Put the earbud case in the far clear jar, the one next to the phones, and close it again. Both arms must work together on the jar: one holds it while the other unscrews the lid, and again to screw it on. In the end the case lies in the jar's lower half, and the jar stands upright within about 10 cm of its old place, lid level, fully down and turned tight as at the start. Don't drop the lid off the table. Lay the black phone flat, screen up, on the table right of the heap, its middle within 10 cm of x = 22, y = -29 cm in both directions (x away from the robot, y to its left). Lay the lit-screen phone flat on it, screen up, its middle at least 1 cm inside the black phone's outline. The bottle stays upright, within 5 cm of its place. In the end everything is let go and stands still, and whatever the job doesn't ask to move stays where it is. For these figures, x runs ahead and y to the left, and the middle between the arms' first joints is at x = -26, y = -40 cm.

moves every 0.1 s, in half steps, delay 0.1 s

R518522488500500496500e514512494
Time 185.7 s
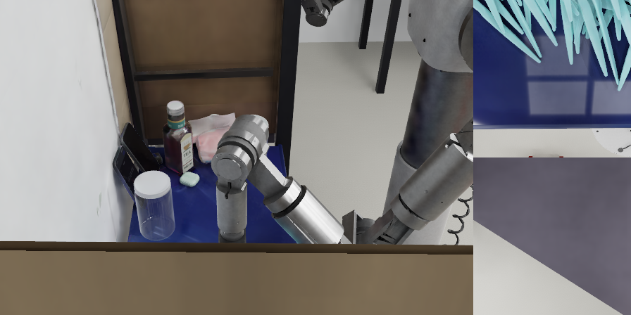C539 R512710626475597500440484578094e563695657 L498721412500600500500500600094e552694406

R569578455500502484500e550540479 L504504508
R633634422500504472500e599568466 L504504508
R688652401501504466500e633576456 L502502504
R714638398499502464500e647566455
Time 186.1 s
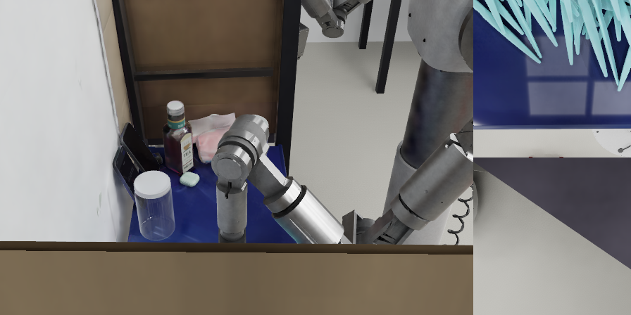C539 R533730615489599501442493581094e578704653 L497721412500600500500500600094e552694406

R698600409497500470500e633548460
R631554440496500480500e586526474
R548518475498500492500e532508489
R506502494
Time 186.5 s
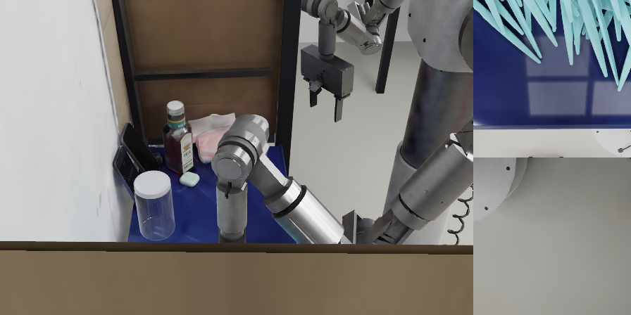C539 R567748600508600500442505581094e602714646 L497721412500600500500500600094e552694406

hold
R498500496
R498500496
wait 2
R494504474498506504500e504506482
R480510406488520514500e517518438
R467508331476536524500e534526391
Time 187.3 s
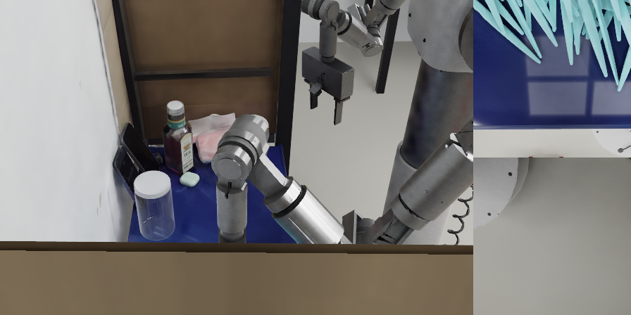C539 R565749594505600497447505584094e603715641 L497721412500600500500500600094e552694406

R464490287468546527500e549524359
R464464281464548527500e553512349
R469446315466540523500e548500369
R480456386478526514500e531496417
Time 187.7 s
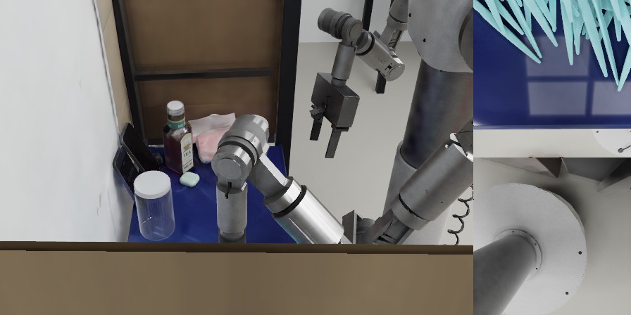C539 R557745552480595477476518595094e612719616 L497721412500600500500500600094e552694406

R495480456492508504500e511498466
R500496492
hold
hold
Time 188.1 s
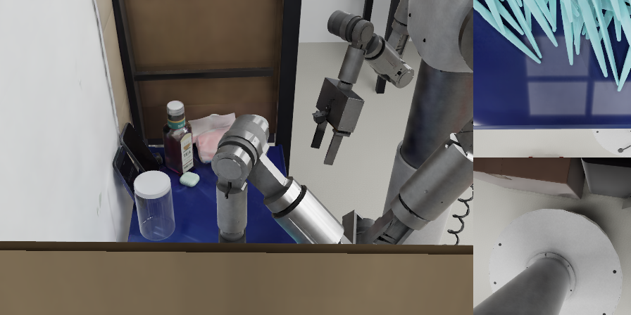C539 R555741542475592472482524595094e615718606 L497721412500600500500500600094e552694406

hold
R492502492502500502500e498500496
R470510475506494510500e490498482
R443516455512486520500e481496468
R421518437522478528500e467494451
R403514420529472537500e457488439
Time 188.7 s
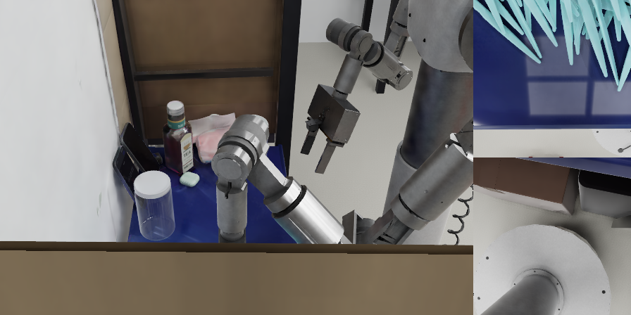C539 R546744536466591477473514595094e612717602 L497721412500600500500500600094e552694406

R394502408535464547500e453484435
R390484400541458555500e453480435
R392464394547456561500e455476433
R404446390547456563500e457474437
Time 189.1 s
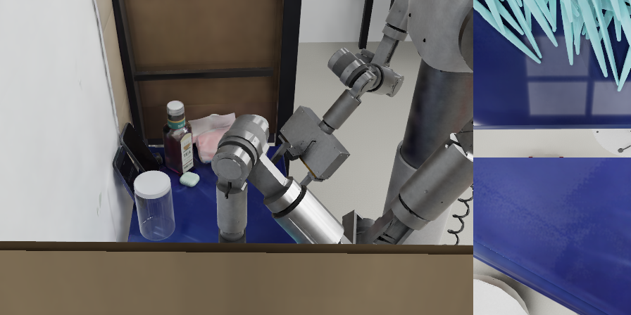C539 R523743516439579489449472581094e603714588 L497721412500600500500500600094e552694406

R420432395545458561500e463474445
R440432405541462553500e469476453
R461442421533472541500e477480464
R481462452520484524500e486488476
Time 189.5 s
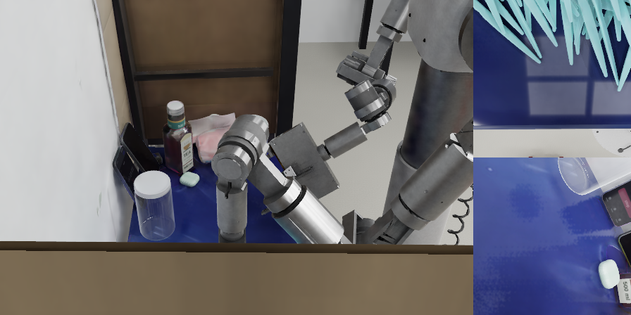C539 R508732497416554488449432552094e596710578 L497721412500600500500500600094e552694406

R494484482506494510500e496496492
R500496496
hold
hold
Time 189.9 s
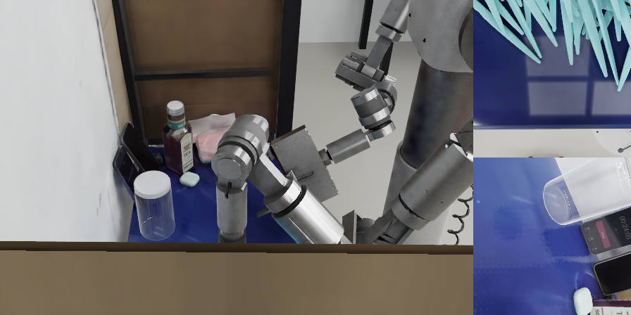C539 R506727490412545486454422542094e594708575 L497721412500600500500500600094e552694407

hold
L494500508e496498502
L477498530502506500500e486490510
L459496557504514500500e472478520
L440492585506518500500e460466527
L430490609508520500500e449454535
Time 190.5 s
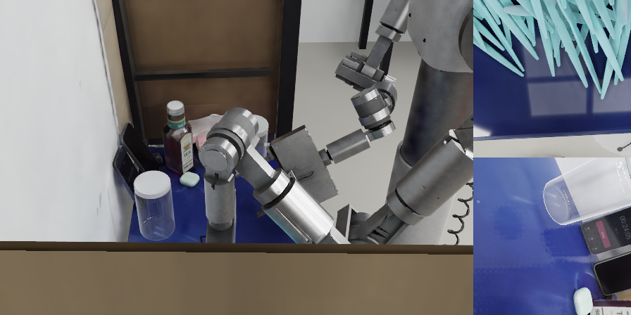C539 R506727490412545486454422542094e594708575 L491721420501600502506498600094e548690410

L428486627508522500500e443444541
L428480639508524500500e439432547
L433478645506524500500e439422551
L443476645504520500500e441414555
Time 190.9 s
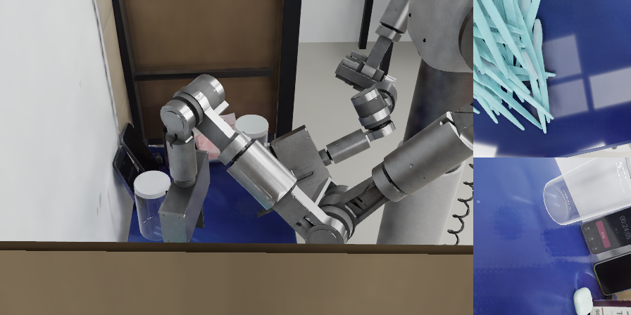C539 R506727490412545486454422542094e594708575 L476718448502600507523493597094e536678419

L450474637502516500500e445408557
L456474623498514502500e451402557
L460472607496508502500e459400557
L464472587496504504500e469404555
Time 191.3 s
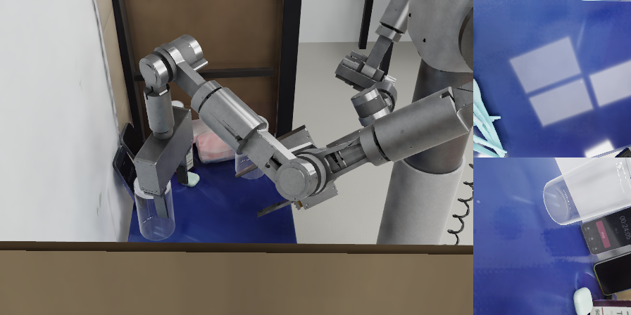C539 R506727490412545486454422542094e594708575 L465714477503600507534492594094e525658431

L463472567496500506500e477410550
L463474549496496506500e485416546
L465474535496494508500e491428540
L472476523496494508500e495440532
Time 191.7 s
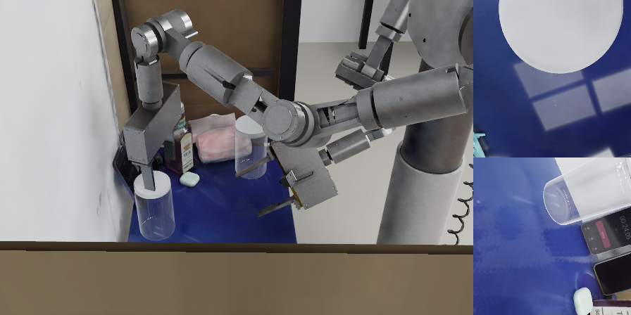C539 R506727490412545486454422542094e594708575 L458709490499600504533497594094e520640441

L478480514496496506500e498454526
L486488506e500472518
L494494504e500490506
hold
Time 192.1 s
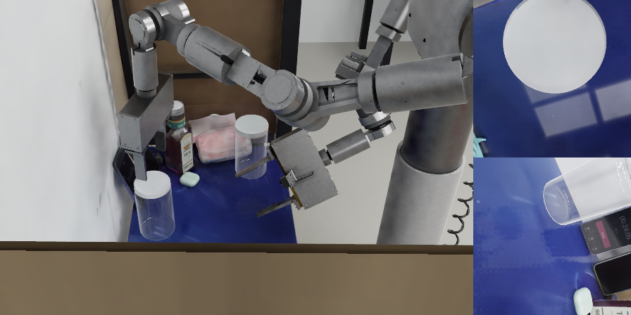C539 R506727490412545486454422542094e594708575 L454706492496600502531500595094e520631446

hold
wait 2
L496518502500498500500e502504508
L492562502500496498500e509510530
L494594498498496498500e515512544
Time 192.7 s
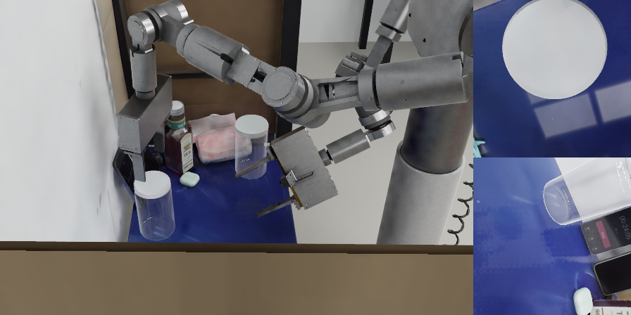C539 R506727490412545486454422542094e594708575 L452709493495600502530500595094e520631448

L502578498e513510534
L504532500e506506512
L502504500
Le502494508
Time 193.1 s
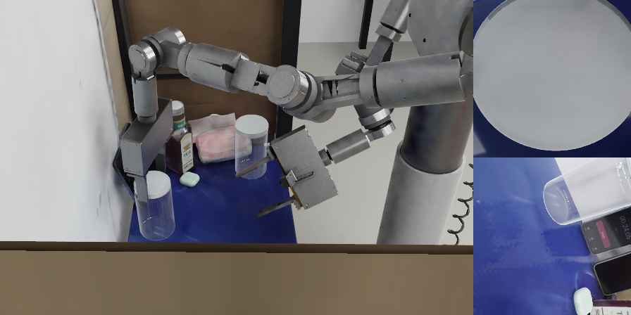C539 R506727490412545486454422542094e594708575 L453721493496600501529500596094e522633453

Le504494510
Le504494512
Le504494510
L500500500500500500474e502492510
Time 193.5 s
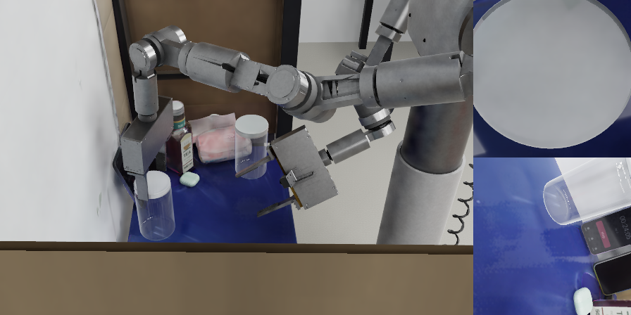C539 R506727490412545486454422542094e594708575 L453721493496600501529500596094e522633453

L500502500500500500474e502492510
L500500502500500500488e504494510
L500500500500500500488e504496510
L500502500500500500488
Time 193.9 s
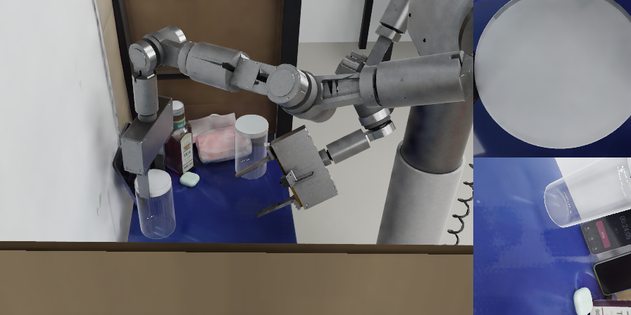C539 R506727490412545486454422542094e594708575 L453721493496600501529500596080e522633453

Le502494508
hold
hold
hold
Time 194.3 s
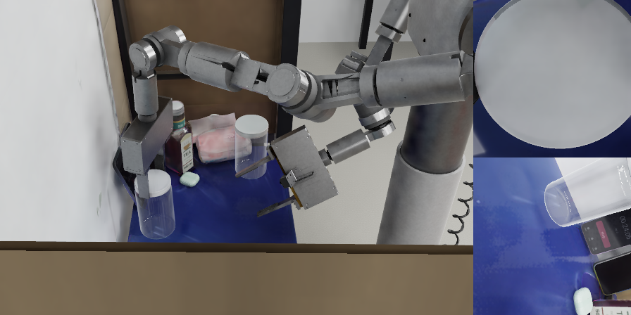C539 R506727490412545486454422542094e594708575 L453721493496600501529500596080e522633453

L500498500502502498490e500496500
L500496500508508498490e494504482
L502492502514514496490e487522448
L506490494520522494490e485522436
L512480490526528494490e484532410
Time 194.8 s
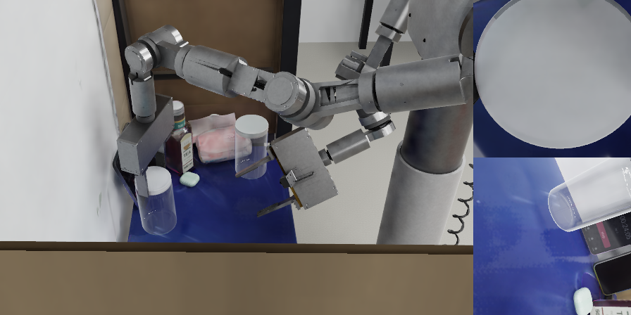C539 R506727490412545486454422542094e594708575 L453719494499600509537492592080e521635446

L518474482528534496490e488534400
L526468476530538499490e494534392
L538460473530540501490e500530390
L545458465526538502490e506526394
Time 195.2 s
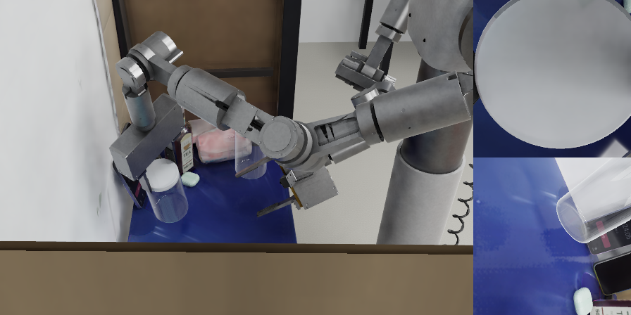C539 R506727490412545486454422542094e594708575 L459713491506595529561473574080e519642425

L547460463522536504490e510522404
L545466465520530504490e511516418
L536472473514522504490e511512440
L520482482508514502490e507506466
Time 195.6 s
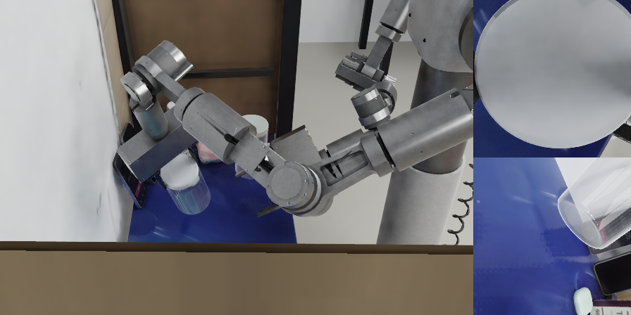C539 R506727490412545486454422542094e594708575 L470705484513590541578465551080e520646407

L502492492504506502490e502500490
L494496498
L492496500
L492496500
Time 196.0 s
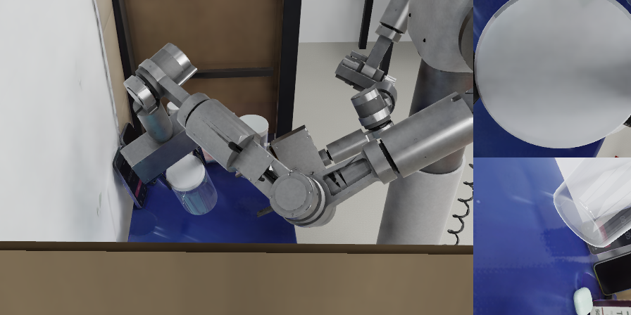C539 R506727490412545486454422542094e594708575 L473704482515589542581464547080e521647402

L494496500
L496498502
hold
hold
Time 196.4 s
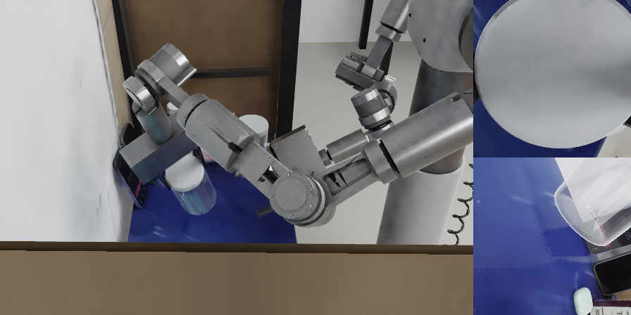C539 R506727490412545486454422542094e594708575 L472704482515589543581464547080e521647402

hold
L504508502504500500490e504512494
L514524506516500500490e520544476
L526544508528500502490e541582455
L538558503536498505490e567610437
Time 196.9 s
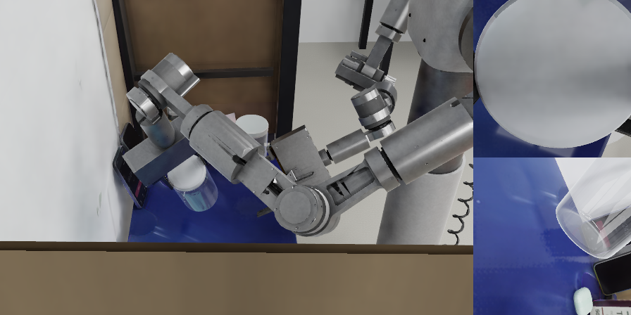C539 R506727490412545486454422542094e594708575 L474707484514585550582461543080e525654399

L546562491542494507490e591624426
L552556477542490511490e615624418
L555544461538486517490e634612416
L557532447532484519490e641594418
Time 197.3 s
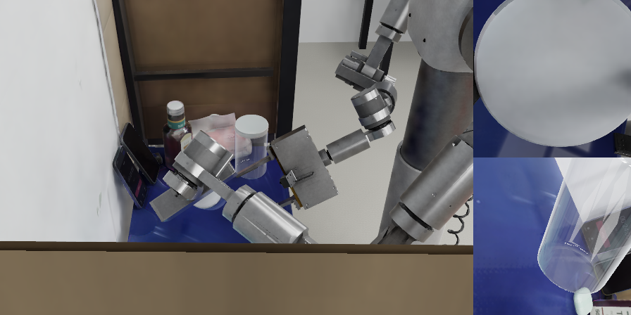C539 R506727490412545486454422542094e594708575 L483717482504567575584457534080e545678383

L555522441524486518490e637570428
L549510445518488518490e621546440
L539504457512490514490e595528454
L526502472506492506490e558514473
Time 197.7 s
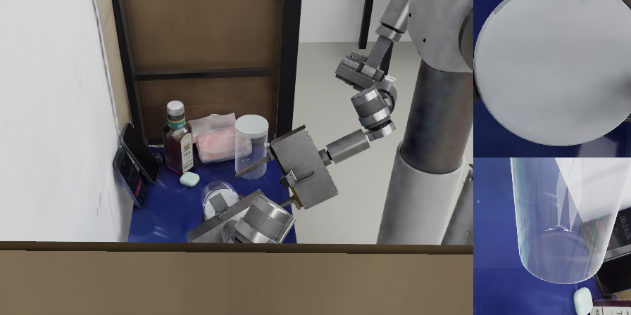C539 R506727490412545486454422542094e594708575 L494720471488552585586463535080e571692369

L512502488e522504488
hold
hold
hold
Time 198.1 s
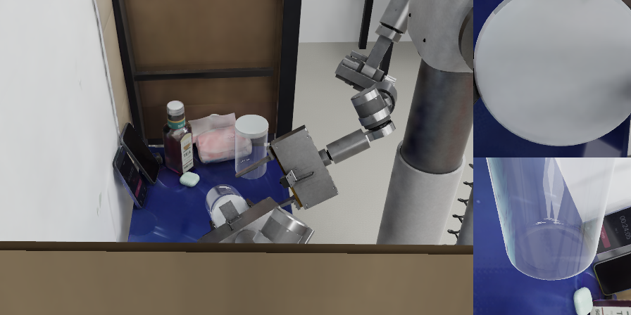C539 R506727490412545486454422542094e593708575 L497721468485550585586464536080e577694366

hold
R470516495e482494498
R414548494e450486497
R404550498e444484499
R452520501e472492500
R490500500
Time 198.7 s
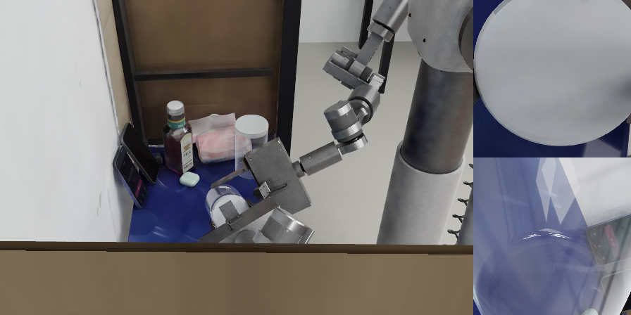C539 R492735491412545487454422542094e586706575 L497721468485550585586464536080e577694366

hold
hold
hold
R500500500500500500476
R500500500500500500476
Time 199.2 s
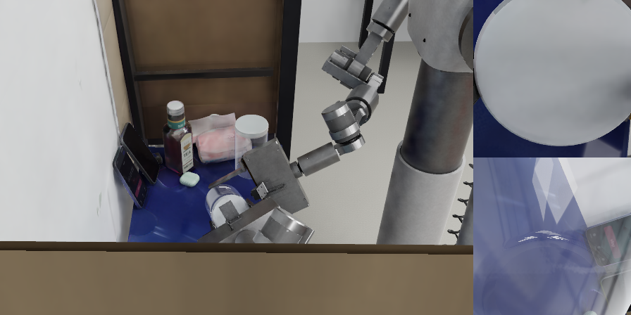C539 R491736491411545487454422542094e585706575 L497721468485550585586464536080e577694366

R500500500500500500489
R500500500500500500489
R500500500500500500489
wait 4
L500500500507480464490
L500500500513458428490
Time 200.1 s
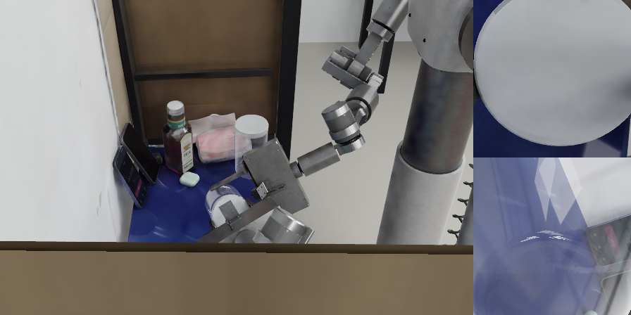C539 R491736491412545487454422542082e585706575 L497721468485550585582459539080e577694366

L500500502513452420490
L500500500513454420490
L498500500515454422490
L498500500513454422490
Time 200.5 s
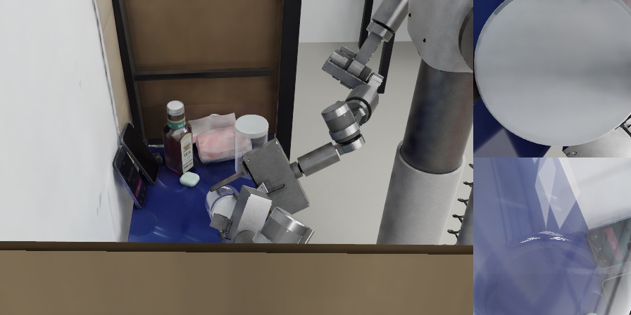C539 R491736490412545487454422542082e585706575 L497720468485550585526419553080e578694366

L500500500513454422490
L500500500513454422490
L500496494507476458490
L502492486502496494490
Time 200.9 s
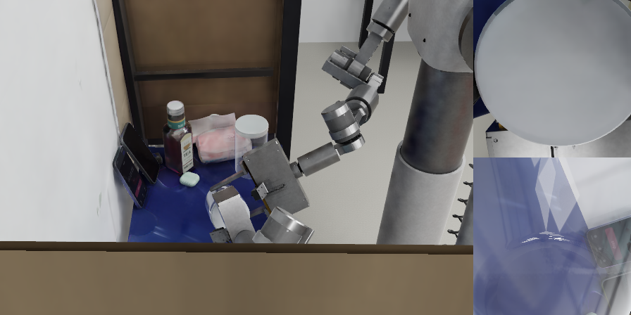C539 R491736490412545487454422542082e586706575 L496720468485551585463417543080e578694367

L502492486
L502494488
L502496492
L504482478
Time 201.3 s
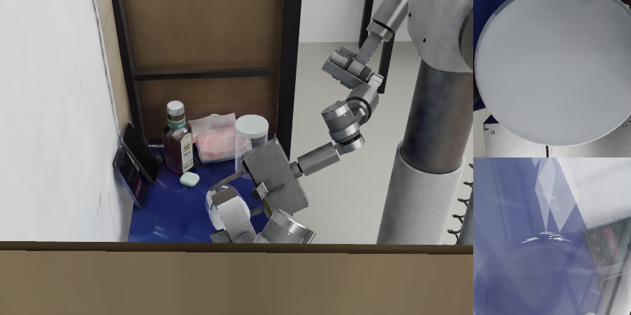C539 R491735490411545487454422542082e586706575 L496718465484550585460418540080e579694365

L507468460
L504480474
L500496494
Le496494494
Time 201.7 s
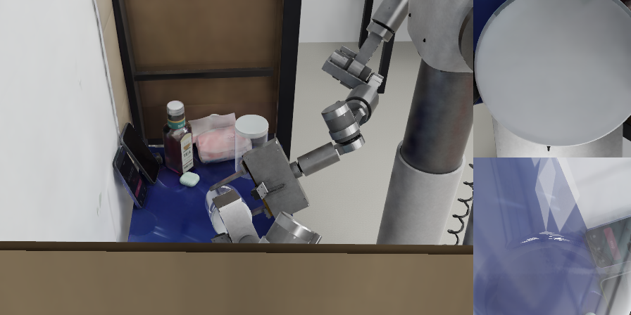C539 R491735490411545487454422542082e586706575 L497715459484550585460418541080e580691361

hold
hold
hold
hold
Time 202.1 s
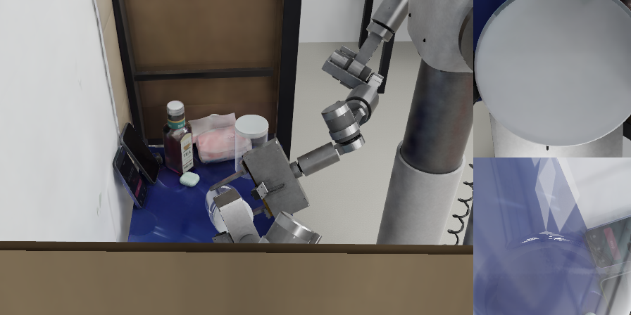C539 R491735490411545487454422542082e586706575 L498715460485550585460418540080e578690361

hold
L486504496492502502490e480494506
L448512483476508504490e436484525
L409510468460512505490e389466548
L389492458452512507490e369446558
L401476456456508505490e383438554
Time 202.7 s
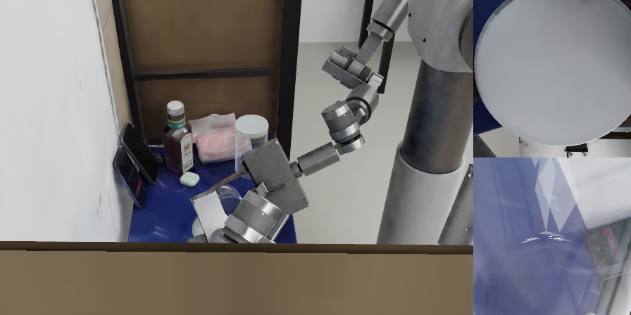C539 R491735490411545487454422542082e586706575 L484718454488568572464429561080e564686367

L435472471472504504490e423452537
L474484490488502502490e470478515
L496496498
hold
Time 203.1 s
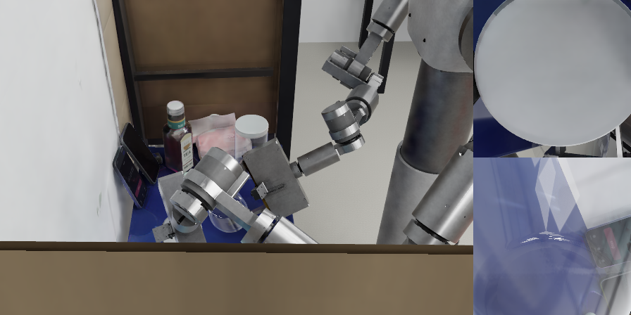C539 R491735490411545487454422542082e586706575 L473713448488579560468440573080e549677374

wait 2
L500516510496502498490e494500510
L497560534486504492490e475500538
L501606560472508486490e455498573
L505632572460514485490e442492603
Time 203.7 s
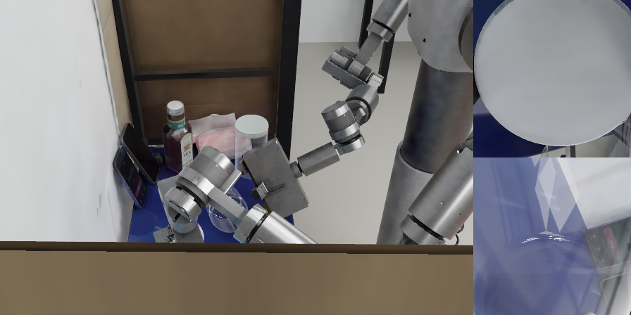C539 R491735490411545487454422542082e586706575 L473724453494585553466448579080e546677380

L507632568450520491490e438482621
L501612552444522499490e444474627
L487580534446522507490e452468621
L480544516456518509490e466470595
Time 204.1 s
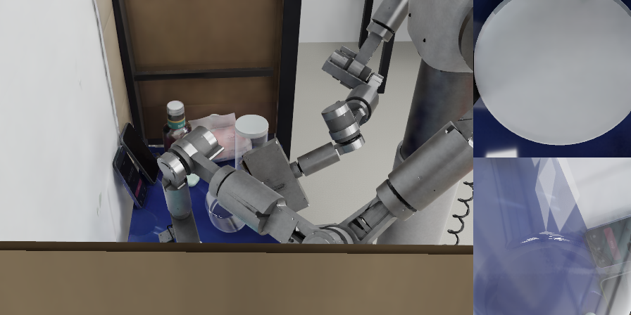C539 R491735490411545487454422542082e586706575 L474751464503598517477484596080e534674403

L482518506472510508490e481478560
L492502504490504504490e494492524
hold
hold
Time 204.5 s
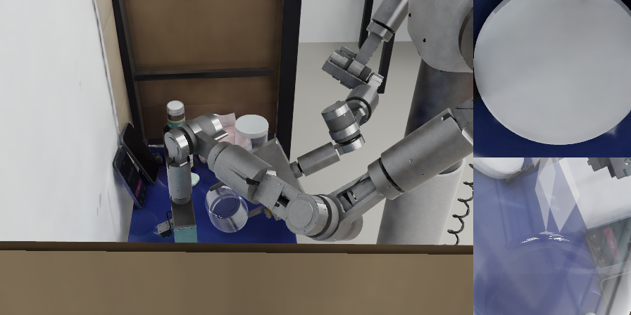C539 R491735490411545487454422542082e586706575 L471754468500600500484500599080e530670416

hold
hold
L500500500500500500514
L500500500500500500515
L500500500500500500505
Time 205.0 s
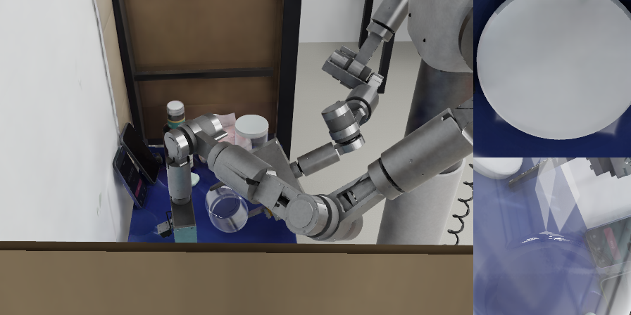C539 R491735490411545487454422542082e586706575 L471754468500600500484500599092e530670416

hold
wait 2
L500456500
L500410500
L496396500500500502472e490482500
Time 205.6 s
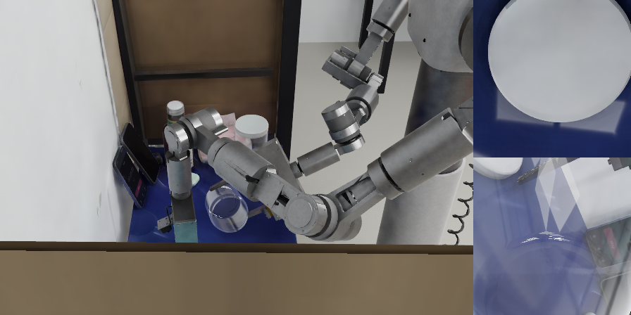C539 R491735490411545487454422542082e586706575 L471748467500600500484500599094e529668415

L498398500500500500472e492486508
L500444502500500500490
L500486502
hold
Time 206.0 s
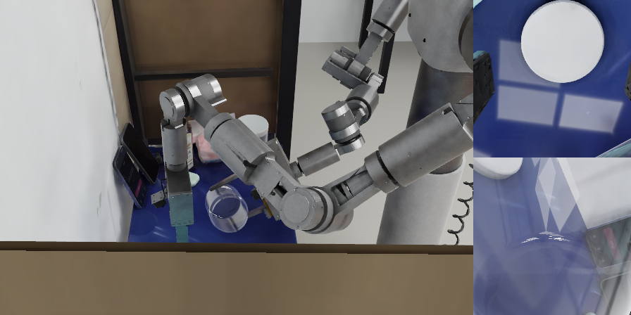C539 R491735490411545487454422542082e586706575 L470731466499600500484500599068e527665415

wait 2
L498510528502510504500e500502514
L492530600506534512500e503508550
L491544682512560522500e508514590
L500542736515576532500e518516612
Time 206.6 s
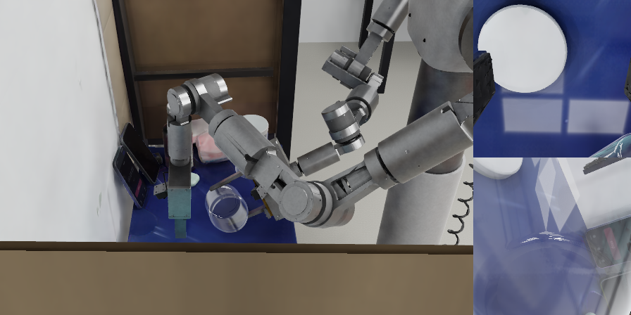C539 R491735490411545487454422542082e586706575 L469736481492600503502497600068e528666422

L516526750517580536500e524512614
L526508720513570532500e524504598
L523498642510542522500e517500564
L511498554504514508500e508502522
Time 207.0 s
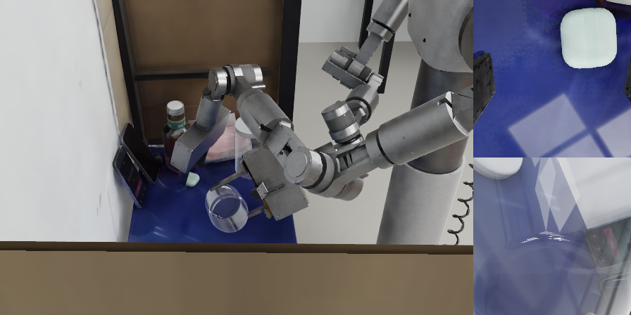C539 R491735490411545487454422542082e586706575 L472740529476594523555494584068e532668443

L502500508
hold
hold
hold
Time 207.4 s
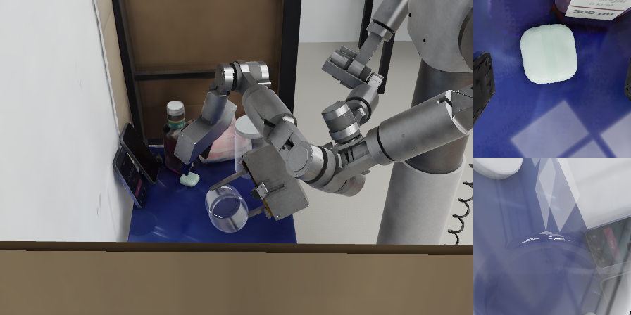C539 R491735490411545487454422542082e586706575 L473740533475594524558494582068e532668446

L492516504500496500500e506504508
L480552508500486502500e517510530
L478578508500478502500e525514544
L490564508500484500500e521510538
L498526506e510504518
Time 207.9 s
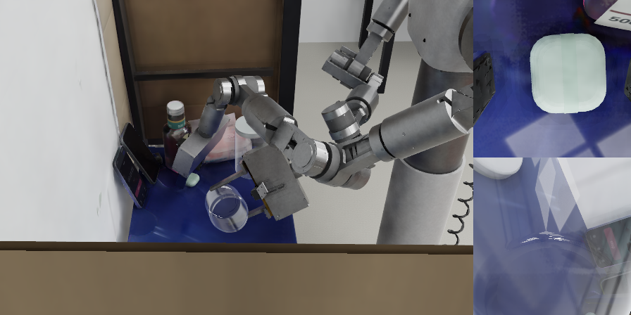C539 R491735490411545487454422542082e586706575 L469752533471594521548496587068e536670452

L500504502
hold
hold
hold
L500500502500500500463
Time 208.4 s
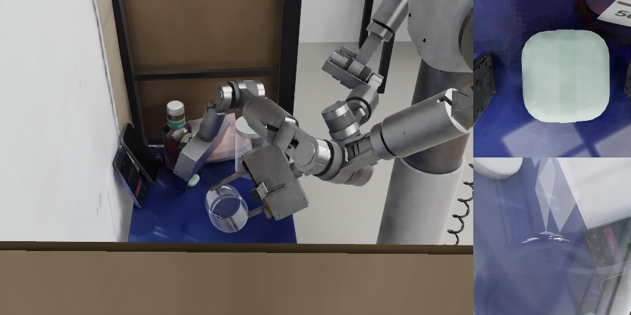C539 R491735490411545487454422542082e586706575 L469754534471594521547495588068e537670454

L500500502500500500463
L500500500500500500483
L500500500500500500488
L500500500500500500488
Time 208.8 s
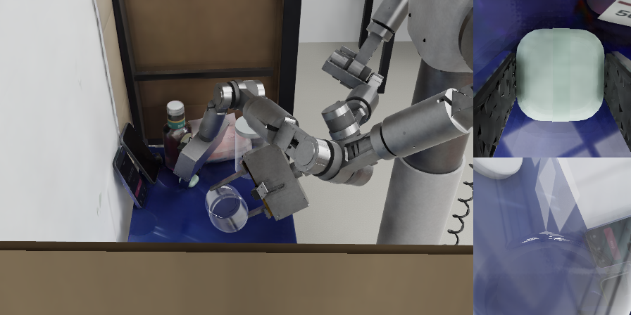C539 R491735490411545487454422542082e586706575 L469754534471594520547495588043e537670454

L500500500500500500488
L500458486
L500416474
L497404468e493508468
L499406466e498510478
L499406468
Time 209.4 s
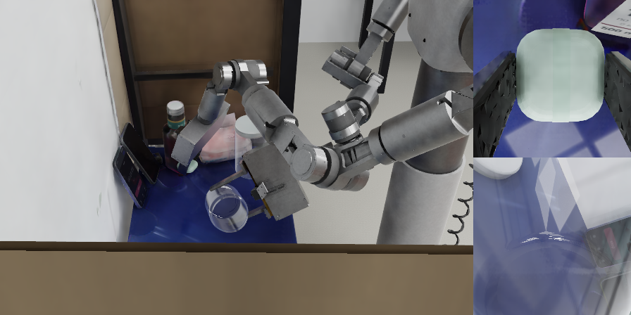C539 R491735490411545487454422542082e586706575 L469736530471593521547495588043e534670448

L501408470
L498446482
L498488494
L500502498e506508504
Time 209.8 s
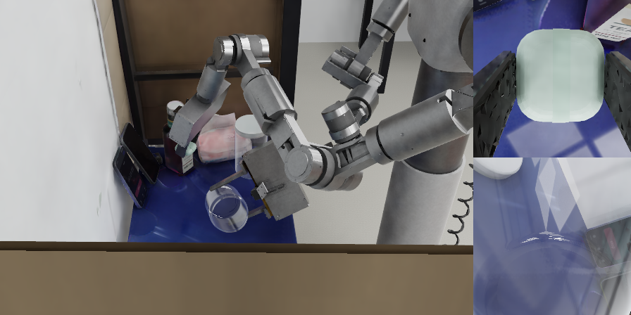C539 R491735490411545487454422542082e586706575 L469722526471593521548495588043e532668444

Le506506506
hold
hold
hold
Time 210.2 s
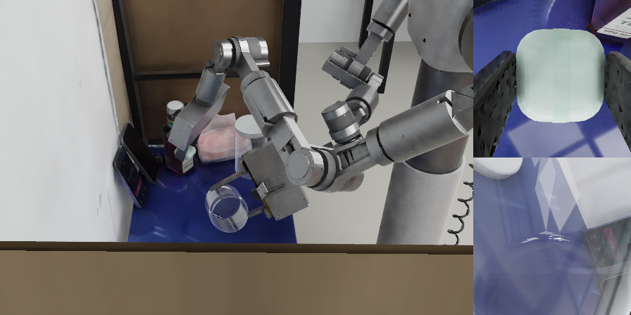C539 R491735490411545487454422542082e586706575 L469723524471593520547495588043e532669444

L502502496502500498490e502504496
L510510486506502492490e504514482
L518518474514506482490e509528466
L523520460522506476490e515538450
L525514450528506475490e521548436
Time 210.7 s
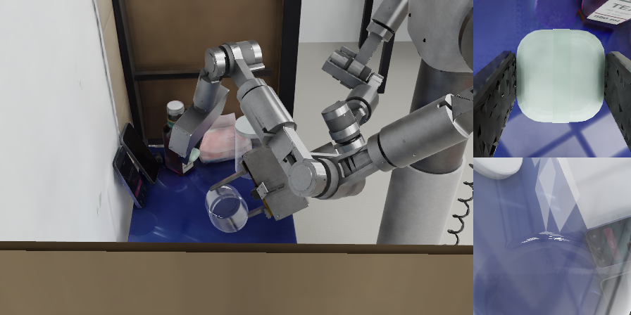C539 R491735490411545487454422542082e586706575 L472724521480593530549483586043e534673439

L523504438534508477490e527552426
L515490424542506483490e535556417
L508476412546504491490e546556413
L500462402546502499490e550552415
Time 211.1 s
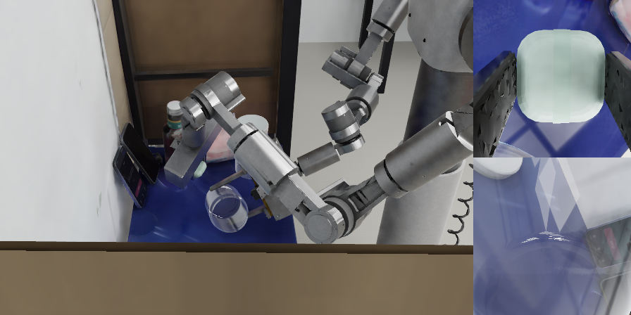C539 R491735490411545487454422542082e586706575 L476723507496583556550453573043e540683423

L494450390542500507490e551544417
L490442382538500515490e553538421
L490440382534498521490e553532429
L494442390528494524490e551528437
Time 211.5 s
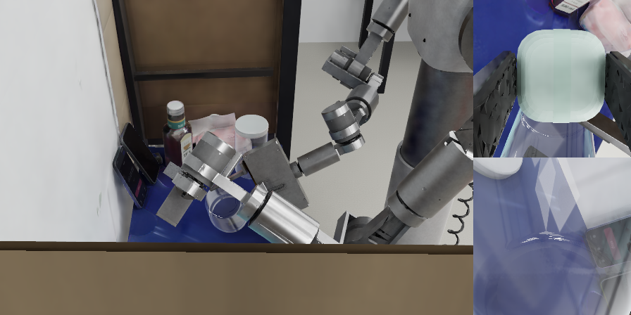C539 R491735490411545487454422542082e586706575 L474711483491561579556438555043e551692406

L500450404520496522490e545520449
L501464426514496516490e531512465
L501478458508498510490e520508478
L500494486e508502492
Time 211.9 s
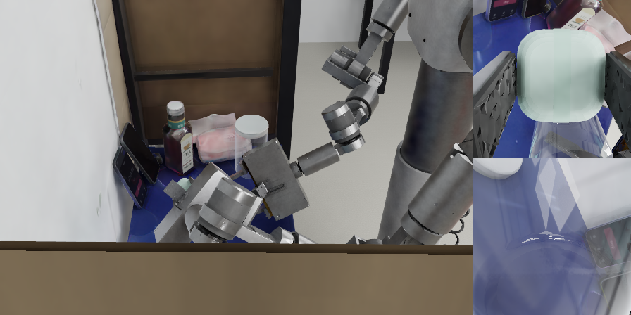C539 R491735490411545487454422542082e586706575 L474701465481548586564439548043e559696396

hold
hold
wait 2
L506506494498502508490e510502482
L520520482490510524490e529500439
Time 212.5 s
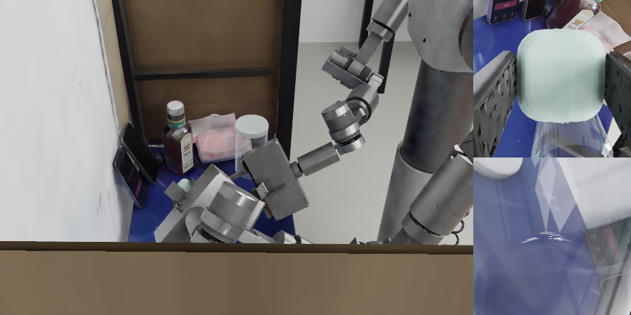C539 R491735490411545487454422542082e586706575 L474701464480547586565441547043e561696392

L546538475483522538490e550490393
L574552475481530544490e564478367
L596558482483532538490e568466367
L598554488490530526490e558460389
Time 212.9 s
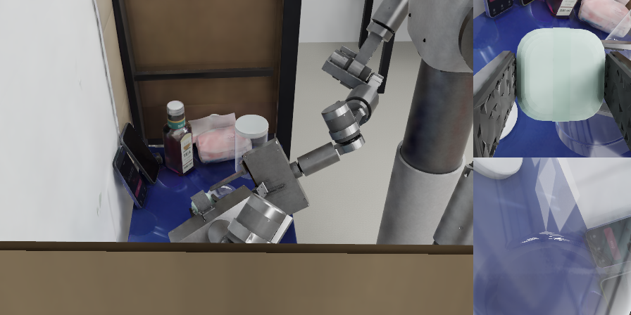C539 R491735490411545487454422542082e586706575 L486709460481551584587469538043e570694373

L568536491494518514490e537470433
L526516494498506504490e516488474
L504504498
hold
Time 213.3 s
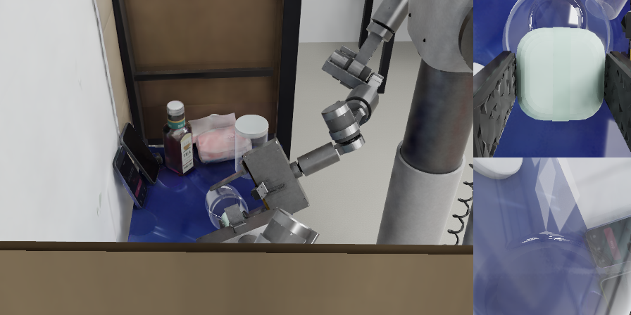C539 R491735490411545487454422542082e586706575 L498716459486553584593478529043e578688359

hold
hold
L496510520e494508514
L487528556e481522540
L487528564e479524546
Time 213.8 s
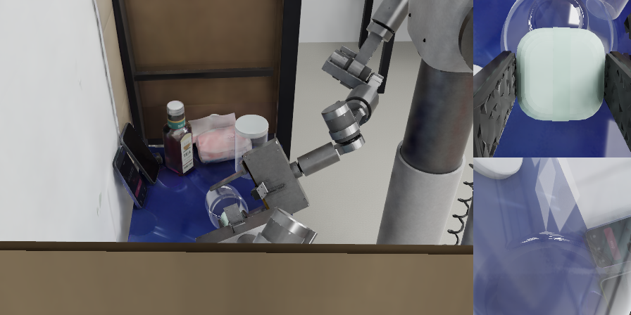C539 R491735490411545487454422542082e586706575 L497718462486553584593478529043e577689361

L495510532e490512522
L500502506
hold
hold
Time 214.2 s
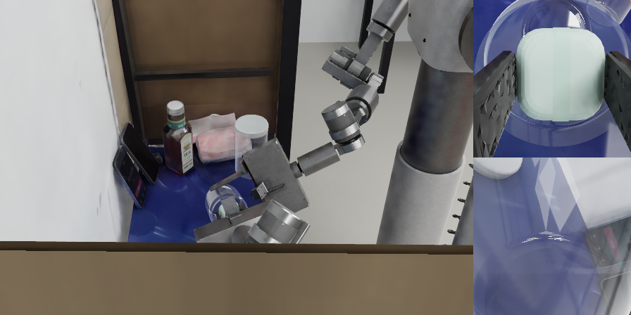C539 R491735490411545487454422542082e586706575 L496720469487552584593478528043e575692366

hold
L496508512e496504510
L493522536e492514528
L493524540e491516530
L498512522e496508516
L500502504
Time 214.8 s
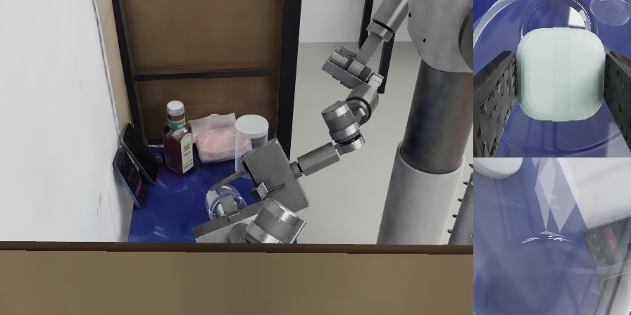C539 R491735490411545487454422542082e586706575 L495724474487553584593478528043e573694370

hold
hold
hold
L500500500500500500514
hold
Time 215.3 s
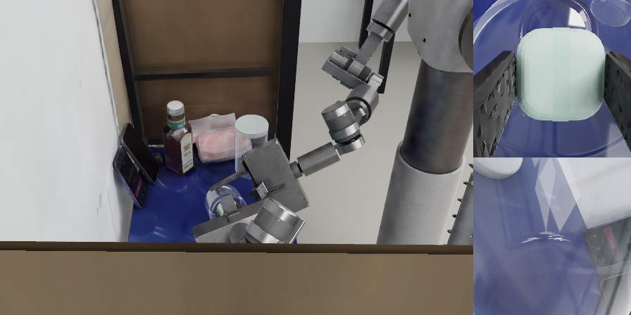C539 R491735490411545487454422542082e586706575 L495724474487553584593478528046e573695370

L500500500500500500496
hold
hold
hold
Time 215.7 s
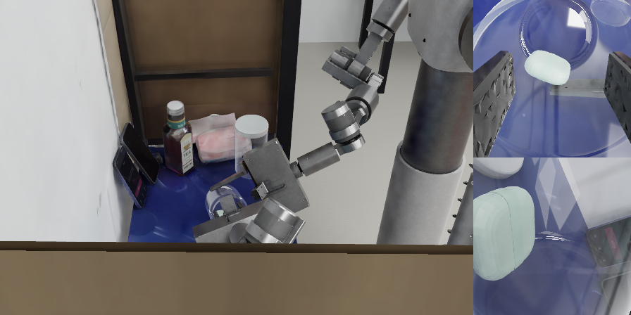C539 R491736490412545487454422542082e586706575 L495724474487553584593478528046e573694370

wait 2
L507476462
L511454424
L509464436
L505478462
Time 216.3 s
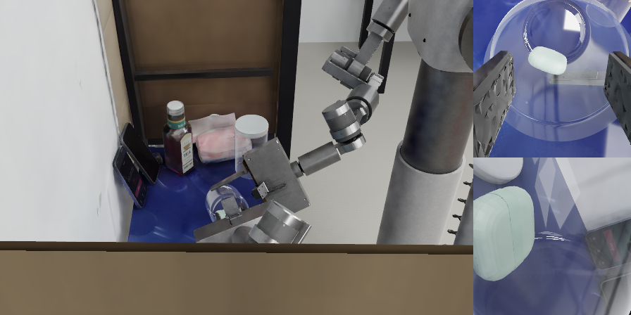C539 R491735490411544486454422542082e586706575 L496718465486552584593478529046e574691364

L485458470498500500540
L467434469498500500540
L474454482500500502529
L492488496500500500509
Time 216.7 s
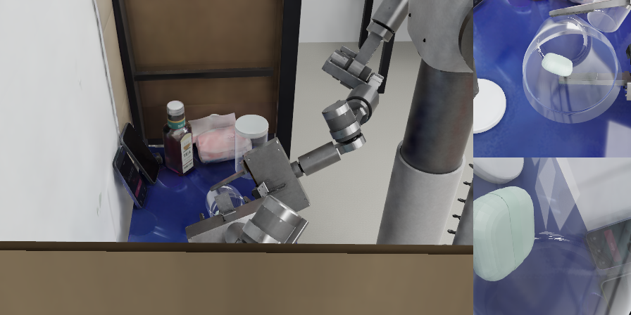C539 R491735489412545486454422542082e586706575 L493708459486553584593479529089e572685360

L500502500
hold
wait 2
L492500502498496498500e496504508
L468504507494488490500e477508530
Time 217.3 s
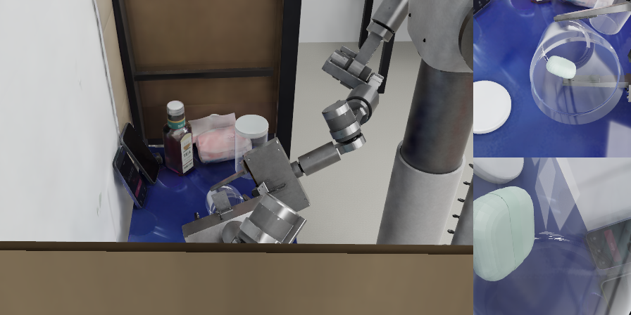C539 R491735489412545486454422542082e586706575 L492707459486553584593479529094e571684359

L440506511490478480500e453510553
L424500517488472476500e441508569
L422494519488470478500e437502573
L432490517490472482500e447498565
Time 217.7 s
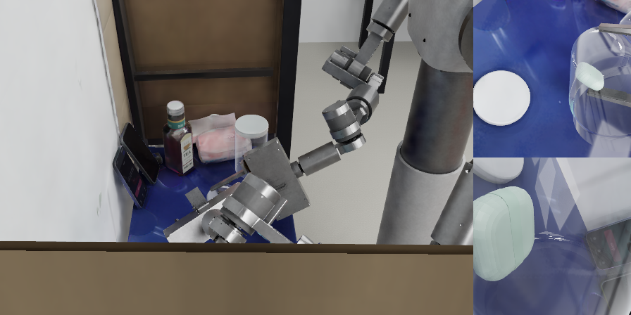C539 R491735489412545486454422542082e586706575 L479709460481562576581467548094e562686370

L458490511494482488500e465496543
L484494508498494496500e486498518
hold
hold
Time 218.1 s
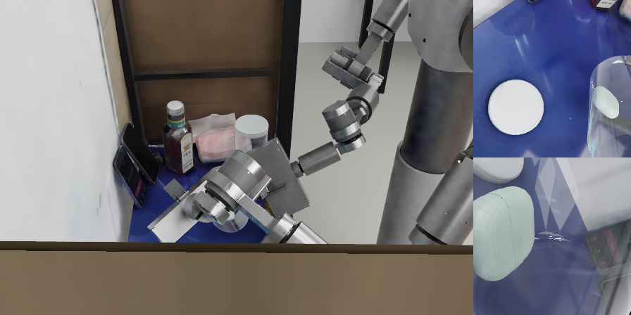C539 R491735489412545486454422542082e586706575 L471708462477566571573463558094e555686378

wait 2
L500508502498498498500e498500504
L496526506494494488500e490500516
L492550510490488478500e479500534
L490568516484482472500e473502550
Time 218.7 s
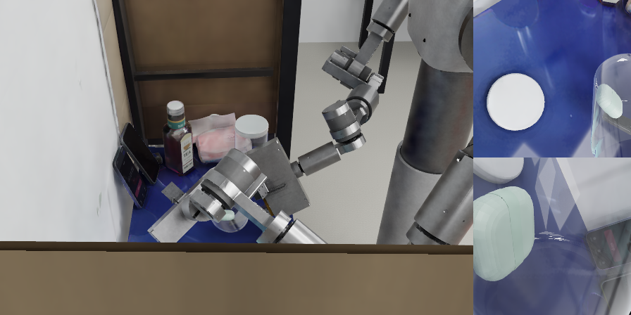C539 R491735489412545486454422542082e586706575 L471712463479570568568460562094e553686381

L494580520479478466500e467500563
L496584522473474464500e463494573
L500584520469470465500e461490579
L504576516465468467500e463486583
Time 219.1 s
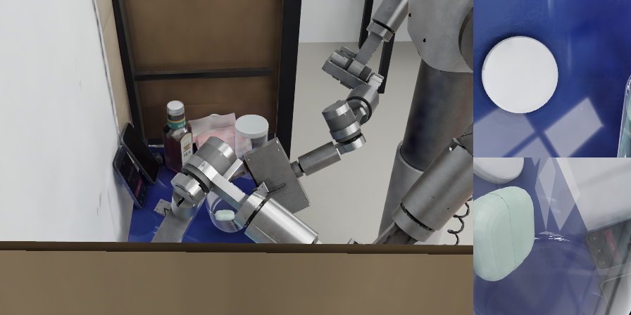C539 R491735489412545486454422542082e586706575 L469730466488585551542458580094e546685395

L506564512461468471500e462480587
L506546508460468477500e466478587
L504532502460470483500e473476582
L502518498464474489500e477474572
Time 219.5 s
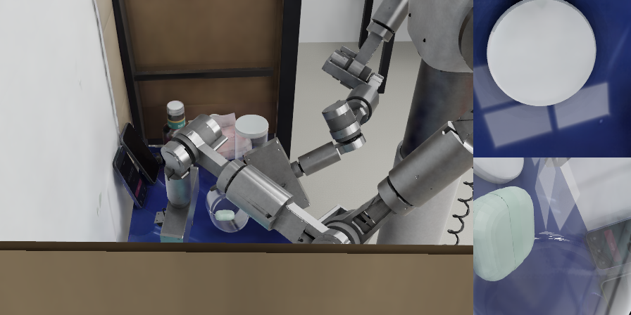C539 R491735489412545486454422542082e586706575 L471742467497597525514475596094e539682411

L500506498470478495500e483478558
L500500496476482498500e487482544
L500498498486490500500e494490526
Le498496508
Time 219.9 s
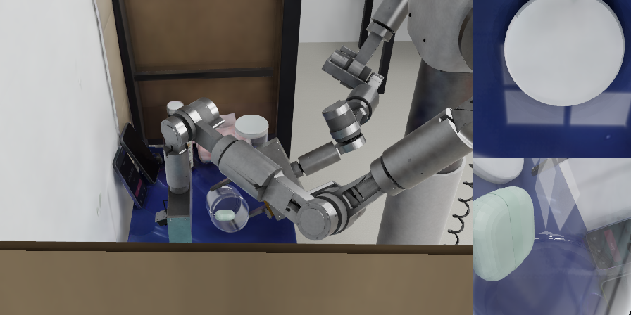C539 R491735489412545486454422542082e586706575 L471745466500600501495499600094e535678424

hold
hold
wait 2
L498520504e502502504
L498560510e508510514
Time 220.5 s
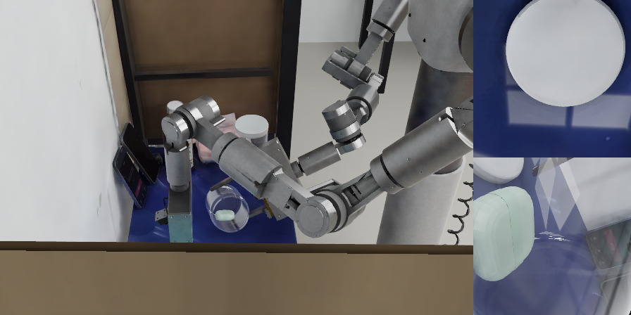C539 R491735489412545486454422542082e586706575 L470746467499600500494500600094e535677425

L502566510500498500500e512514514
L504532506e506508508
L500506502
hold
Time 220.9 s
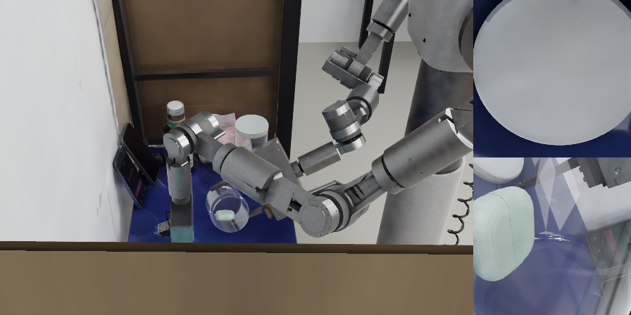C539 R491735489412545486454422542082e586706575 L471755468500600499493501600094e537679427

hold
hold
L500500500500500500474
L500500500500500500474
L500500500500500500488
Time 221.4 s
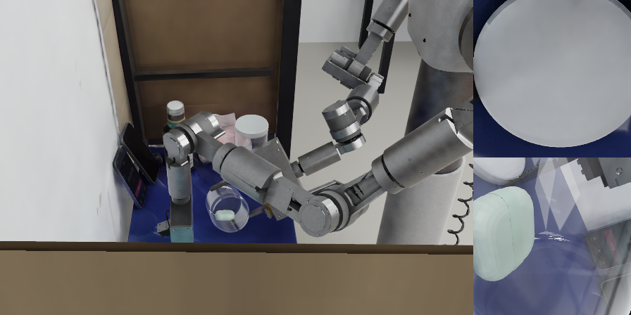C539 R491735489412545486454422542082e586706575 L471755468500600499493501600081e537679427

L500500500500500500488
L500500500500500500488
L500456488
L500414476
L498402472
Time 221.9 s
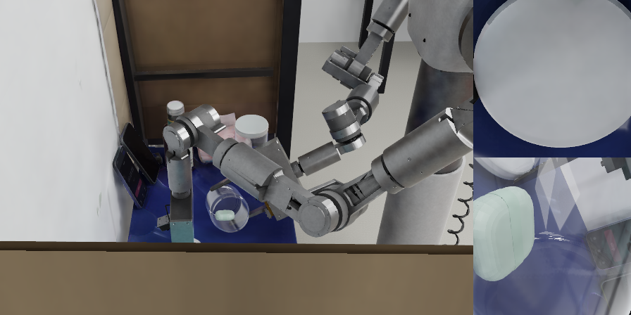C539 R491735489412545486454422542082e586706575 L471748468499600500494500600081e536678426

L499402470
L500400472
L500400472e475460472
L498444484e482474480
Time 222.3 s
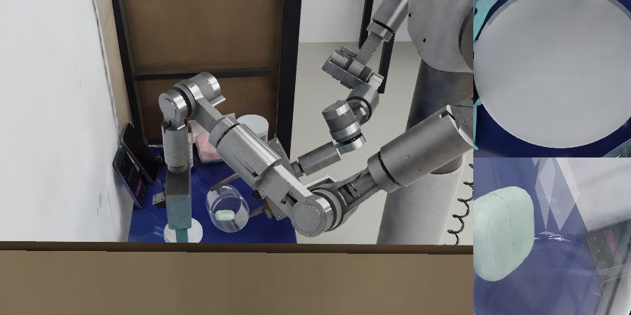C539 R491735489412545486454422542082e586706575 L471727462500600500494500600081e532673421

L498488494
hold
hold
hold
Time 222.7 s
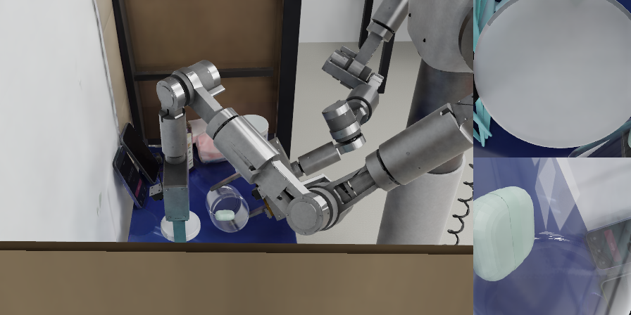C539 R491735489412545486454422542082e586706575 L471722460499600500493500600081e531670417

hold
L500506500506498500490e504506488
L502522496522494500490e517524452
L506534488540486503490e538542409
L510528478552480505490e558552375
L515504470556478507490e575548357
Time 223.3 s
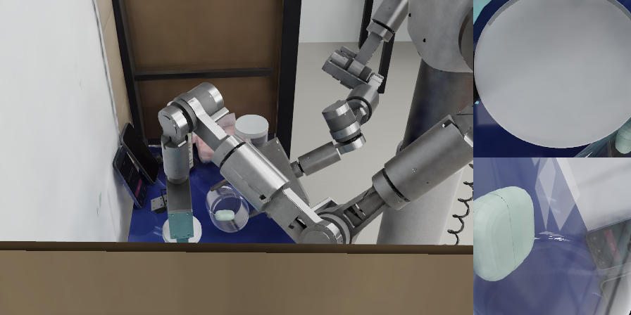C539 R491735489412545486454422542082e586706575 L471726460496597522487477597081e536676405

L519474462556476509490e587536354
L525448454554476509490e595522358
L529436457546480509490e590506376
L527440466532484507490e570496405
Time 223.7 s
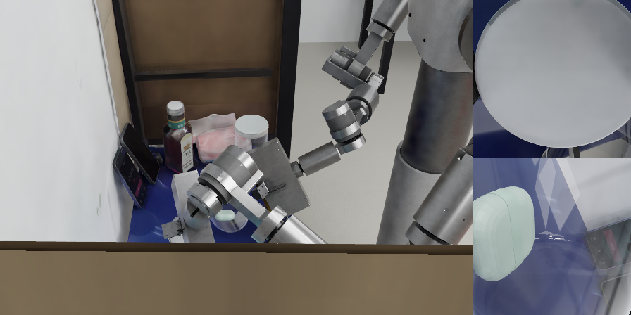C539 R491735489412545486454422542082e586706575 L476718453483579559475439575081e553683376

L518460480518490504490e543494445
L506486490506498502490e516498480
hold
hold
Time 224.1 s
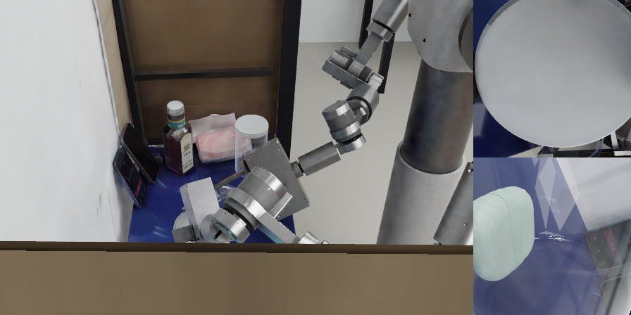C539 R491735489412545486454422542082e586706575 L479711448478572566473430566081e562682364

hold
hold
L524510518510502496490e518512496
L577526557532506489490e558534487
L611532576544506483490e586544480
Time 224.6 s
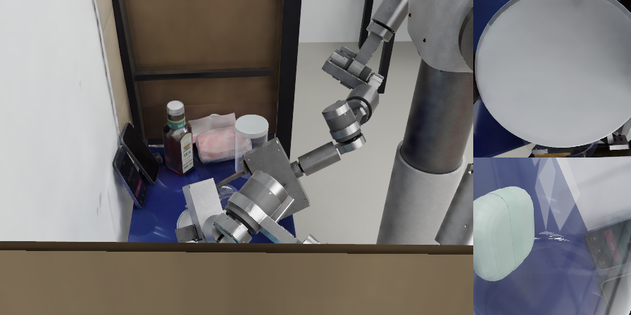C539 R491735489412545486454422542082e586706575 L483712453480566572472426561081e565684364

L589522554534502487490e572532483
L538508521514500494490e532514493
L508502502
hold
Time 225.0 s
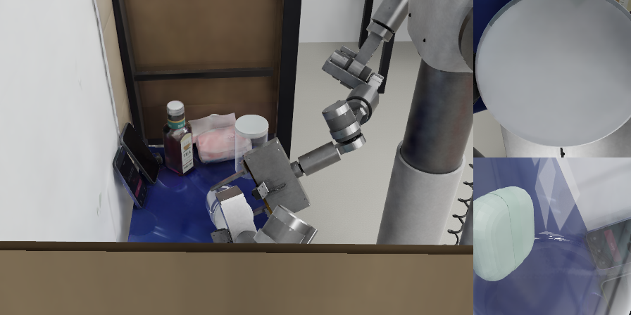C539 R491735489412545486454422542082e586706575 L498716462486553584467418546081e577690362

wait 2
L496510514e496506510
L491526540e489518530
L491528542e489520534
L496512522e494510518
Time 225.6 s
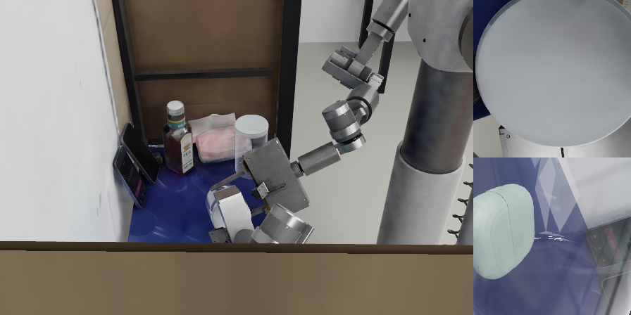C539 R491736490412545487454422542082e586706575 L496720466486553583468418547081e576691364

L500502504
hold
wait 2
L500500500495522536490
L500502500489546572490
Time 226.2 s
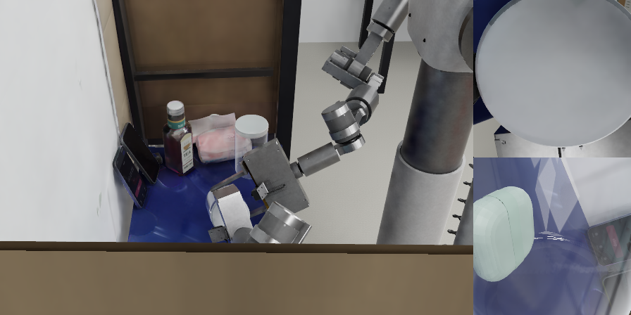C539 R491736491412545487454422542082e586706575 L496721468486553584475416549081e575692366

L500502502487550578490
L498500502489548576490
L500500500489548578490
L500500500487548578490
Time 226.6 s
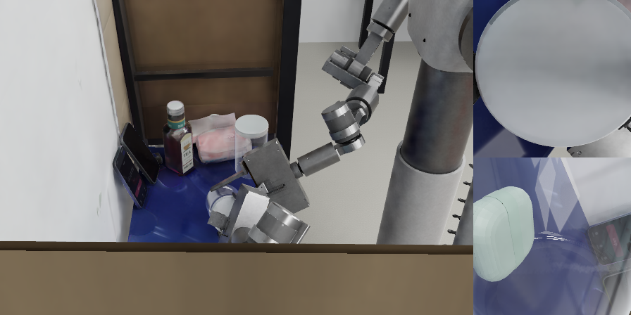C539 R491736491412545488454422542082e586706575 L496721468487553584545428553081e575692366

L500500502489536558490
L500500502493526542490
L500500500495520530490
L500502500498514520490
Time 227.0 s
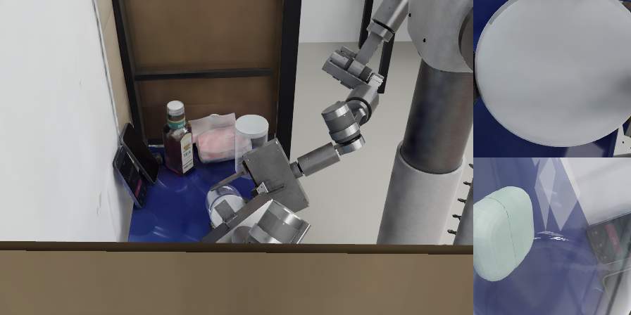C539 R491736491412545488454422543082e586706575 L496721469486553584581457540081e574692365

L500502502498512518490
L502500502498510516490
L500500500498508514490
L500500498498508514490
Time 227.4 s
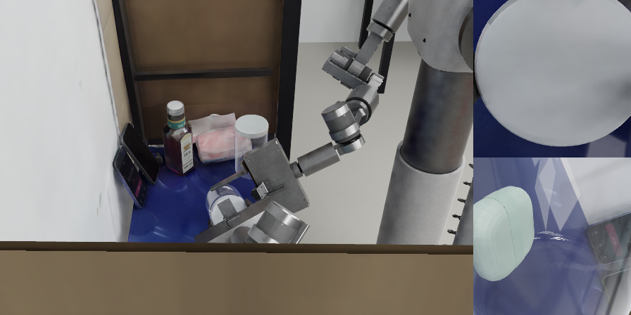C539 R491736491412545488454422542082e586706575 L496721469487553584589468534081e574691365

L500500500498508514490
L500500500498510514490
L500500500500500500490
hold
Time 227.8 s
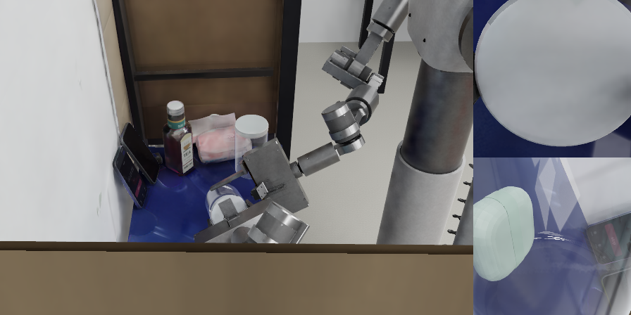C539 R491736491412545488454422542082e586706575 L496721469487553584590471533081e574691365

hold
hold
hold
R500500500500500500514
R502500500500500500513
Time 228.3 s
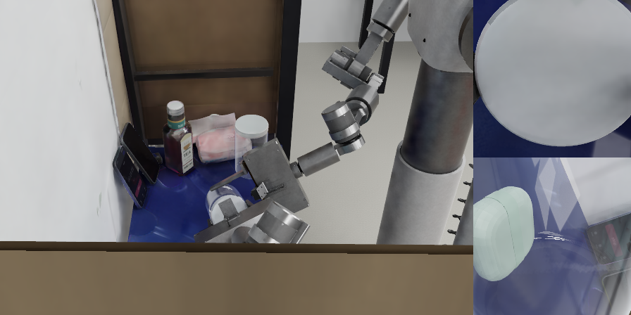C539 R491736491412545488454421542086e586706575 L496721468486553584590472532081e574691365

hold
hold
hold
hold
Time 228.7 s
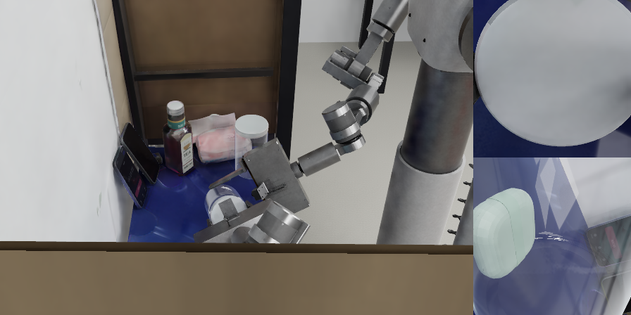C539 R491736490412545487454422542095e586706575 L496721468486553584591473532081e573691365

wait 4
L492500498498500498490e490498506
L474500494492498492490e470494519
L452496487484494484490e443488535
L432490483478488476490e419478551
L422478479475484470490e403466564
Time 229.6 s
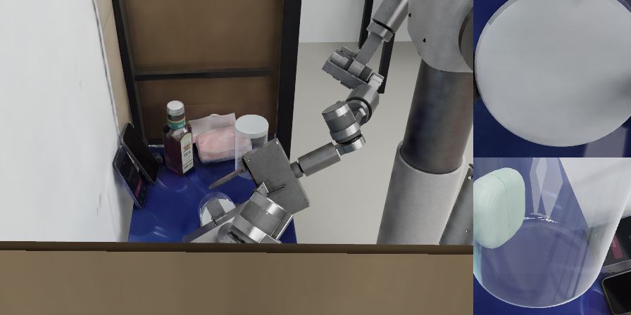C539 R491736490412545487454422542095e586706575 L489722466489562578586466539081e565689370

L422464475471480467490e395452574
L428448475467476467490e395438578
L440436475467474467490e399428578
L454428475469474469490e413422574
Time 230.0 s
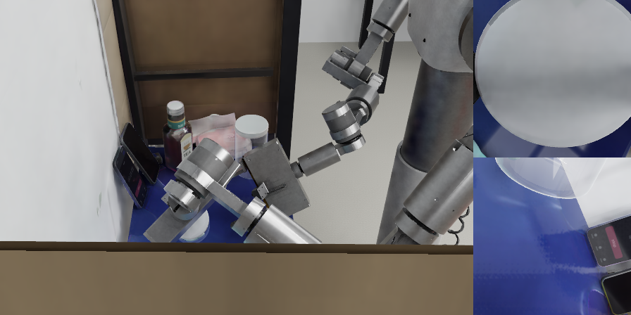C539 R491736490412545487454422542095e586706575 L474714459496580560566457562081e544679385

L470430479472478476490e429426565
L482440486478482482490e449440549
L490462492486490490490e471462529
L496484498e490486512
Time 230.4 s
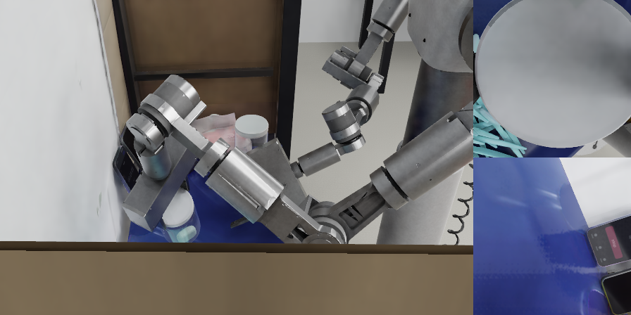C539 R491736490412545487454422542095e586706575 L468701455502590544547460579081e531666397

hold
hold
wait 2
L496514512496494496490e496500516
L485548542482482488490e485494554
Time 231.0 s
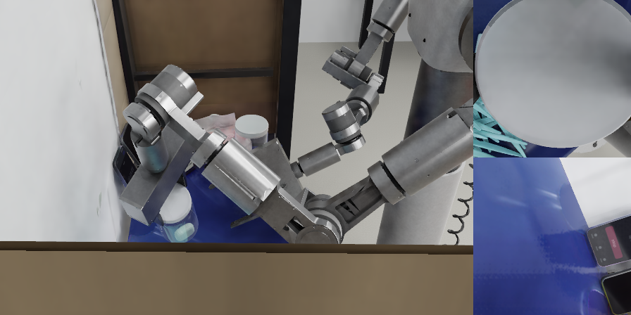C539 R491736490412545487454422542095e586706575 L467700455502591542545462581081e529663401

L479578572466470483490e476484598
L479586584454464489490e478476626
L479570578450468499490e484470632
L481546560456476507490e492468614
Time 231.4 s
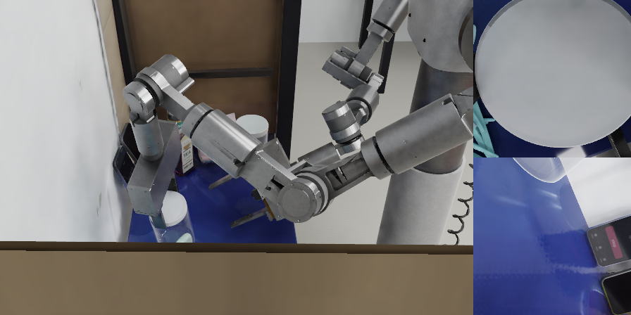C539 R491736490412545487454422542095e586706575 L463717469504599516520483596081e525660419

L485518536472484510490e499478572
L494504514490496504490e500490528
hold
hold
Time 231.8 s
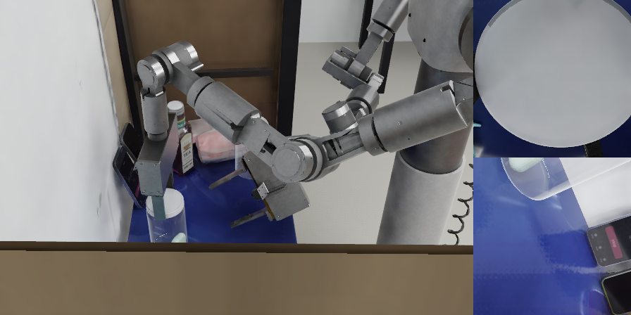C539 R491736490412545487454422542095e586706575 L461721477500600500512500599081e524656434

hold
hold
L500500500500500500514
L500500500500500500514
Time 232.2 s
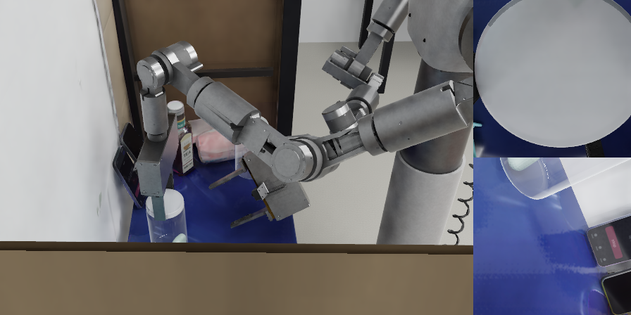C539 R491736490412545487454422542095e586706575 L461721476500600500512500599085e524656434

L500500500500500500504
hold
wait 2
L500454500
L500410500
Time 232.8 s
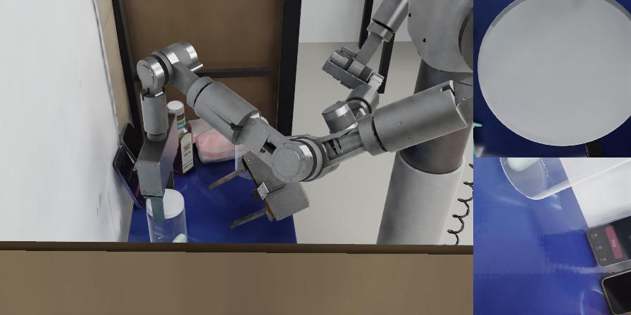C539 R491736490412545487454422542095e586706575 L461721476500600500512500599094e524656434

L498440500
L498486500
hold
hold
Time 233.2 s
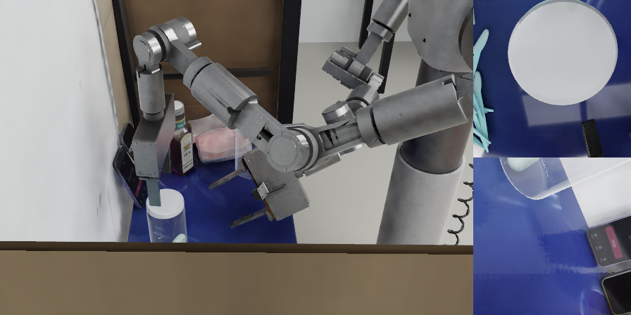C539 R491736490412545487454422542095e586706575 L460708476499600500512500599094e522650434

hold
R512508504492504492500e506504502
R550524513472514474500e528510506
R600540524453528451500e554518511
R637544530441540435500e574522511
R661538533437544427500e588520514
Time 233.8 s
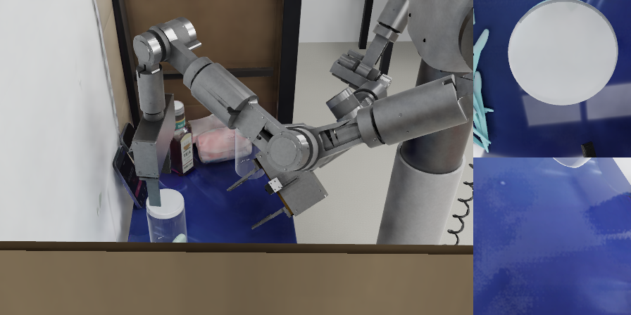C539 R507741493424563485446450568095e594708576 L460709476499600500512500599094e522650434

R667520531439542427500e590518518
R656500527447538433500e584512515
R620488522463528449500e566506511
R572490515479516470500e540502507
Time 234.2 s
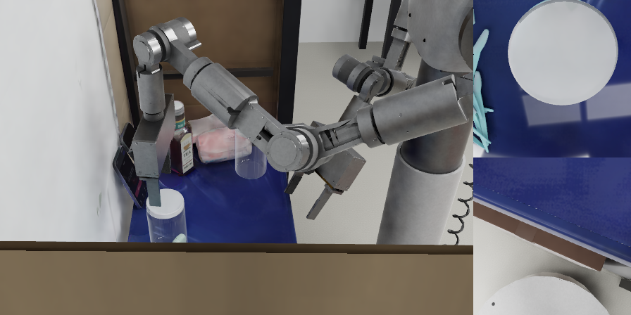C539 R540743499457585471461511591095e611712579 L460709476499600500512500599094e522650434

R528496506492506488500e516500502
R506500500
hold
hold
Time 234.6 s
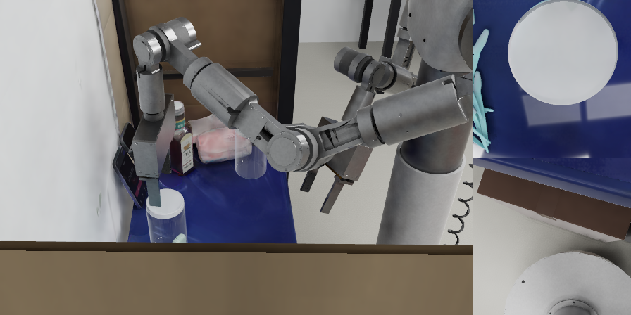C539 R546742501463587468466520592095e615712580 L460709476499600500512500599094e522650434

hold
L484498512500498510500e502504500
L445490549499498536500e504512502
L416474603503504562500e506520506
L425454657513514572500e510524508
L469444693525524568500e510526510
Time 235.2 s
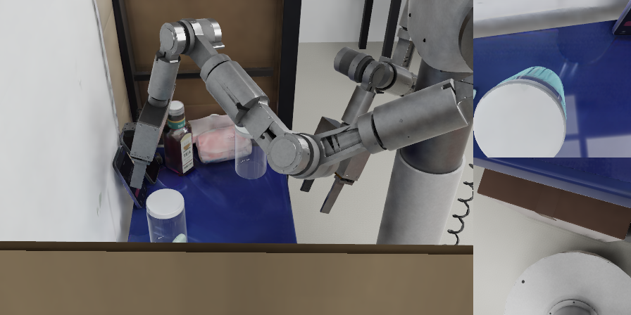C539 R546742501463587468466520592095e615712580 L447704492466594502512502599094e523653435

L517448688527528550500e510526506
L532468627520522528500e508516508
L515490546508508510500e504508500
L502500506
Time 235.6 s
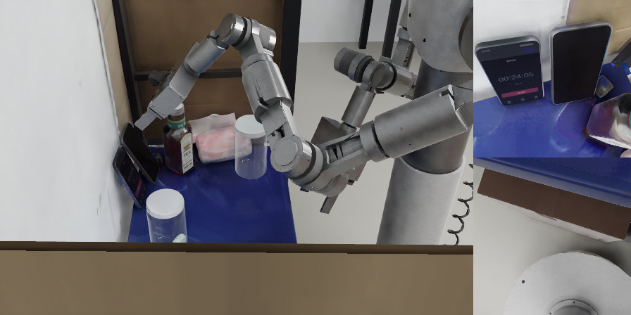C539 R546742501463587468466520592095e615712580 L449695525441577525529492595094e525657437

hold
hold
hold
L500500500500500500460
L500500500500500500460
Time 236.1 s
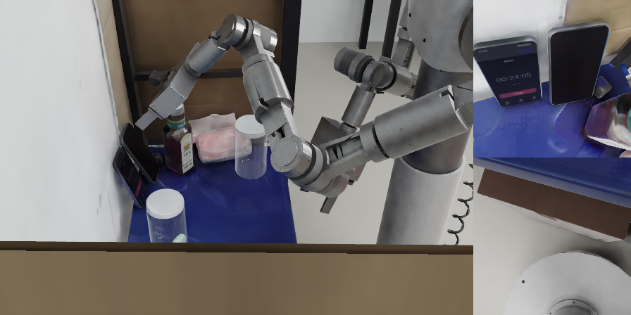C539 R546742501463587468466520592095e615712580 L449695526441576525529491595084e525658437

L500500500500500500480
hold
hold
hold
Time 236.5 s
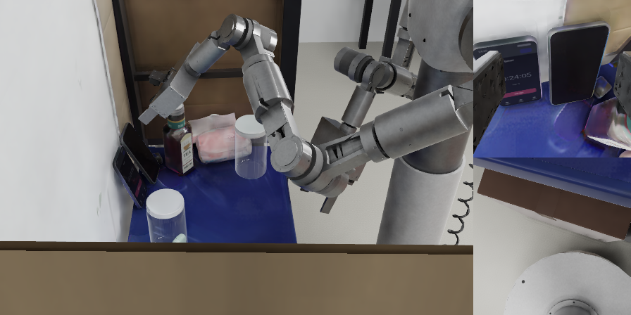C539 R546742501463587468466520592095e615712580 L449695526441576525529491595056e525658437

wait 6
L496504502502500502500e502506498
L484518506506500506500e512526498
L472538512512500510500e524552496
L466558513516500512500e538572495
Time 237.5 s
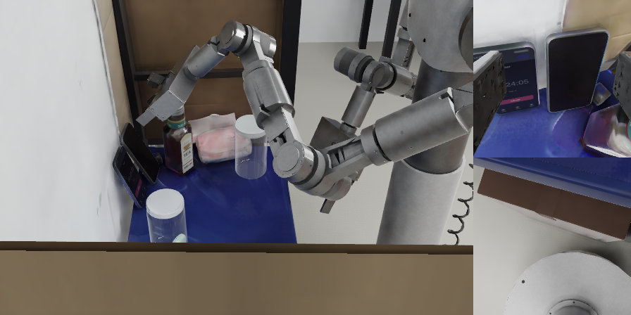C539 R546742501463587468466520592095e615712580 L447697527438573528530489595055e527662436

L468574509516500516500e552586495
L476586508516502520500e564594493
L490596506512506520500e574596493
L508602504508508518500e580592495
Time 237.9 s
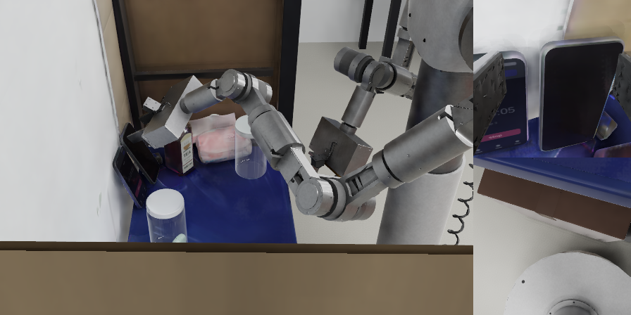C539 R546742501463587468466520592095e615712580 L440713529429560537533482593055e539680435

L528602506506510516500e582584493
L542596509504512514500e580572493
L546586509502512512500e572558493
L544568507500512508500e556542495
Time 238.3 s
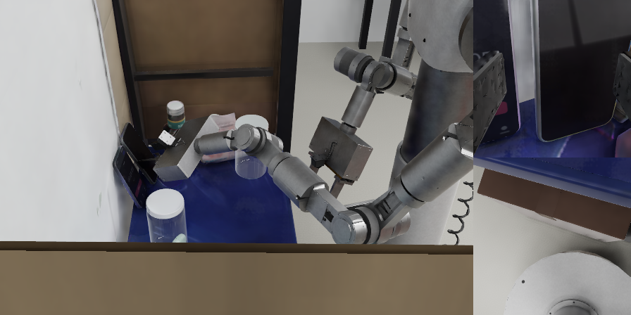C539 R546742501463587468466520592095e615712580 L446733531426549545543483589055e554697434

L530542505500508504500e534524497
L512516502e512508500
hold
hold
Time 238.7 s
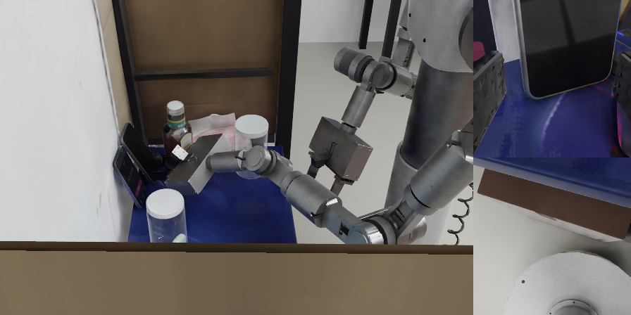C539 R546742501463587468466520592095e615712580 L451742532427548548547484587055e561702434

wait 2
L492502504e490494502
L478510512498500504500e468478503
L470516515498502508500e454468503
L474512512498504506500e464472501
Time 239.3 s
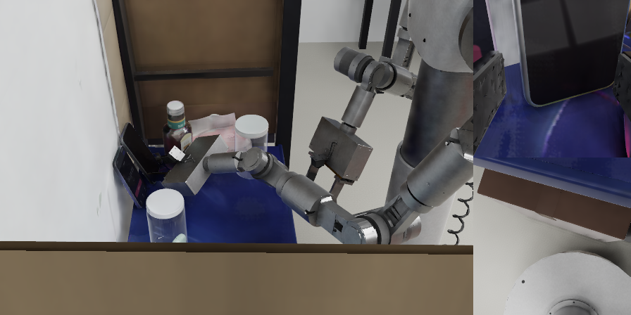C539 R546742501463587468466520592095e615712580 L448743533426546548547485587055e558699434

L488504504e484488502
hold
hold
hold
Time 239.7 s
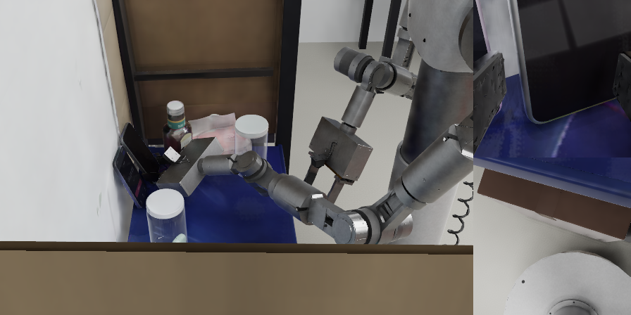C539 R546742501463587468466520592095e615712580 L446744534426546549548487586055e554696435

hold
L494502504e500498508
L484508512e498492526
L484510516e498492528
L494504510e498496514
hold
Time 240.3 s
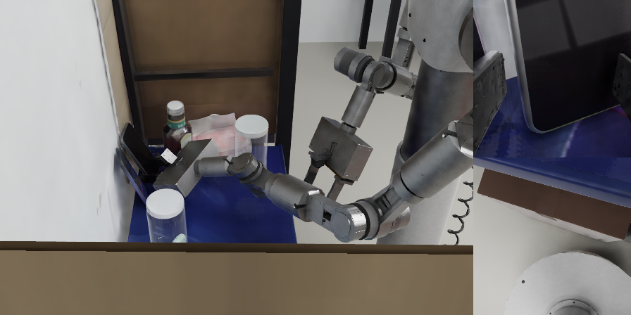C539 R546742501463587468466520592095e615712580 L443747535426546549549487586055e554695438

hold
hold
hold
L496500490e498500490
L489500470e494500474
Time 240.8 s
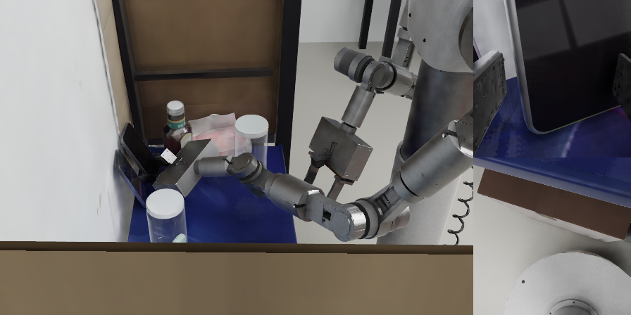C539 R546742501463587468466520592095e615712580 L443747535426546549549487586055e554695438

L487498470e492500472
L492502482e496500484
L498500494
hold
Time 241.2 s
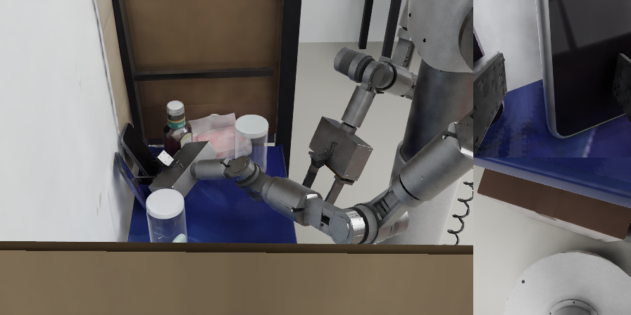C539 R546742501463587468466520592095e615712580 L442746532426545550549486586055e552695434

hold
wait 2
L514492496
L526484490
L530484489500502500540
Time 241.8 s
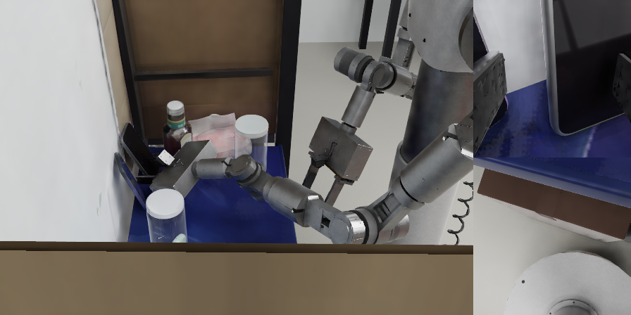C539 R546742501463587468466520592095e615712580 L443744531425545549549487586055e553696432

L532484489500502500539e532528483
L518492494500500500519e530524501
L506502500
hold
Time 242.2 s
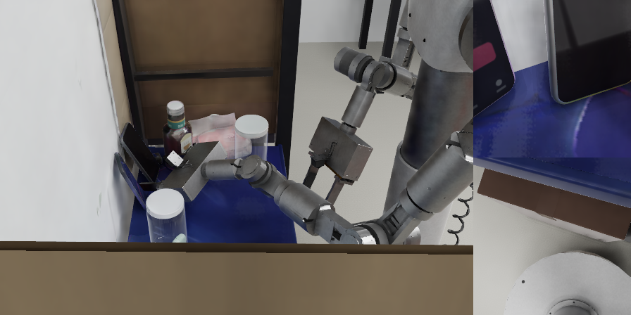C539 R546742501463587468466520592095e615712580 L448743528426546549549487586094e557699428

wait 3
L500496498502496498500e500500500
L504490490506486488500e494496500
L510486482510476478500e488490498
L520486480512472474500e484488498
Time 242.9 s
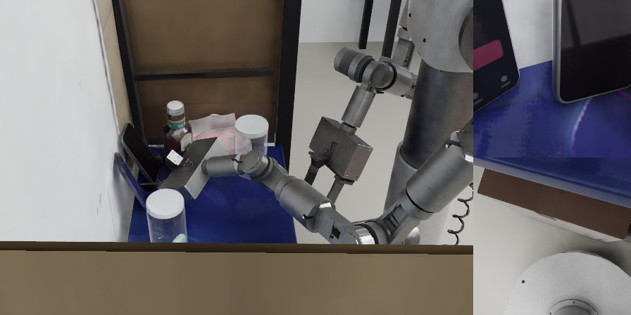C539 R546742501463587468466520592095e615712580 L449741527425549545541481589094e556699428

L526492480508474476500e486490498
L520498488504484484500e490492498
L508498496502496496500e496496498
hold
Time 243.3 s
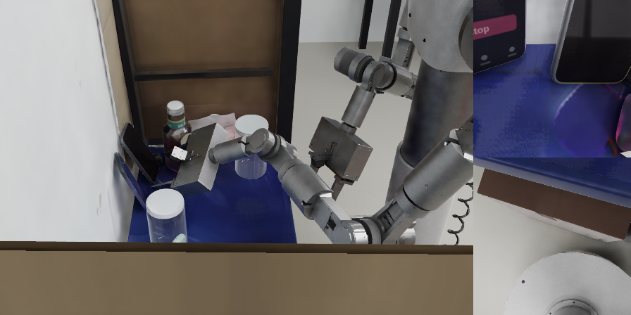C539 R546742501463587468466520592095e615712580 L453739525427557537524471592094e553697428

hold
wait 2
L470468509508484490500e473474532
L429406531525458470500e430420585
L437384545529458471500e428406593
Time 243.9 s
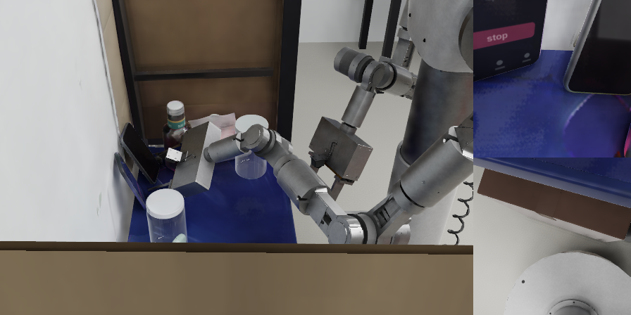C539 R546742501463587468466520592095e615712580 L448736524427561531511465593094e550693431

L475434530514482488500e467452545
L498488510
hold
hold
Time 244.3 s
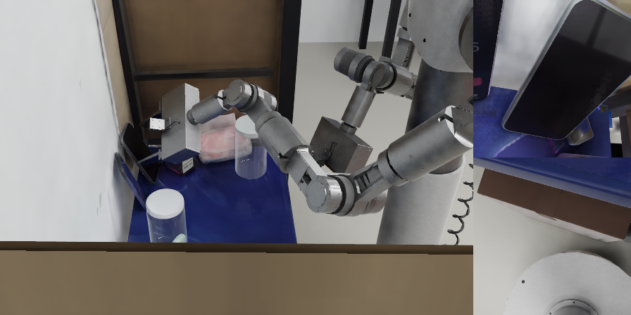C539 R546742501463587468466520592095e615712580 L442722530428564529496455589094e541682442

hold
L496496518496506500500e486480510
L485486550484514500500e455434531
L471472555476518502500e441398547
L471468537482512504500e457416535
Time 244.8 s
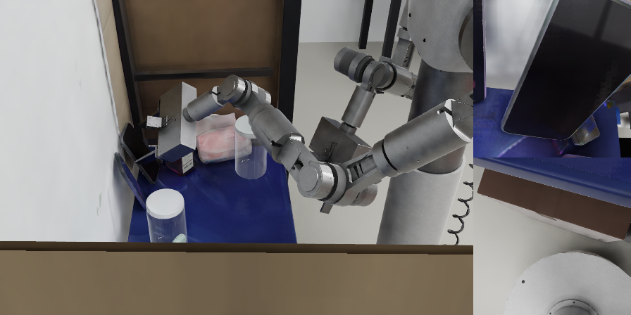C539 R546742501463587468466520592095e615712580 L440723535431567527501463593094e537675445

L484480514494504504500e482462514
L496494502
hold
hold
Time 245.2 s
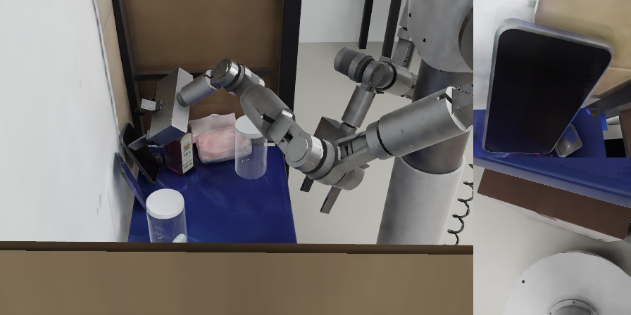C539 R546742501463587468466520592095e615712580 L437718540431567527506467594094e532666450

hold
L492512502e502496508
L480534504e504496518
L482538502e506496520
L492518500e502498508
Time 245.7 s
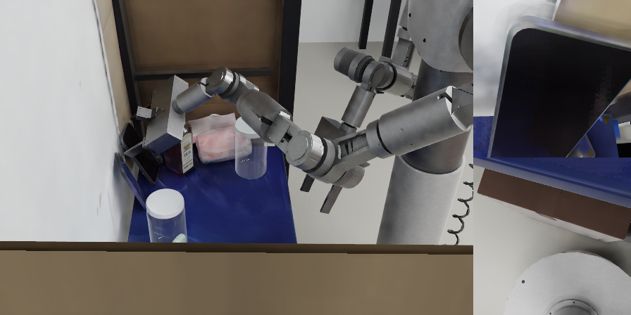C539 R546742501463587468466520592095e615712580 L434723538430567526505468595094e533666451

hold
hold
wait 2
L494506504e502494510
L482518508e502484526
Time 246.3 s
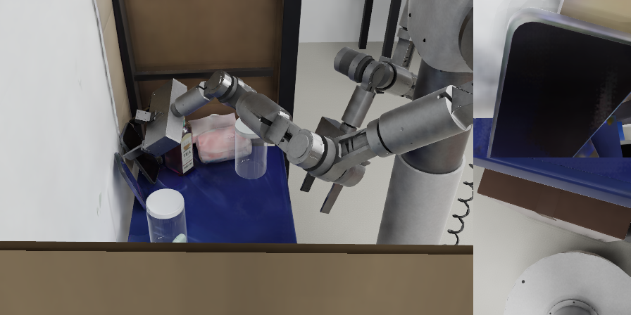C539 R546742501463587468466520592095e615712580 L434725538431567527505468595094e533665452

L480518510e501482530
L492506506e502490516
L490510508e504486524
L496504500
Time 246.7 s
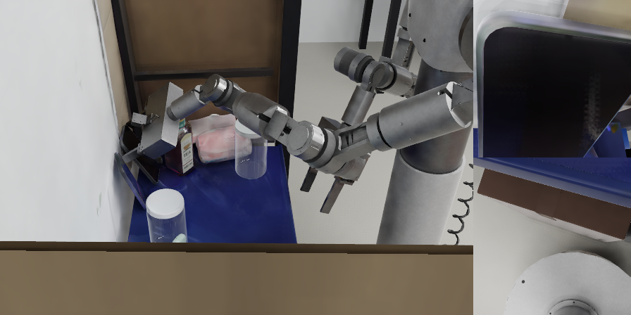C539 R546742501463587468466520592095e615712580 L431727539430567527506468595094e533663455

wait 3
L500498500e500498500
L498496500e500498500
L498496500e500498500
Le500500500
hold
hold
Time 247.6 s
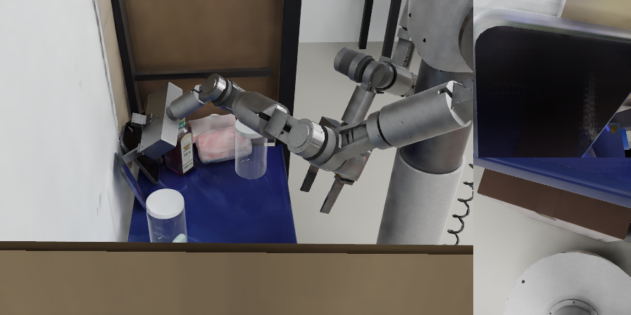C539 R546742501463587468466520592095e615712580 L431728540431567527505468594094e533663456

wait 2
L500500500500500500471
L500500500500500500471
L500500500500500500480
L500500500500500500480
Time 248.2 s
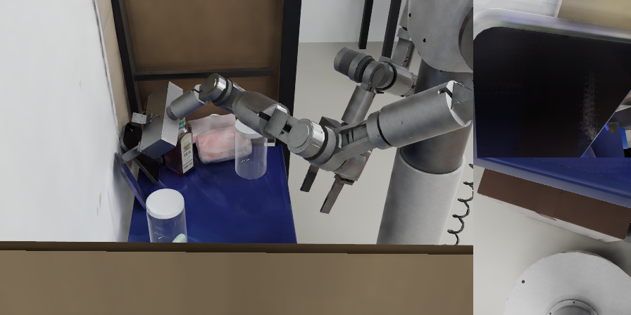C539 R546742501463587468466520592095e615712580 L431728540431567527505468594086e534663456

L500500500500500500480
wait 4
L500500500500500500514
L500500500500500500509
hold
hold
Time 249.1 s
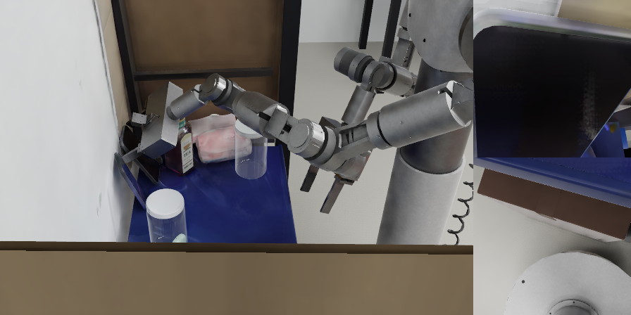C539 R546742501463587468466520592095e615712580 L431728540431567527505468594096e533663456

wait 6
L500506500500502498500e498496502
L502516502500502492500e496486508
L500514502500502492500e496484510
L500504504e498492504
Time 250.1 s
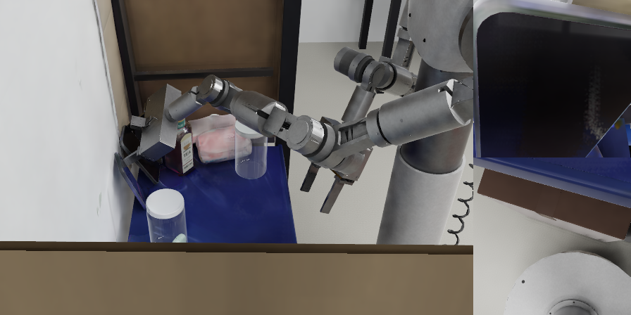C539 R546742501463587468466520592095e615712580 L431730540433569527505468594096e533662457

hold
hold
hold
hold
L500500500500500500470
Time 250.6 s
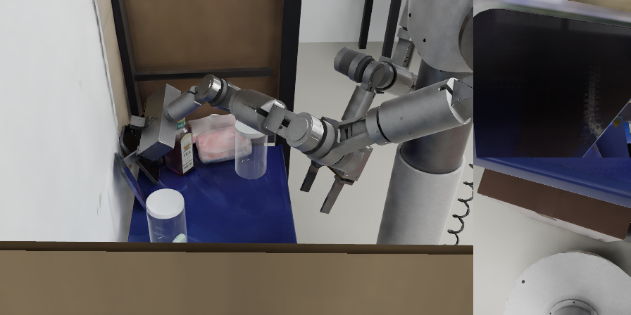C539 R546742501463587468466520592095e615712580 L431730540434570528505468594096e533661458

L500500500500500500470
L500500500500500500480
L500500500500500500480
L500500498500500498480
hold
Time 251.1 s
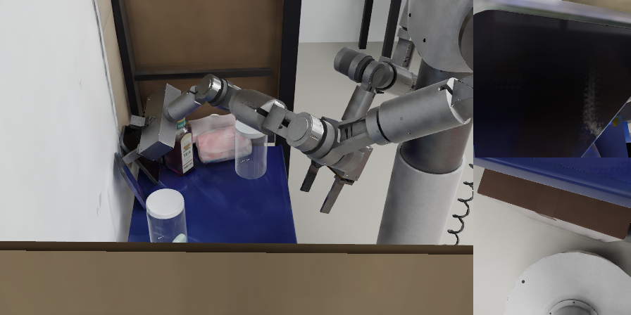C539 R546742501463587468466520592095e615712580 L431730540434570528506467594086e533661458

hold
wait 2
L500494500498502502490e498500498
L504476494488506504490e496494496
L512454488474514504490e490486496
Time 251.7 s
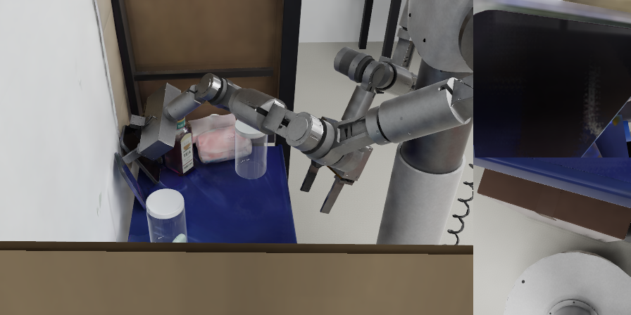C539 R546742501463587468466520592095e615712580 L432729540434570527507470595086e532660457

L520438484464520503490e488480494
L530428481460522503490e486476494
L540426475458526501490e484476490
L545428471458528499490e486476490
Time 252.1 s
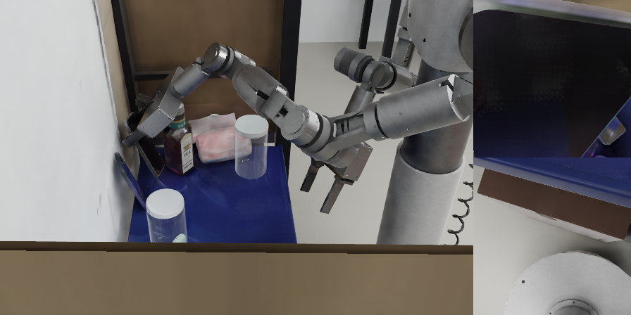C539 R546742501463587468466520592095e615712580 L438715537436575517523497597086e530656456

L543436471462526499490e488478492
L536452473470520497490e490482494
L522470482482512498490e494488498
L508488496494504500490e498496498
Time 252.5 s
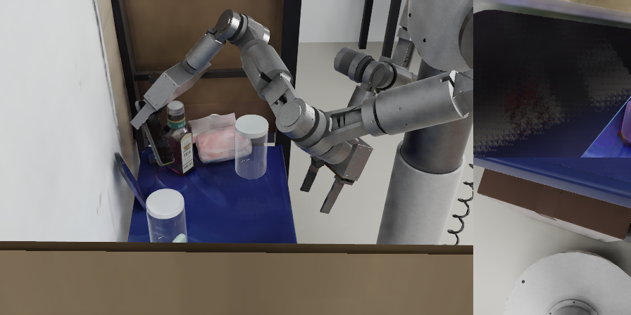C539 R546742501463587468466520592095e615712580 L446703532439579509540521589086e528652455

hold
hold
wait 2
L504506494502498496490e500504496
L512526484510486488490e502514492
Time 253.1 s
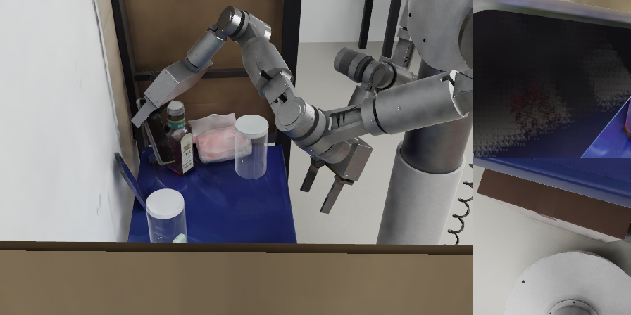C539 R546742501463587468466520592095e615712580 L447702531440579508541522588086e528652455

L525552470518472478490e506528486
L541574457525462468490e510540480
L555590449527450460490e514550474
L567598443529442455490e518556472
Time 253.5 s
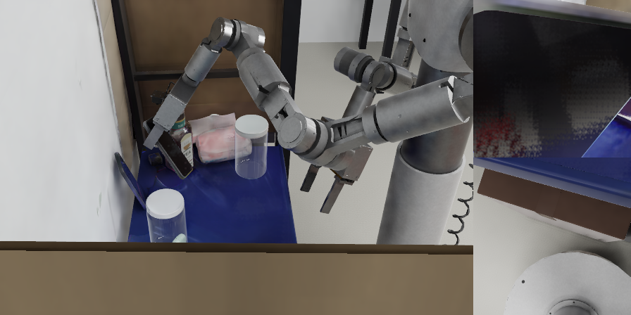C539 R546742501463587468466520592095e615712580 L453714524453588508520502598086e529658451

L579598441529436453490e523564466
L587598442527434448490e529566465
L593592446525434448490e531564467
L593582450519434448490e535560469
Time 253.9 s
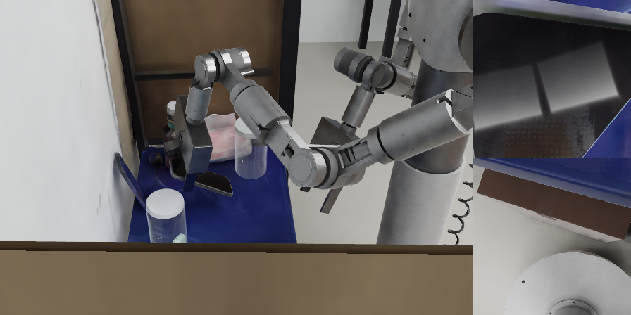C539 R546742501463587468466520592095e615712580 L470734511484598513467482593086e534671445

L589570456515440452490e534554473
L581554461511448458490e532548473
L567542469507458464490e528538480
L548530479504468472490e522528486
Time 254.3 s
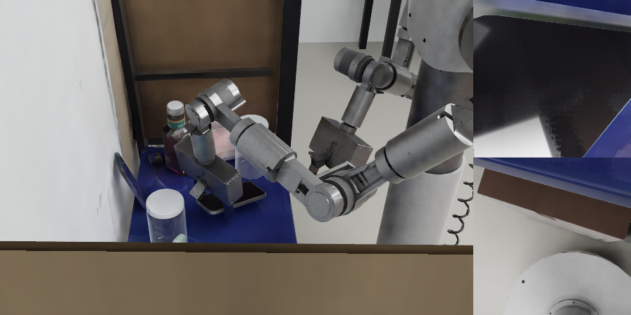C539 R546742501463587468466520592095e615712580 L489749502510597522426493567086e541683438

L530516489504482484490e514516490
L512506494502494494490e506508494
hold
hold
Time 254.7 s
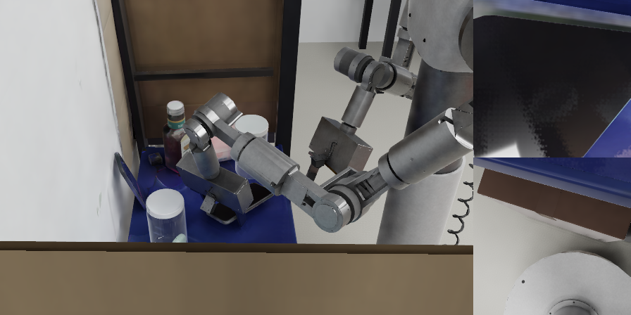C539 R546742501463587468466520592095e615712580 L494752500517595526418499558086e544686437

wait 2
L500502500
L500504500
L500504500
L500504500e488492480
L500506500e484490476
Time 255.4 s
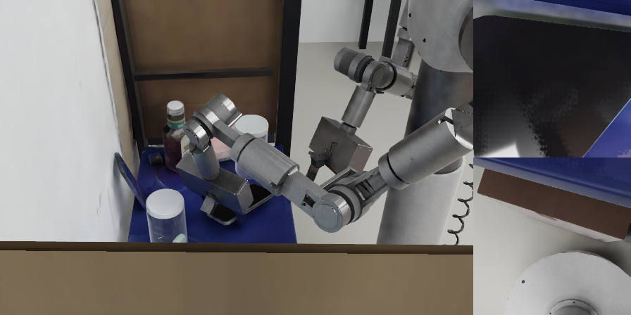C539 R546742501463587468466520592095e615712580 L494752500518595526418500558086e544686436

L498506498
L500504500
L500504500
L500506500e488492484
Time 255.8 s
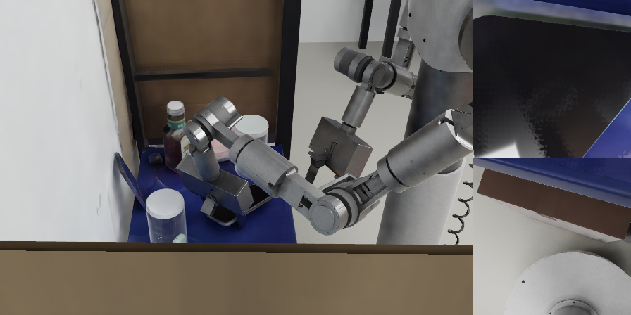C539 R546742501463587468466520592095e615712580 L494753500518595526418500558086e542685434

L500506500e486490480
L498504498
L498504500
L498504500
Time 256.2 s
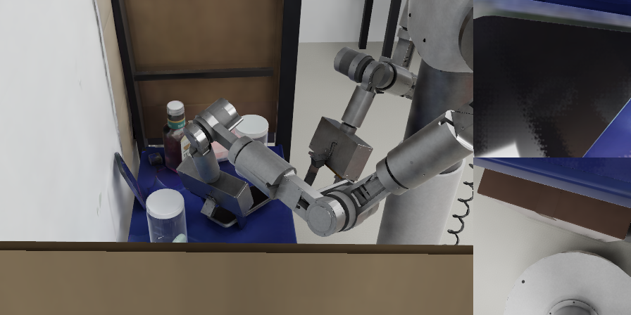C539 R546742501463587468466520592095e615712580 L494755500518595526418500558086e541684431

L500504500
L500506500e490492486
L500500500
L500500500
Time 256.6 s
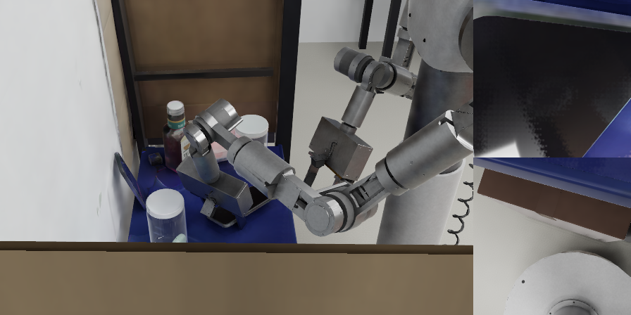C539 R546742501463587468466520592095e615712580 L494755500517595526418499558086e540683430

hold
hold
L500500500500500500514
L500500500500500500509
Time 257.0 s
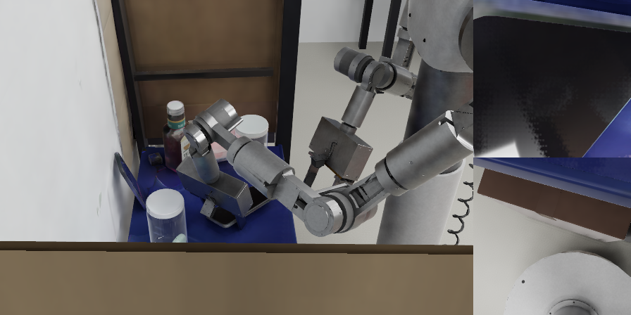C539 R546742501463587468466520592095e615712580 L494755500517595526418499558086e539682429

hold
hold
hold
hold
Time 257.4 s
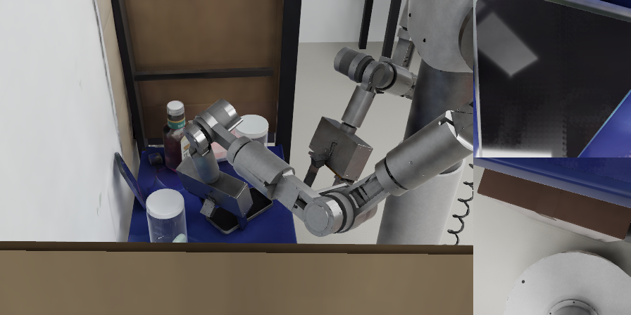C539 R546742501463587468466520592095e615712580 L494755500517595526418499558096e539682429

L500466500
L500430500
L498420500
L498422500
L498454500
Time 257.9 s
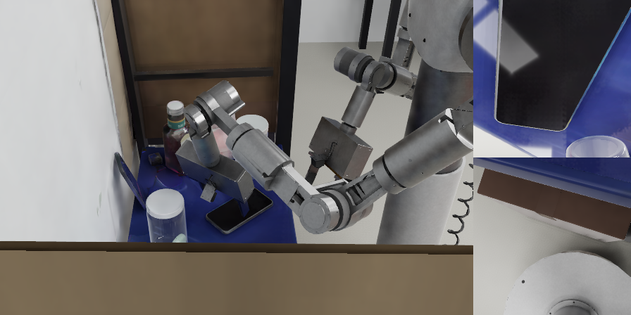C539 R546742501463587468466520592095e615712580 L494741500518595526418500558096e537680429

L500488500
hold
hold
hold
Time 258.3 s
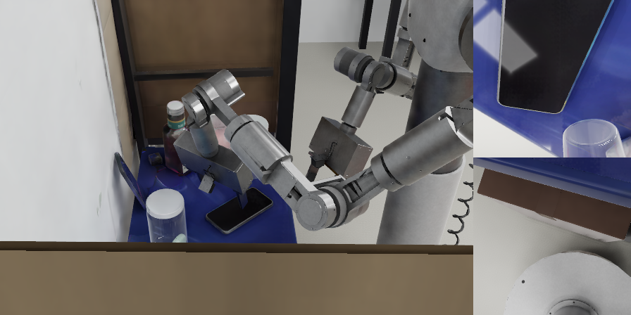C539 R546742501463587468466520592095e615712580 L493737500517595526418499558096e536678429

L492506500498502504500e498498504
L472516502492506514500e496494514
L446526505486512526500e494488528
L420528509479518538500e493482538
L400518514473524548500e493478548
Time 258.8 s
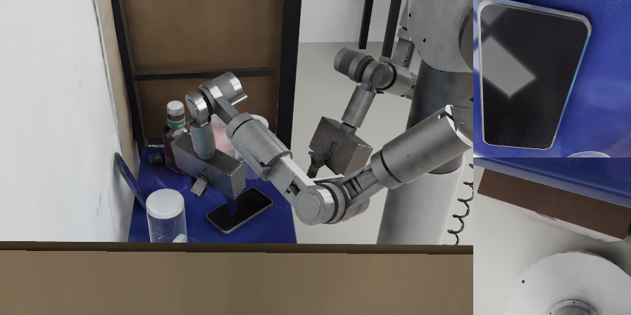C539 R546742501463587468466520592095e615712580 L485742499505599517423493563096e535676432

L386502518471530553500e493476552
L380480526469536557500e495476552
L383460534467540557500e497474552
L397444544469540553500e499476546
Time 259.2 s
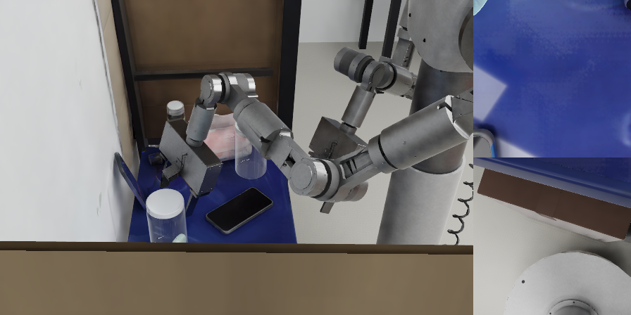C539 R546742501463587468466520592095e615712580 L460741503466594498446483582096e534671443

L413438546473536546500e499478540
L437446543479528536500e499484530
L466466527488516522500e500490518
L490488512496506506500e500496506
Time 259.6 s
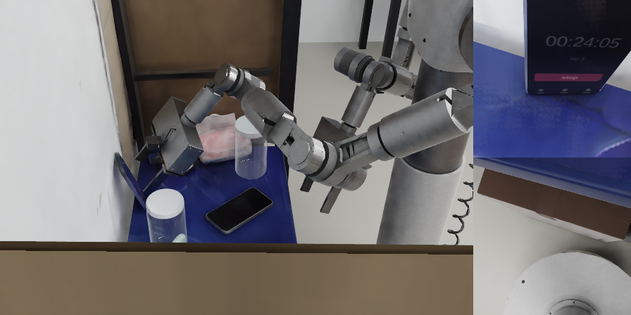C539 R546742501463587468466520592095e615712580 L444731512439579493471486595096e534667450

L498498502
hold
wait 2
L486508502502504504500e504506498
L458528501506508508500e508518494
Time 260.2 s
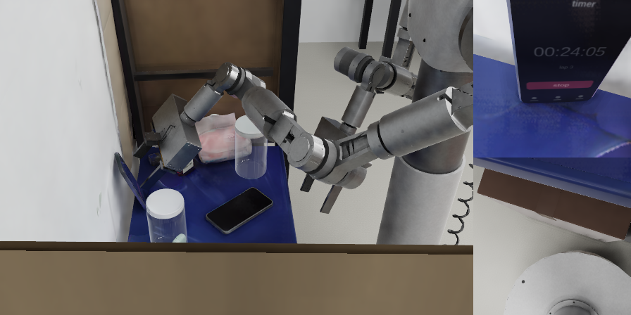C539 R546742501463587468466520592095e615712580 L442729514436577494475486596096e534667451

L442542501508512512500e512524494
L458538497506510508500e512520494
L484518498e506508498
L498504500
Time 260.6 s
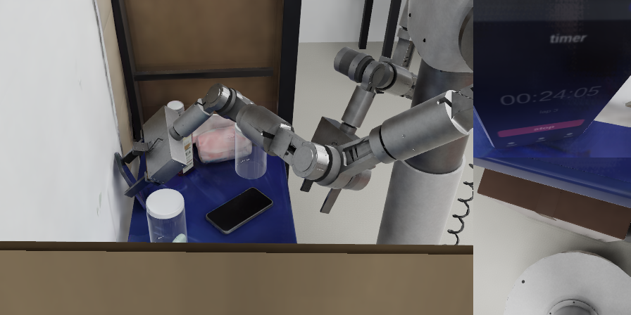C539 R546742501463587468466520592095e615712580 L433735515431573502483481597096e536671450

hold
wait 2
L500506500502498498500e500498502
L502520500506496494500e496492504
L502522500506496492500e494490504
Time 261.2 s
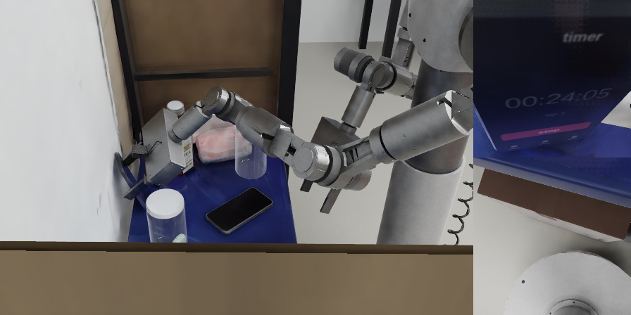C539 R546742501463587468466520592095e615712580 L433737514432574503482480596096e536671450

L500510500e498494504
hold
hold
hold
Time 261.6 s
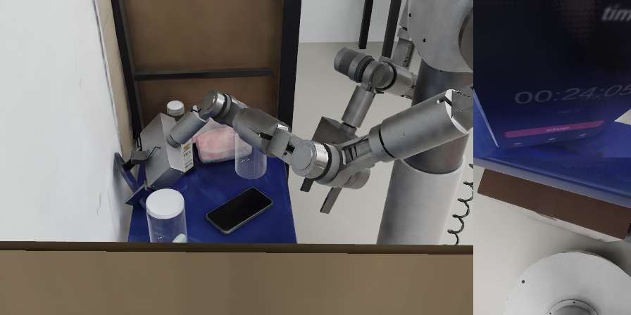C539 R546742501463587468466520592095e615712580 L433740513434575503480479596096e535670451

hold
L496496498496504508500e506510498
L492486496486508518500e516526496
L494486496484508518500e518526500
L498494500494506510500e508514498
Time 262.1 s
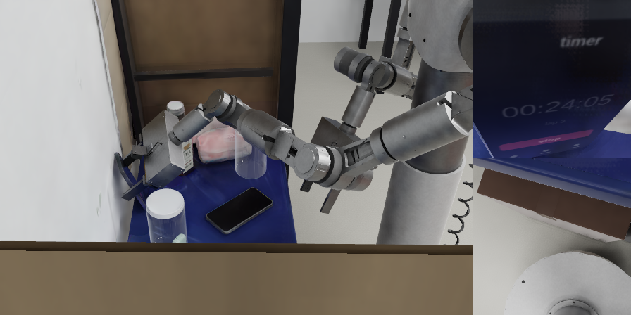C539 R546742501463587468466520592095e615712580 L432737514428570501485483597096e537672451

hold
hold
hold
hold
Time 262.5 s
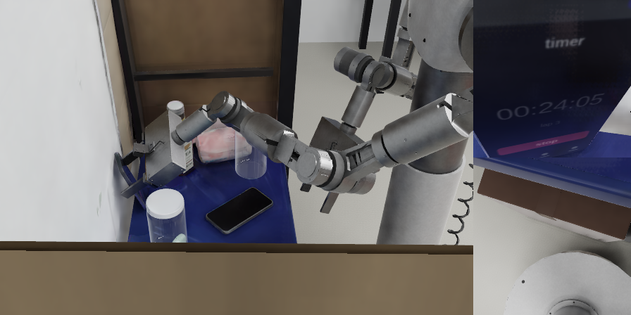C539 R546742501463587468466520592095e615712580 L432736515426568502488484598096e538674450

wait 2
L500500500500500500470
L500500500500500500470
L500498500500500500488
L500500500500500500488
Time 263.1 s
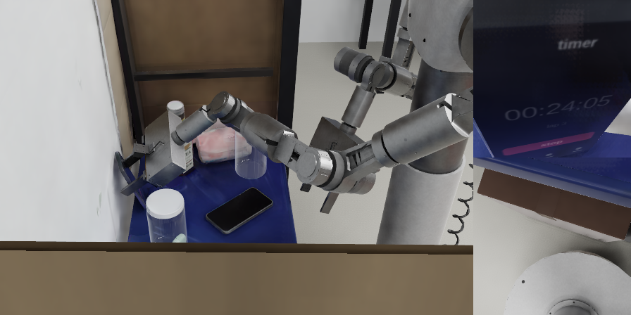C539 R546742501463587468466520592095e615712580 L432736514426568502488484598078e538674450

L500500500500500500488
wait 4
L506498498500496496490e500496504
L520492492506490484490e498494506
L542486491513486470490e496492502
L564482497517484460490e494488504
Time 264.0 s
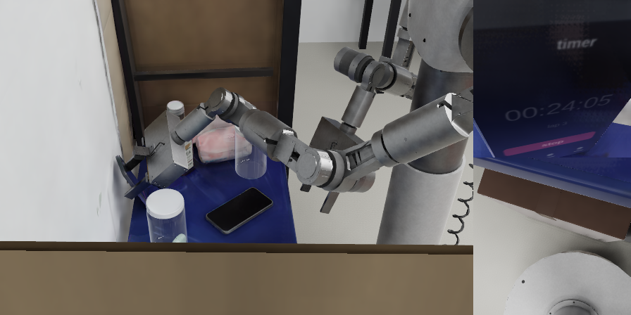C539 R546742501463587468466520592095e615712580 L436736511433574500480483597078e537673450

L584470511519490452490e494486508
L598460524521500450490e496488508
L597452532521506456490e496490504
L582454527519508464490e498492504
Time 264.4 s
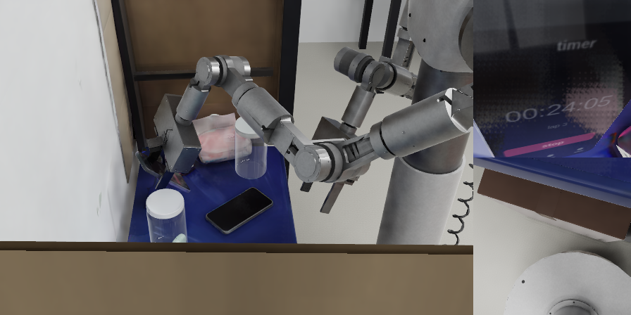C539 R546742501463587468466520592095e615712580 L454730514463592509469479593078e537671451

L550468517512506478490e498494504
L518488508504502494490e500498500
L502498502
hold
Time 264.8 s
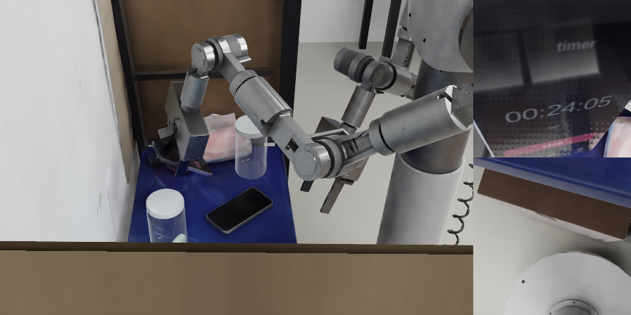C539 R546742501463587468466520592095e615712580 L463724517475596516470476592078e536671451

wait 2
L542548477506486476490e508520490
L643636435517454424490e533562467
L720670416522434388490e555590451
L687614441516450410490e549572461
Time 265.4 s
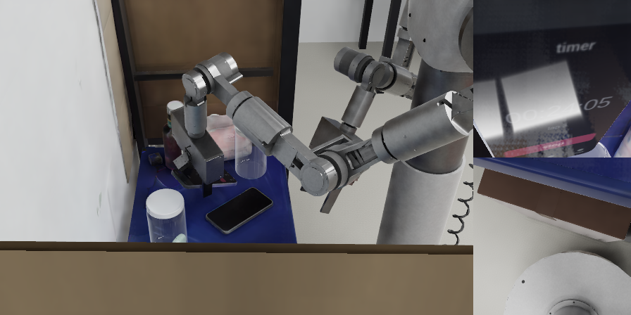C539 R546742501463587468466520592095e615712580 L483741509507597523442485580078e540677448

L578540479507480462490e522530482
L512506500502496494490
hold
hold
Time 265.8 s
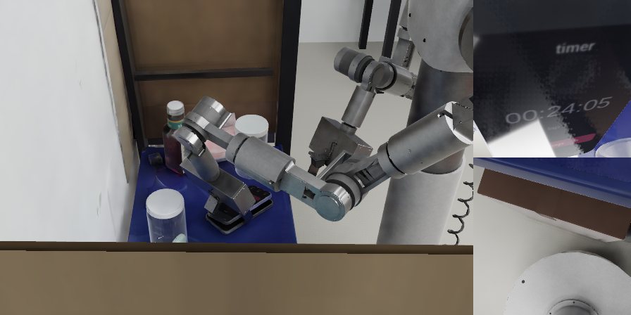C539 R546742501463587468466520592095e615712580 L500752503529591531427500569078e545685443

hold
hold
L500500500500500500517
L500500500500500500517
L500500500500500500505
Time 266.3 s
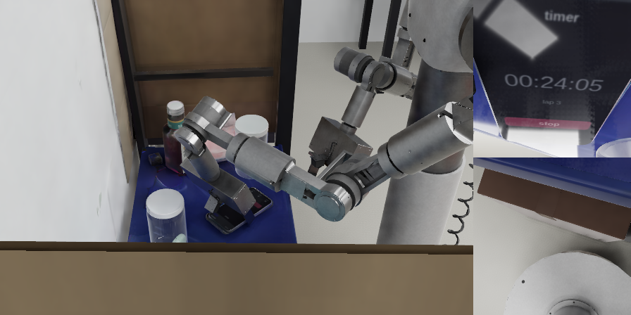C539 R546742501463587468466520592095e615712580 L500752503529591531427500569089e545685443

hold
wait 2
L500462500
L500424500
L498414500e474480480
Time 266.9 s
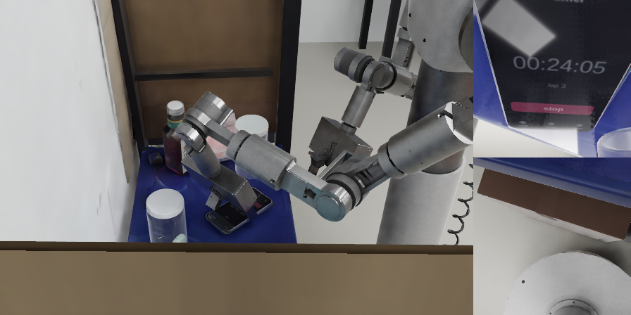C539 R546742501463587468466520592095e615712580 L500749503530590531427501569094e545685443

L500416500e469476471
L498452498
L500490498
hold
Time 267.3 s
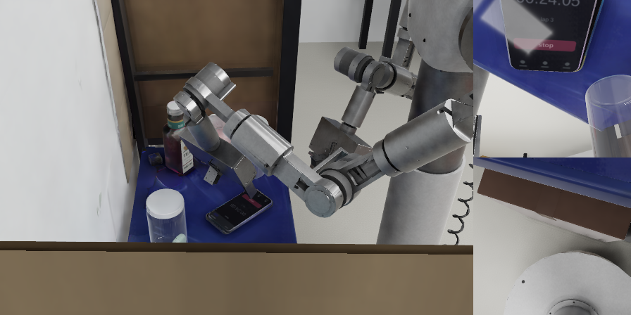C539 R546742501463587468466520592095e615712580 L500732505529590532428499569094e540680441

hold
hold
hold
hold
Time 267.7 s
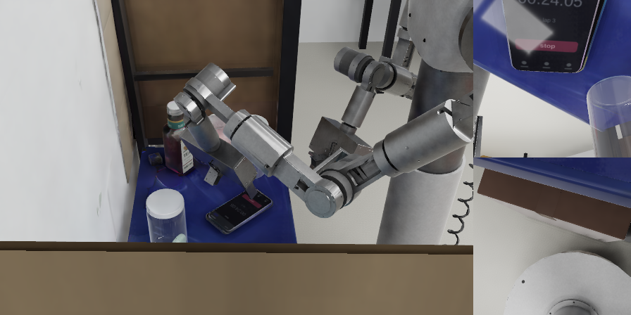C539 R546742501463587468466520592095e615712580 L500732505529590532428499569094e541681441

hold
hold
hold
hold
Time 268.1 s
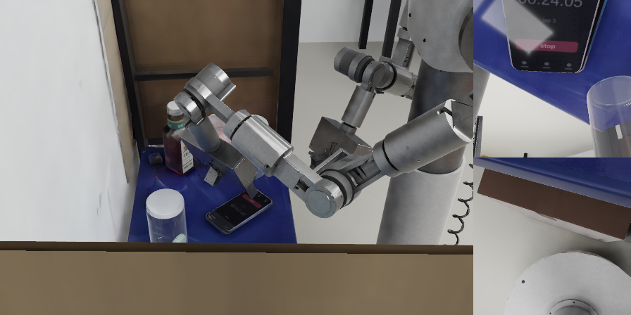C539 R546742501463587468466520592095e615712580 L500732505529590532428499569094e541681441

hold
hold
hold
hold
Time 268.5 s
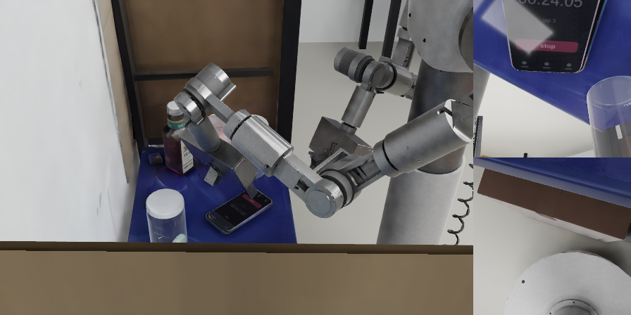C539 R546742501463587468466520592095e615712580 L500732505529590532428499569094e541681441

done
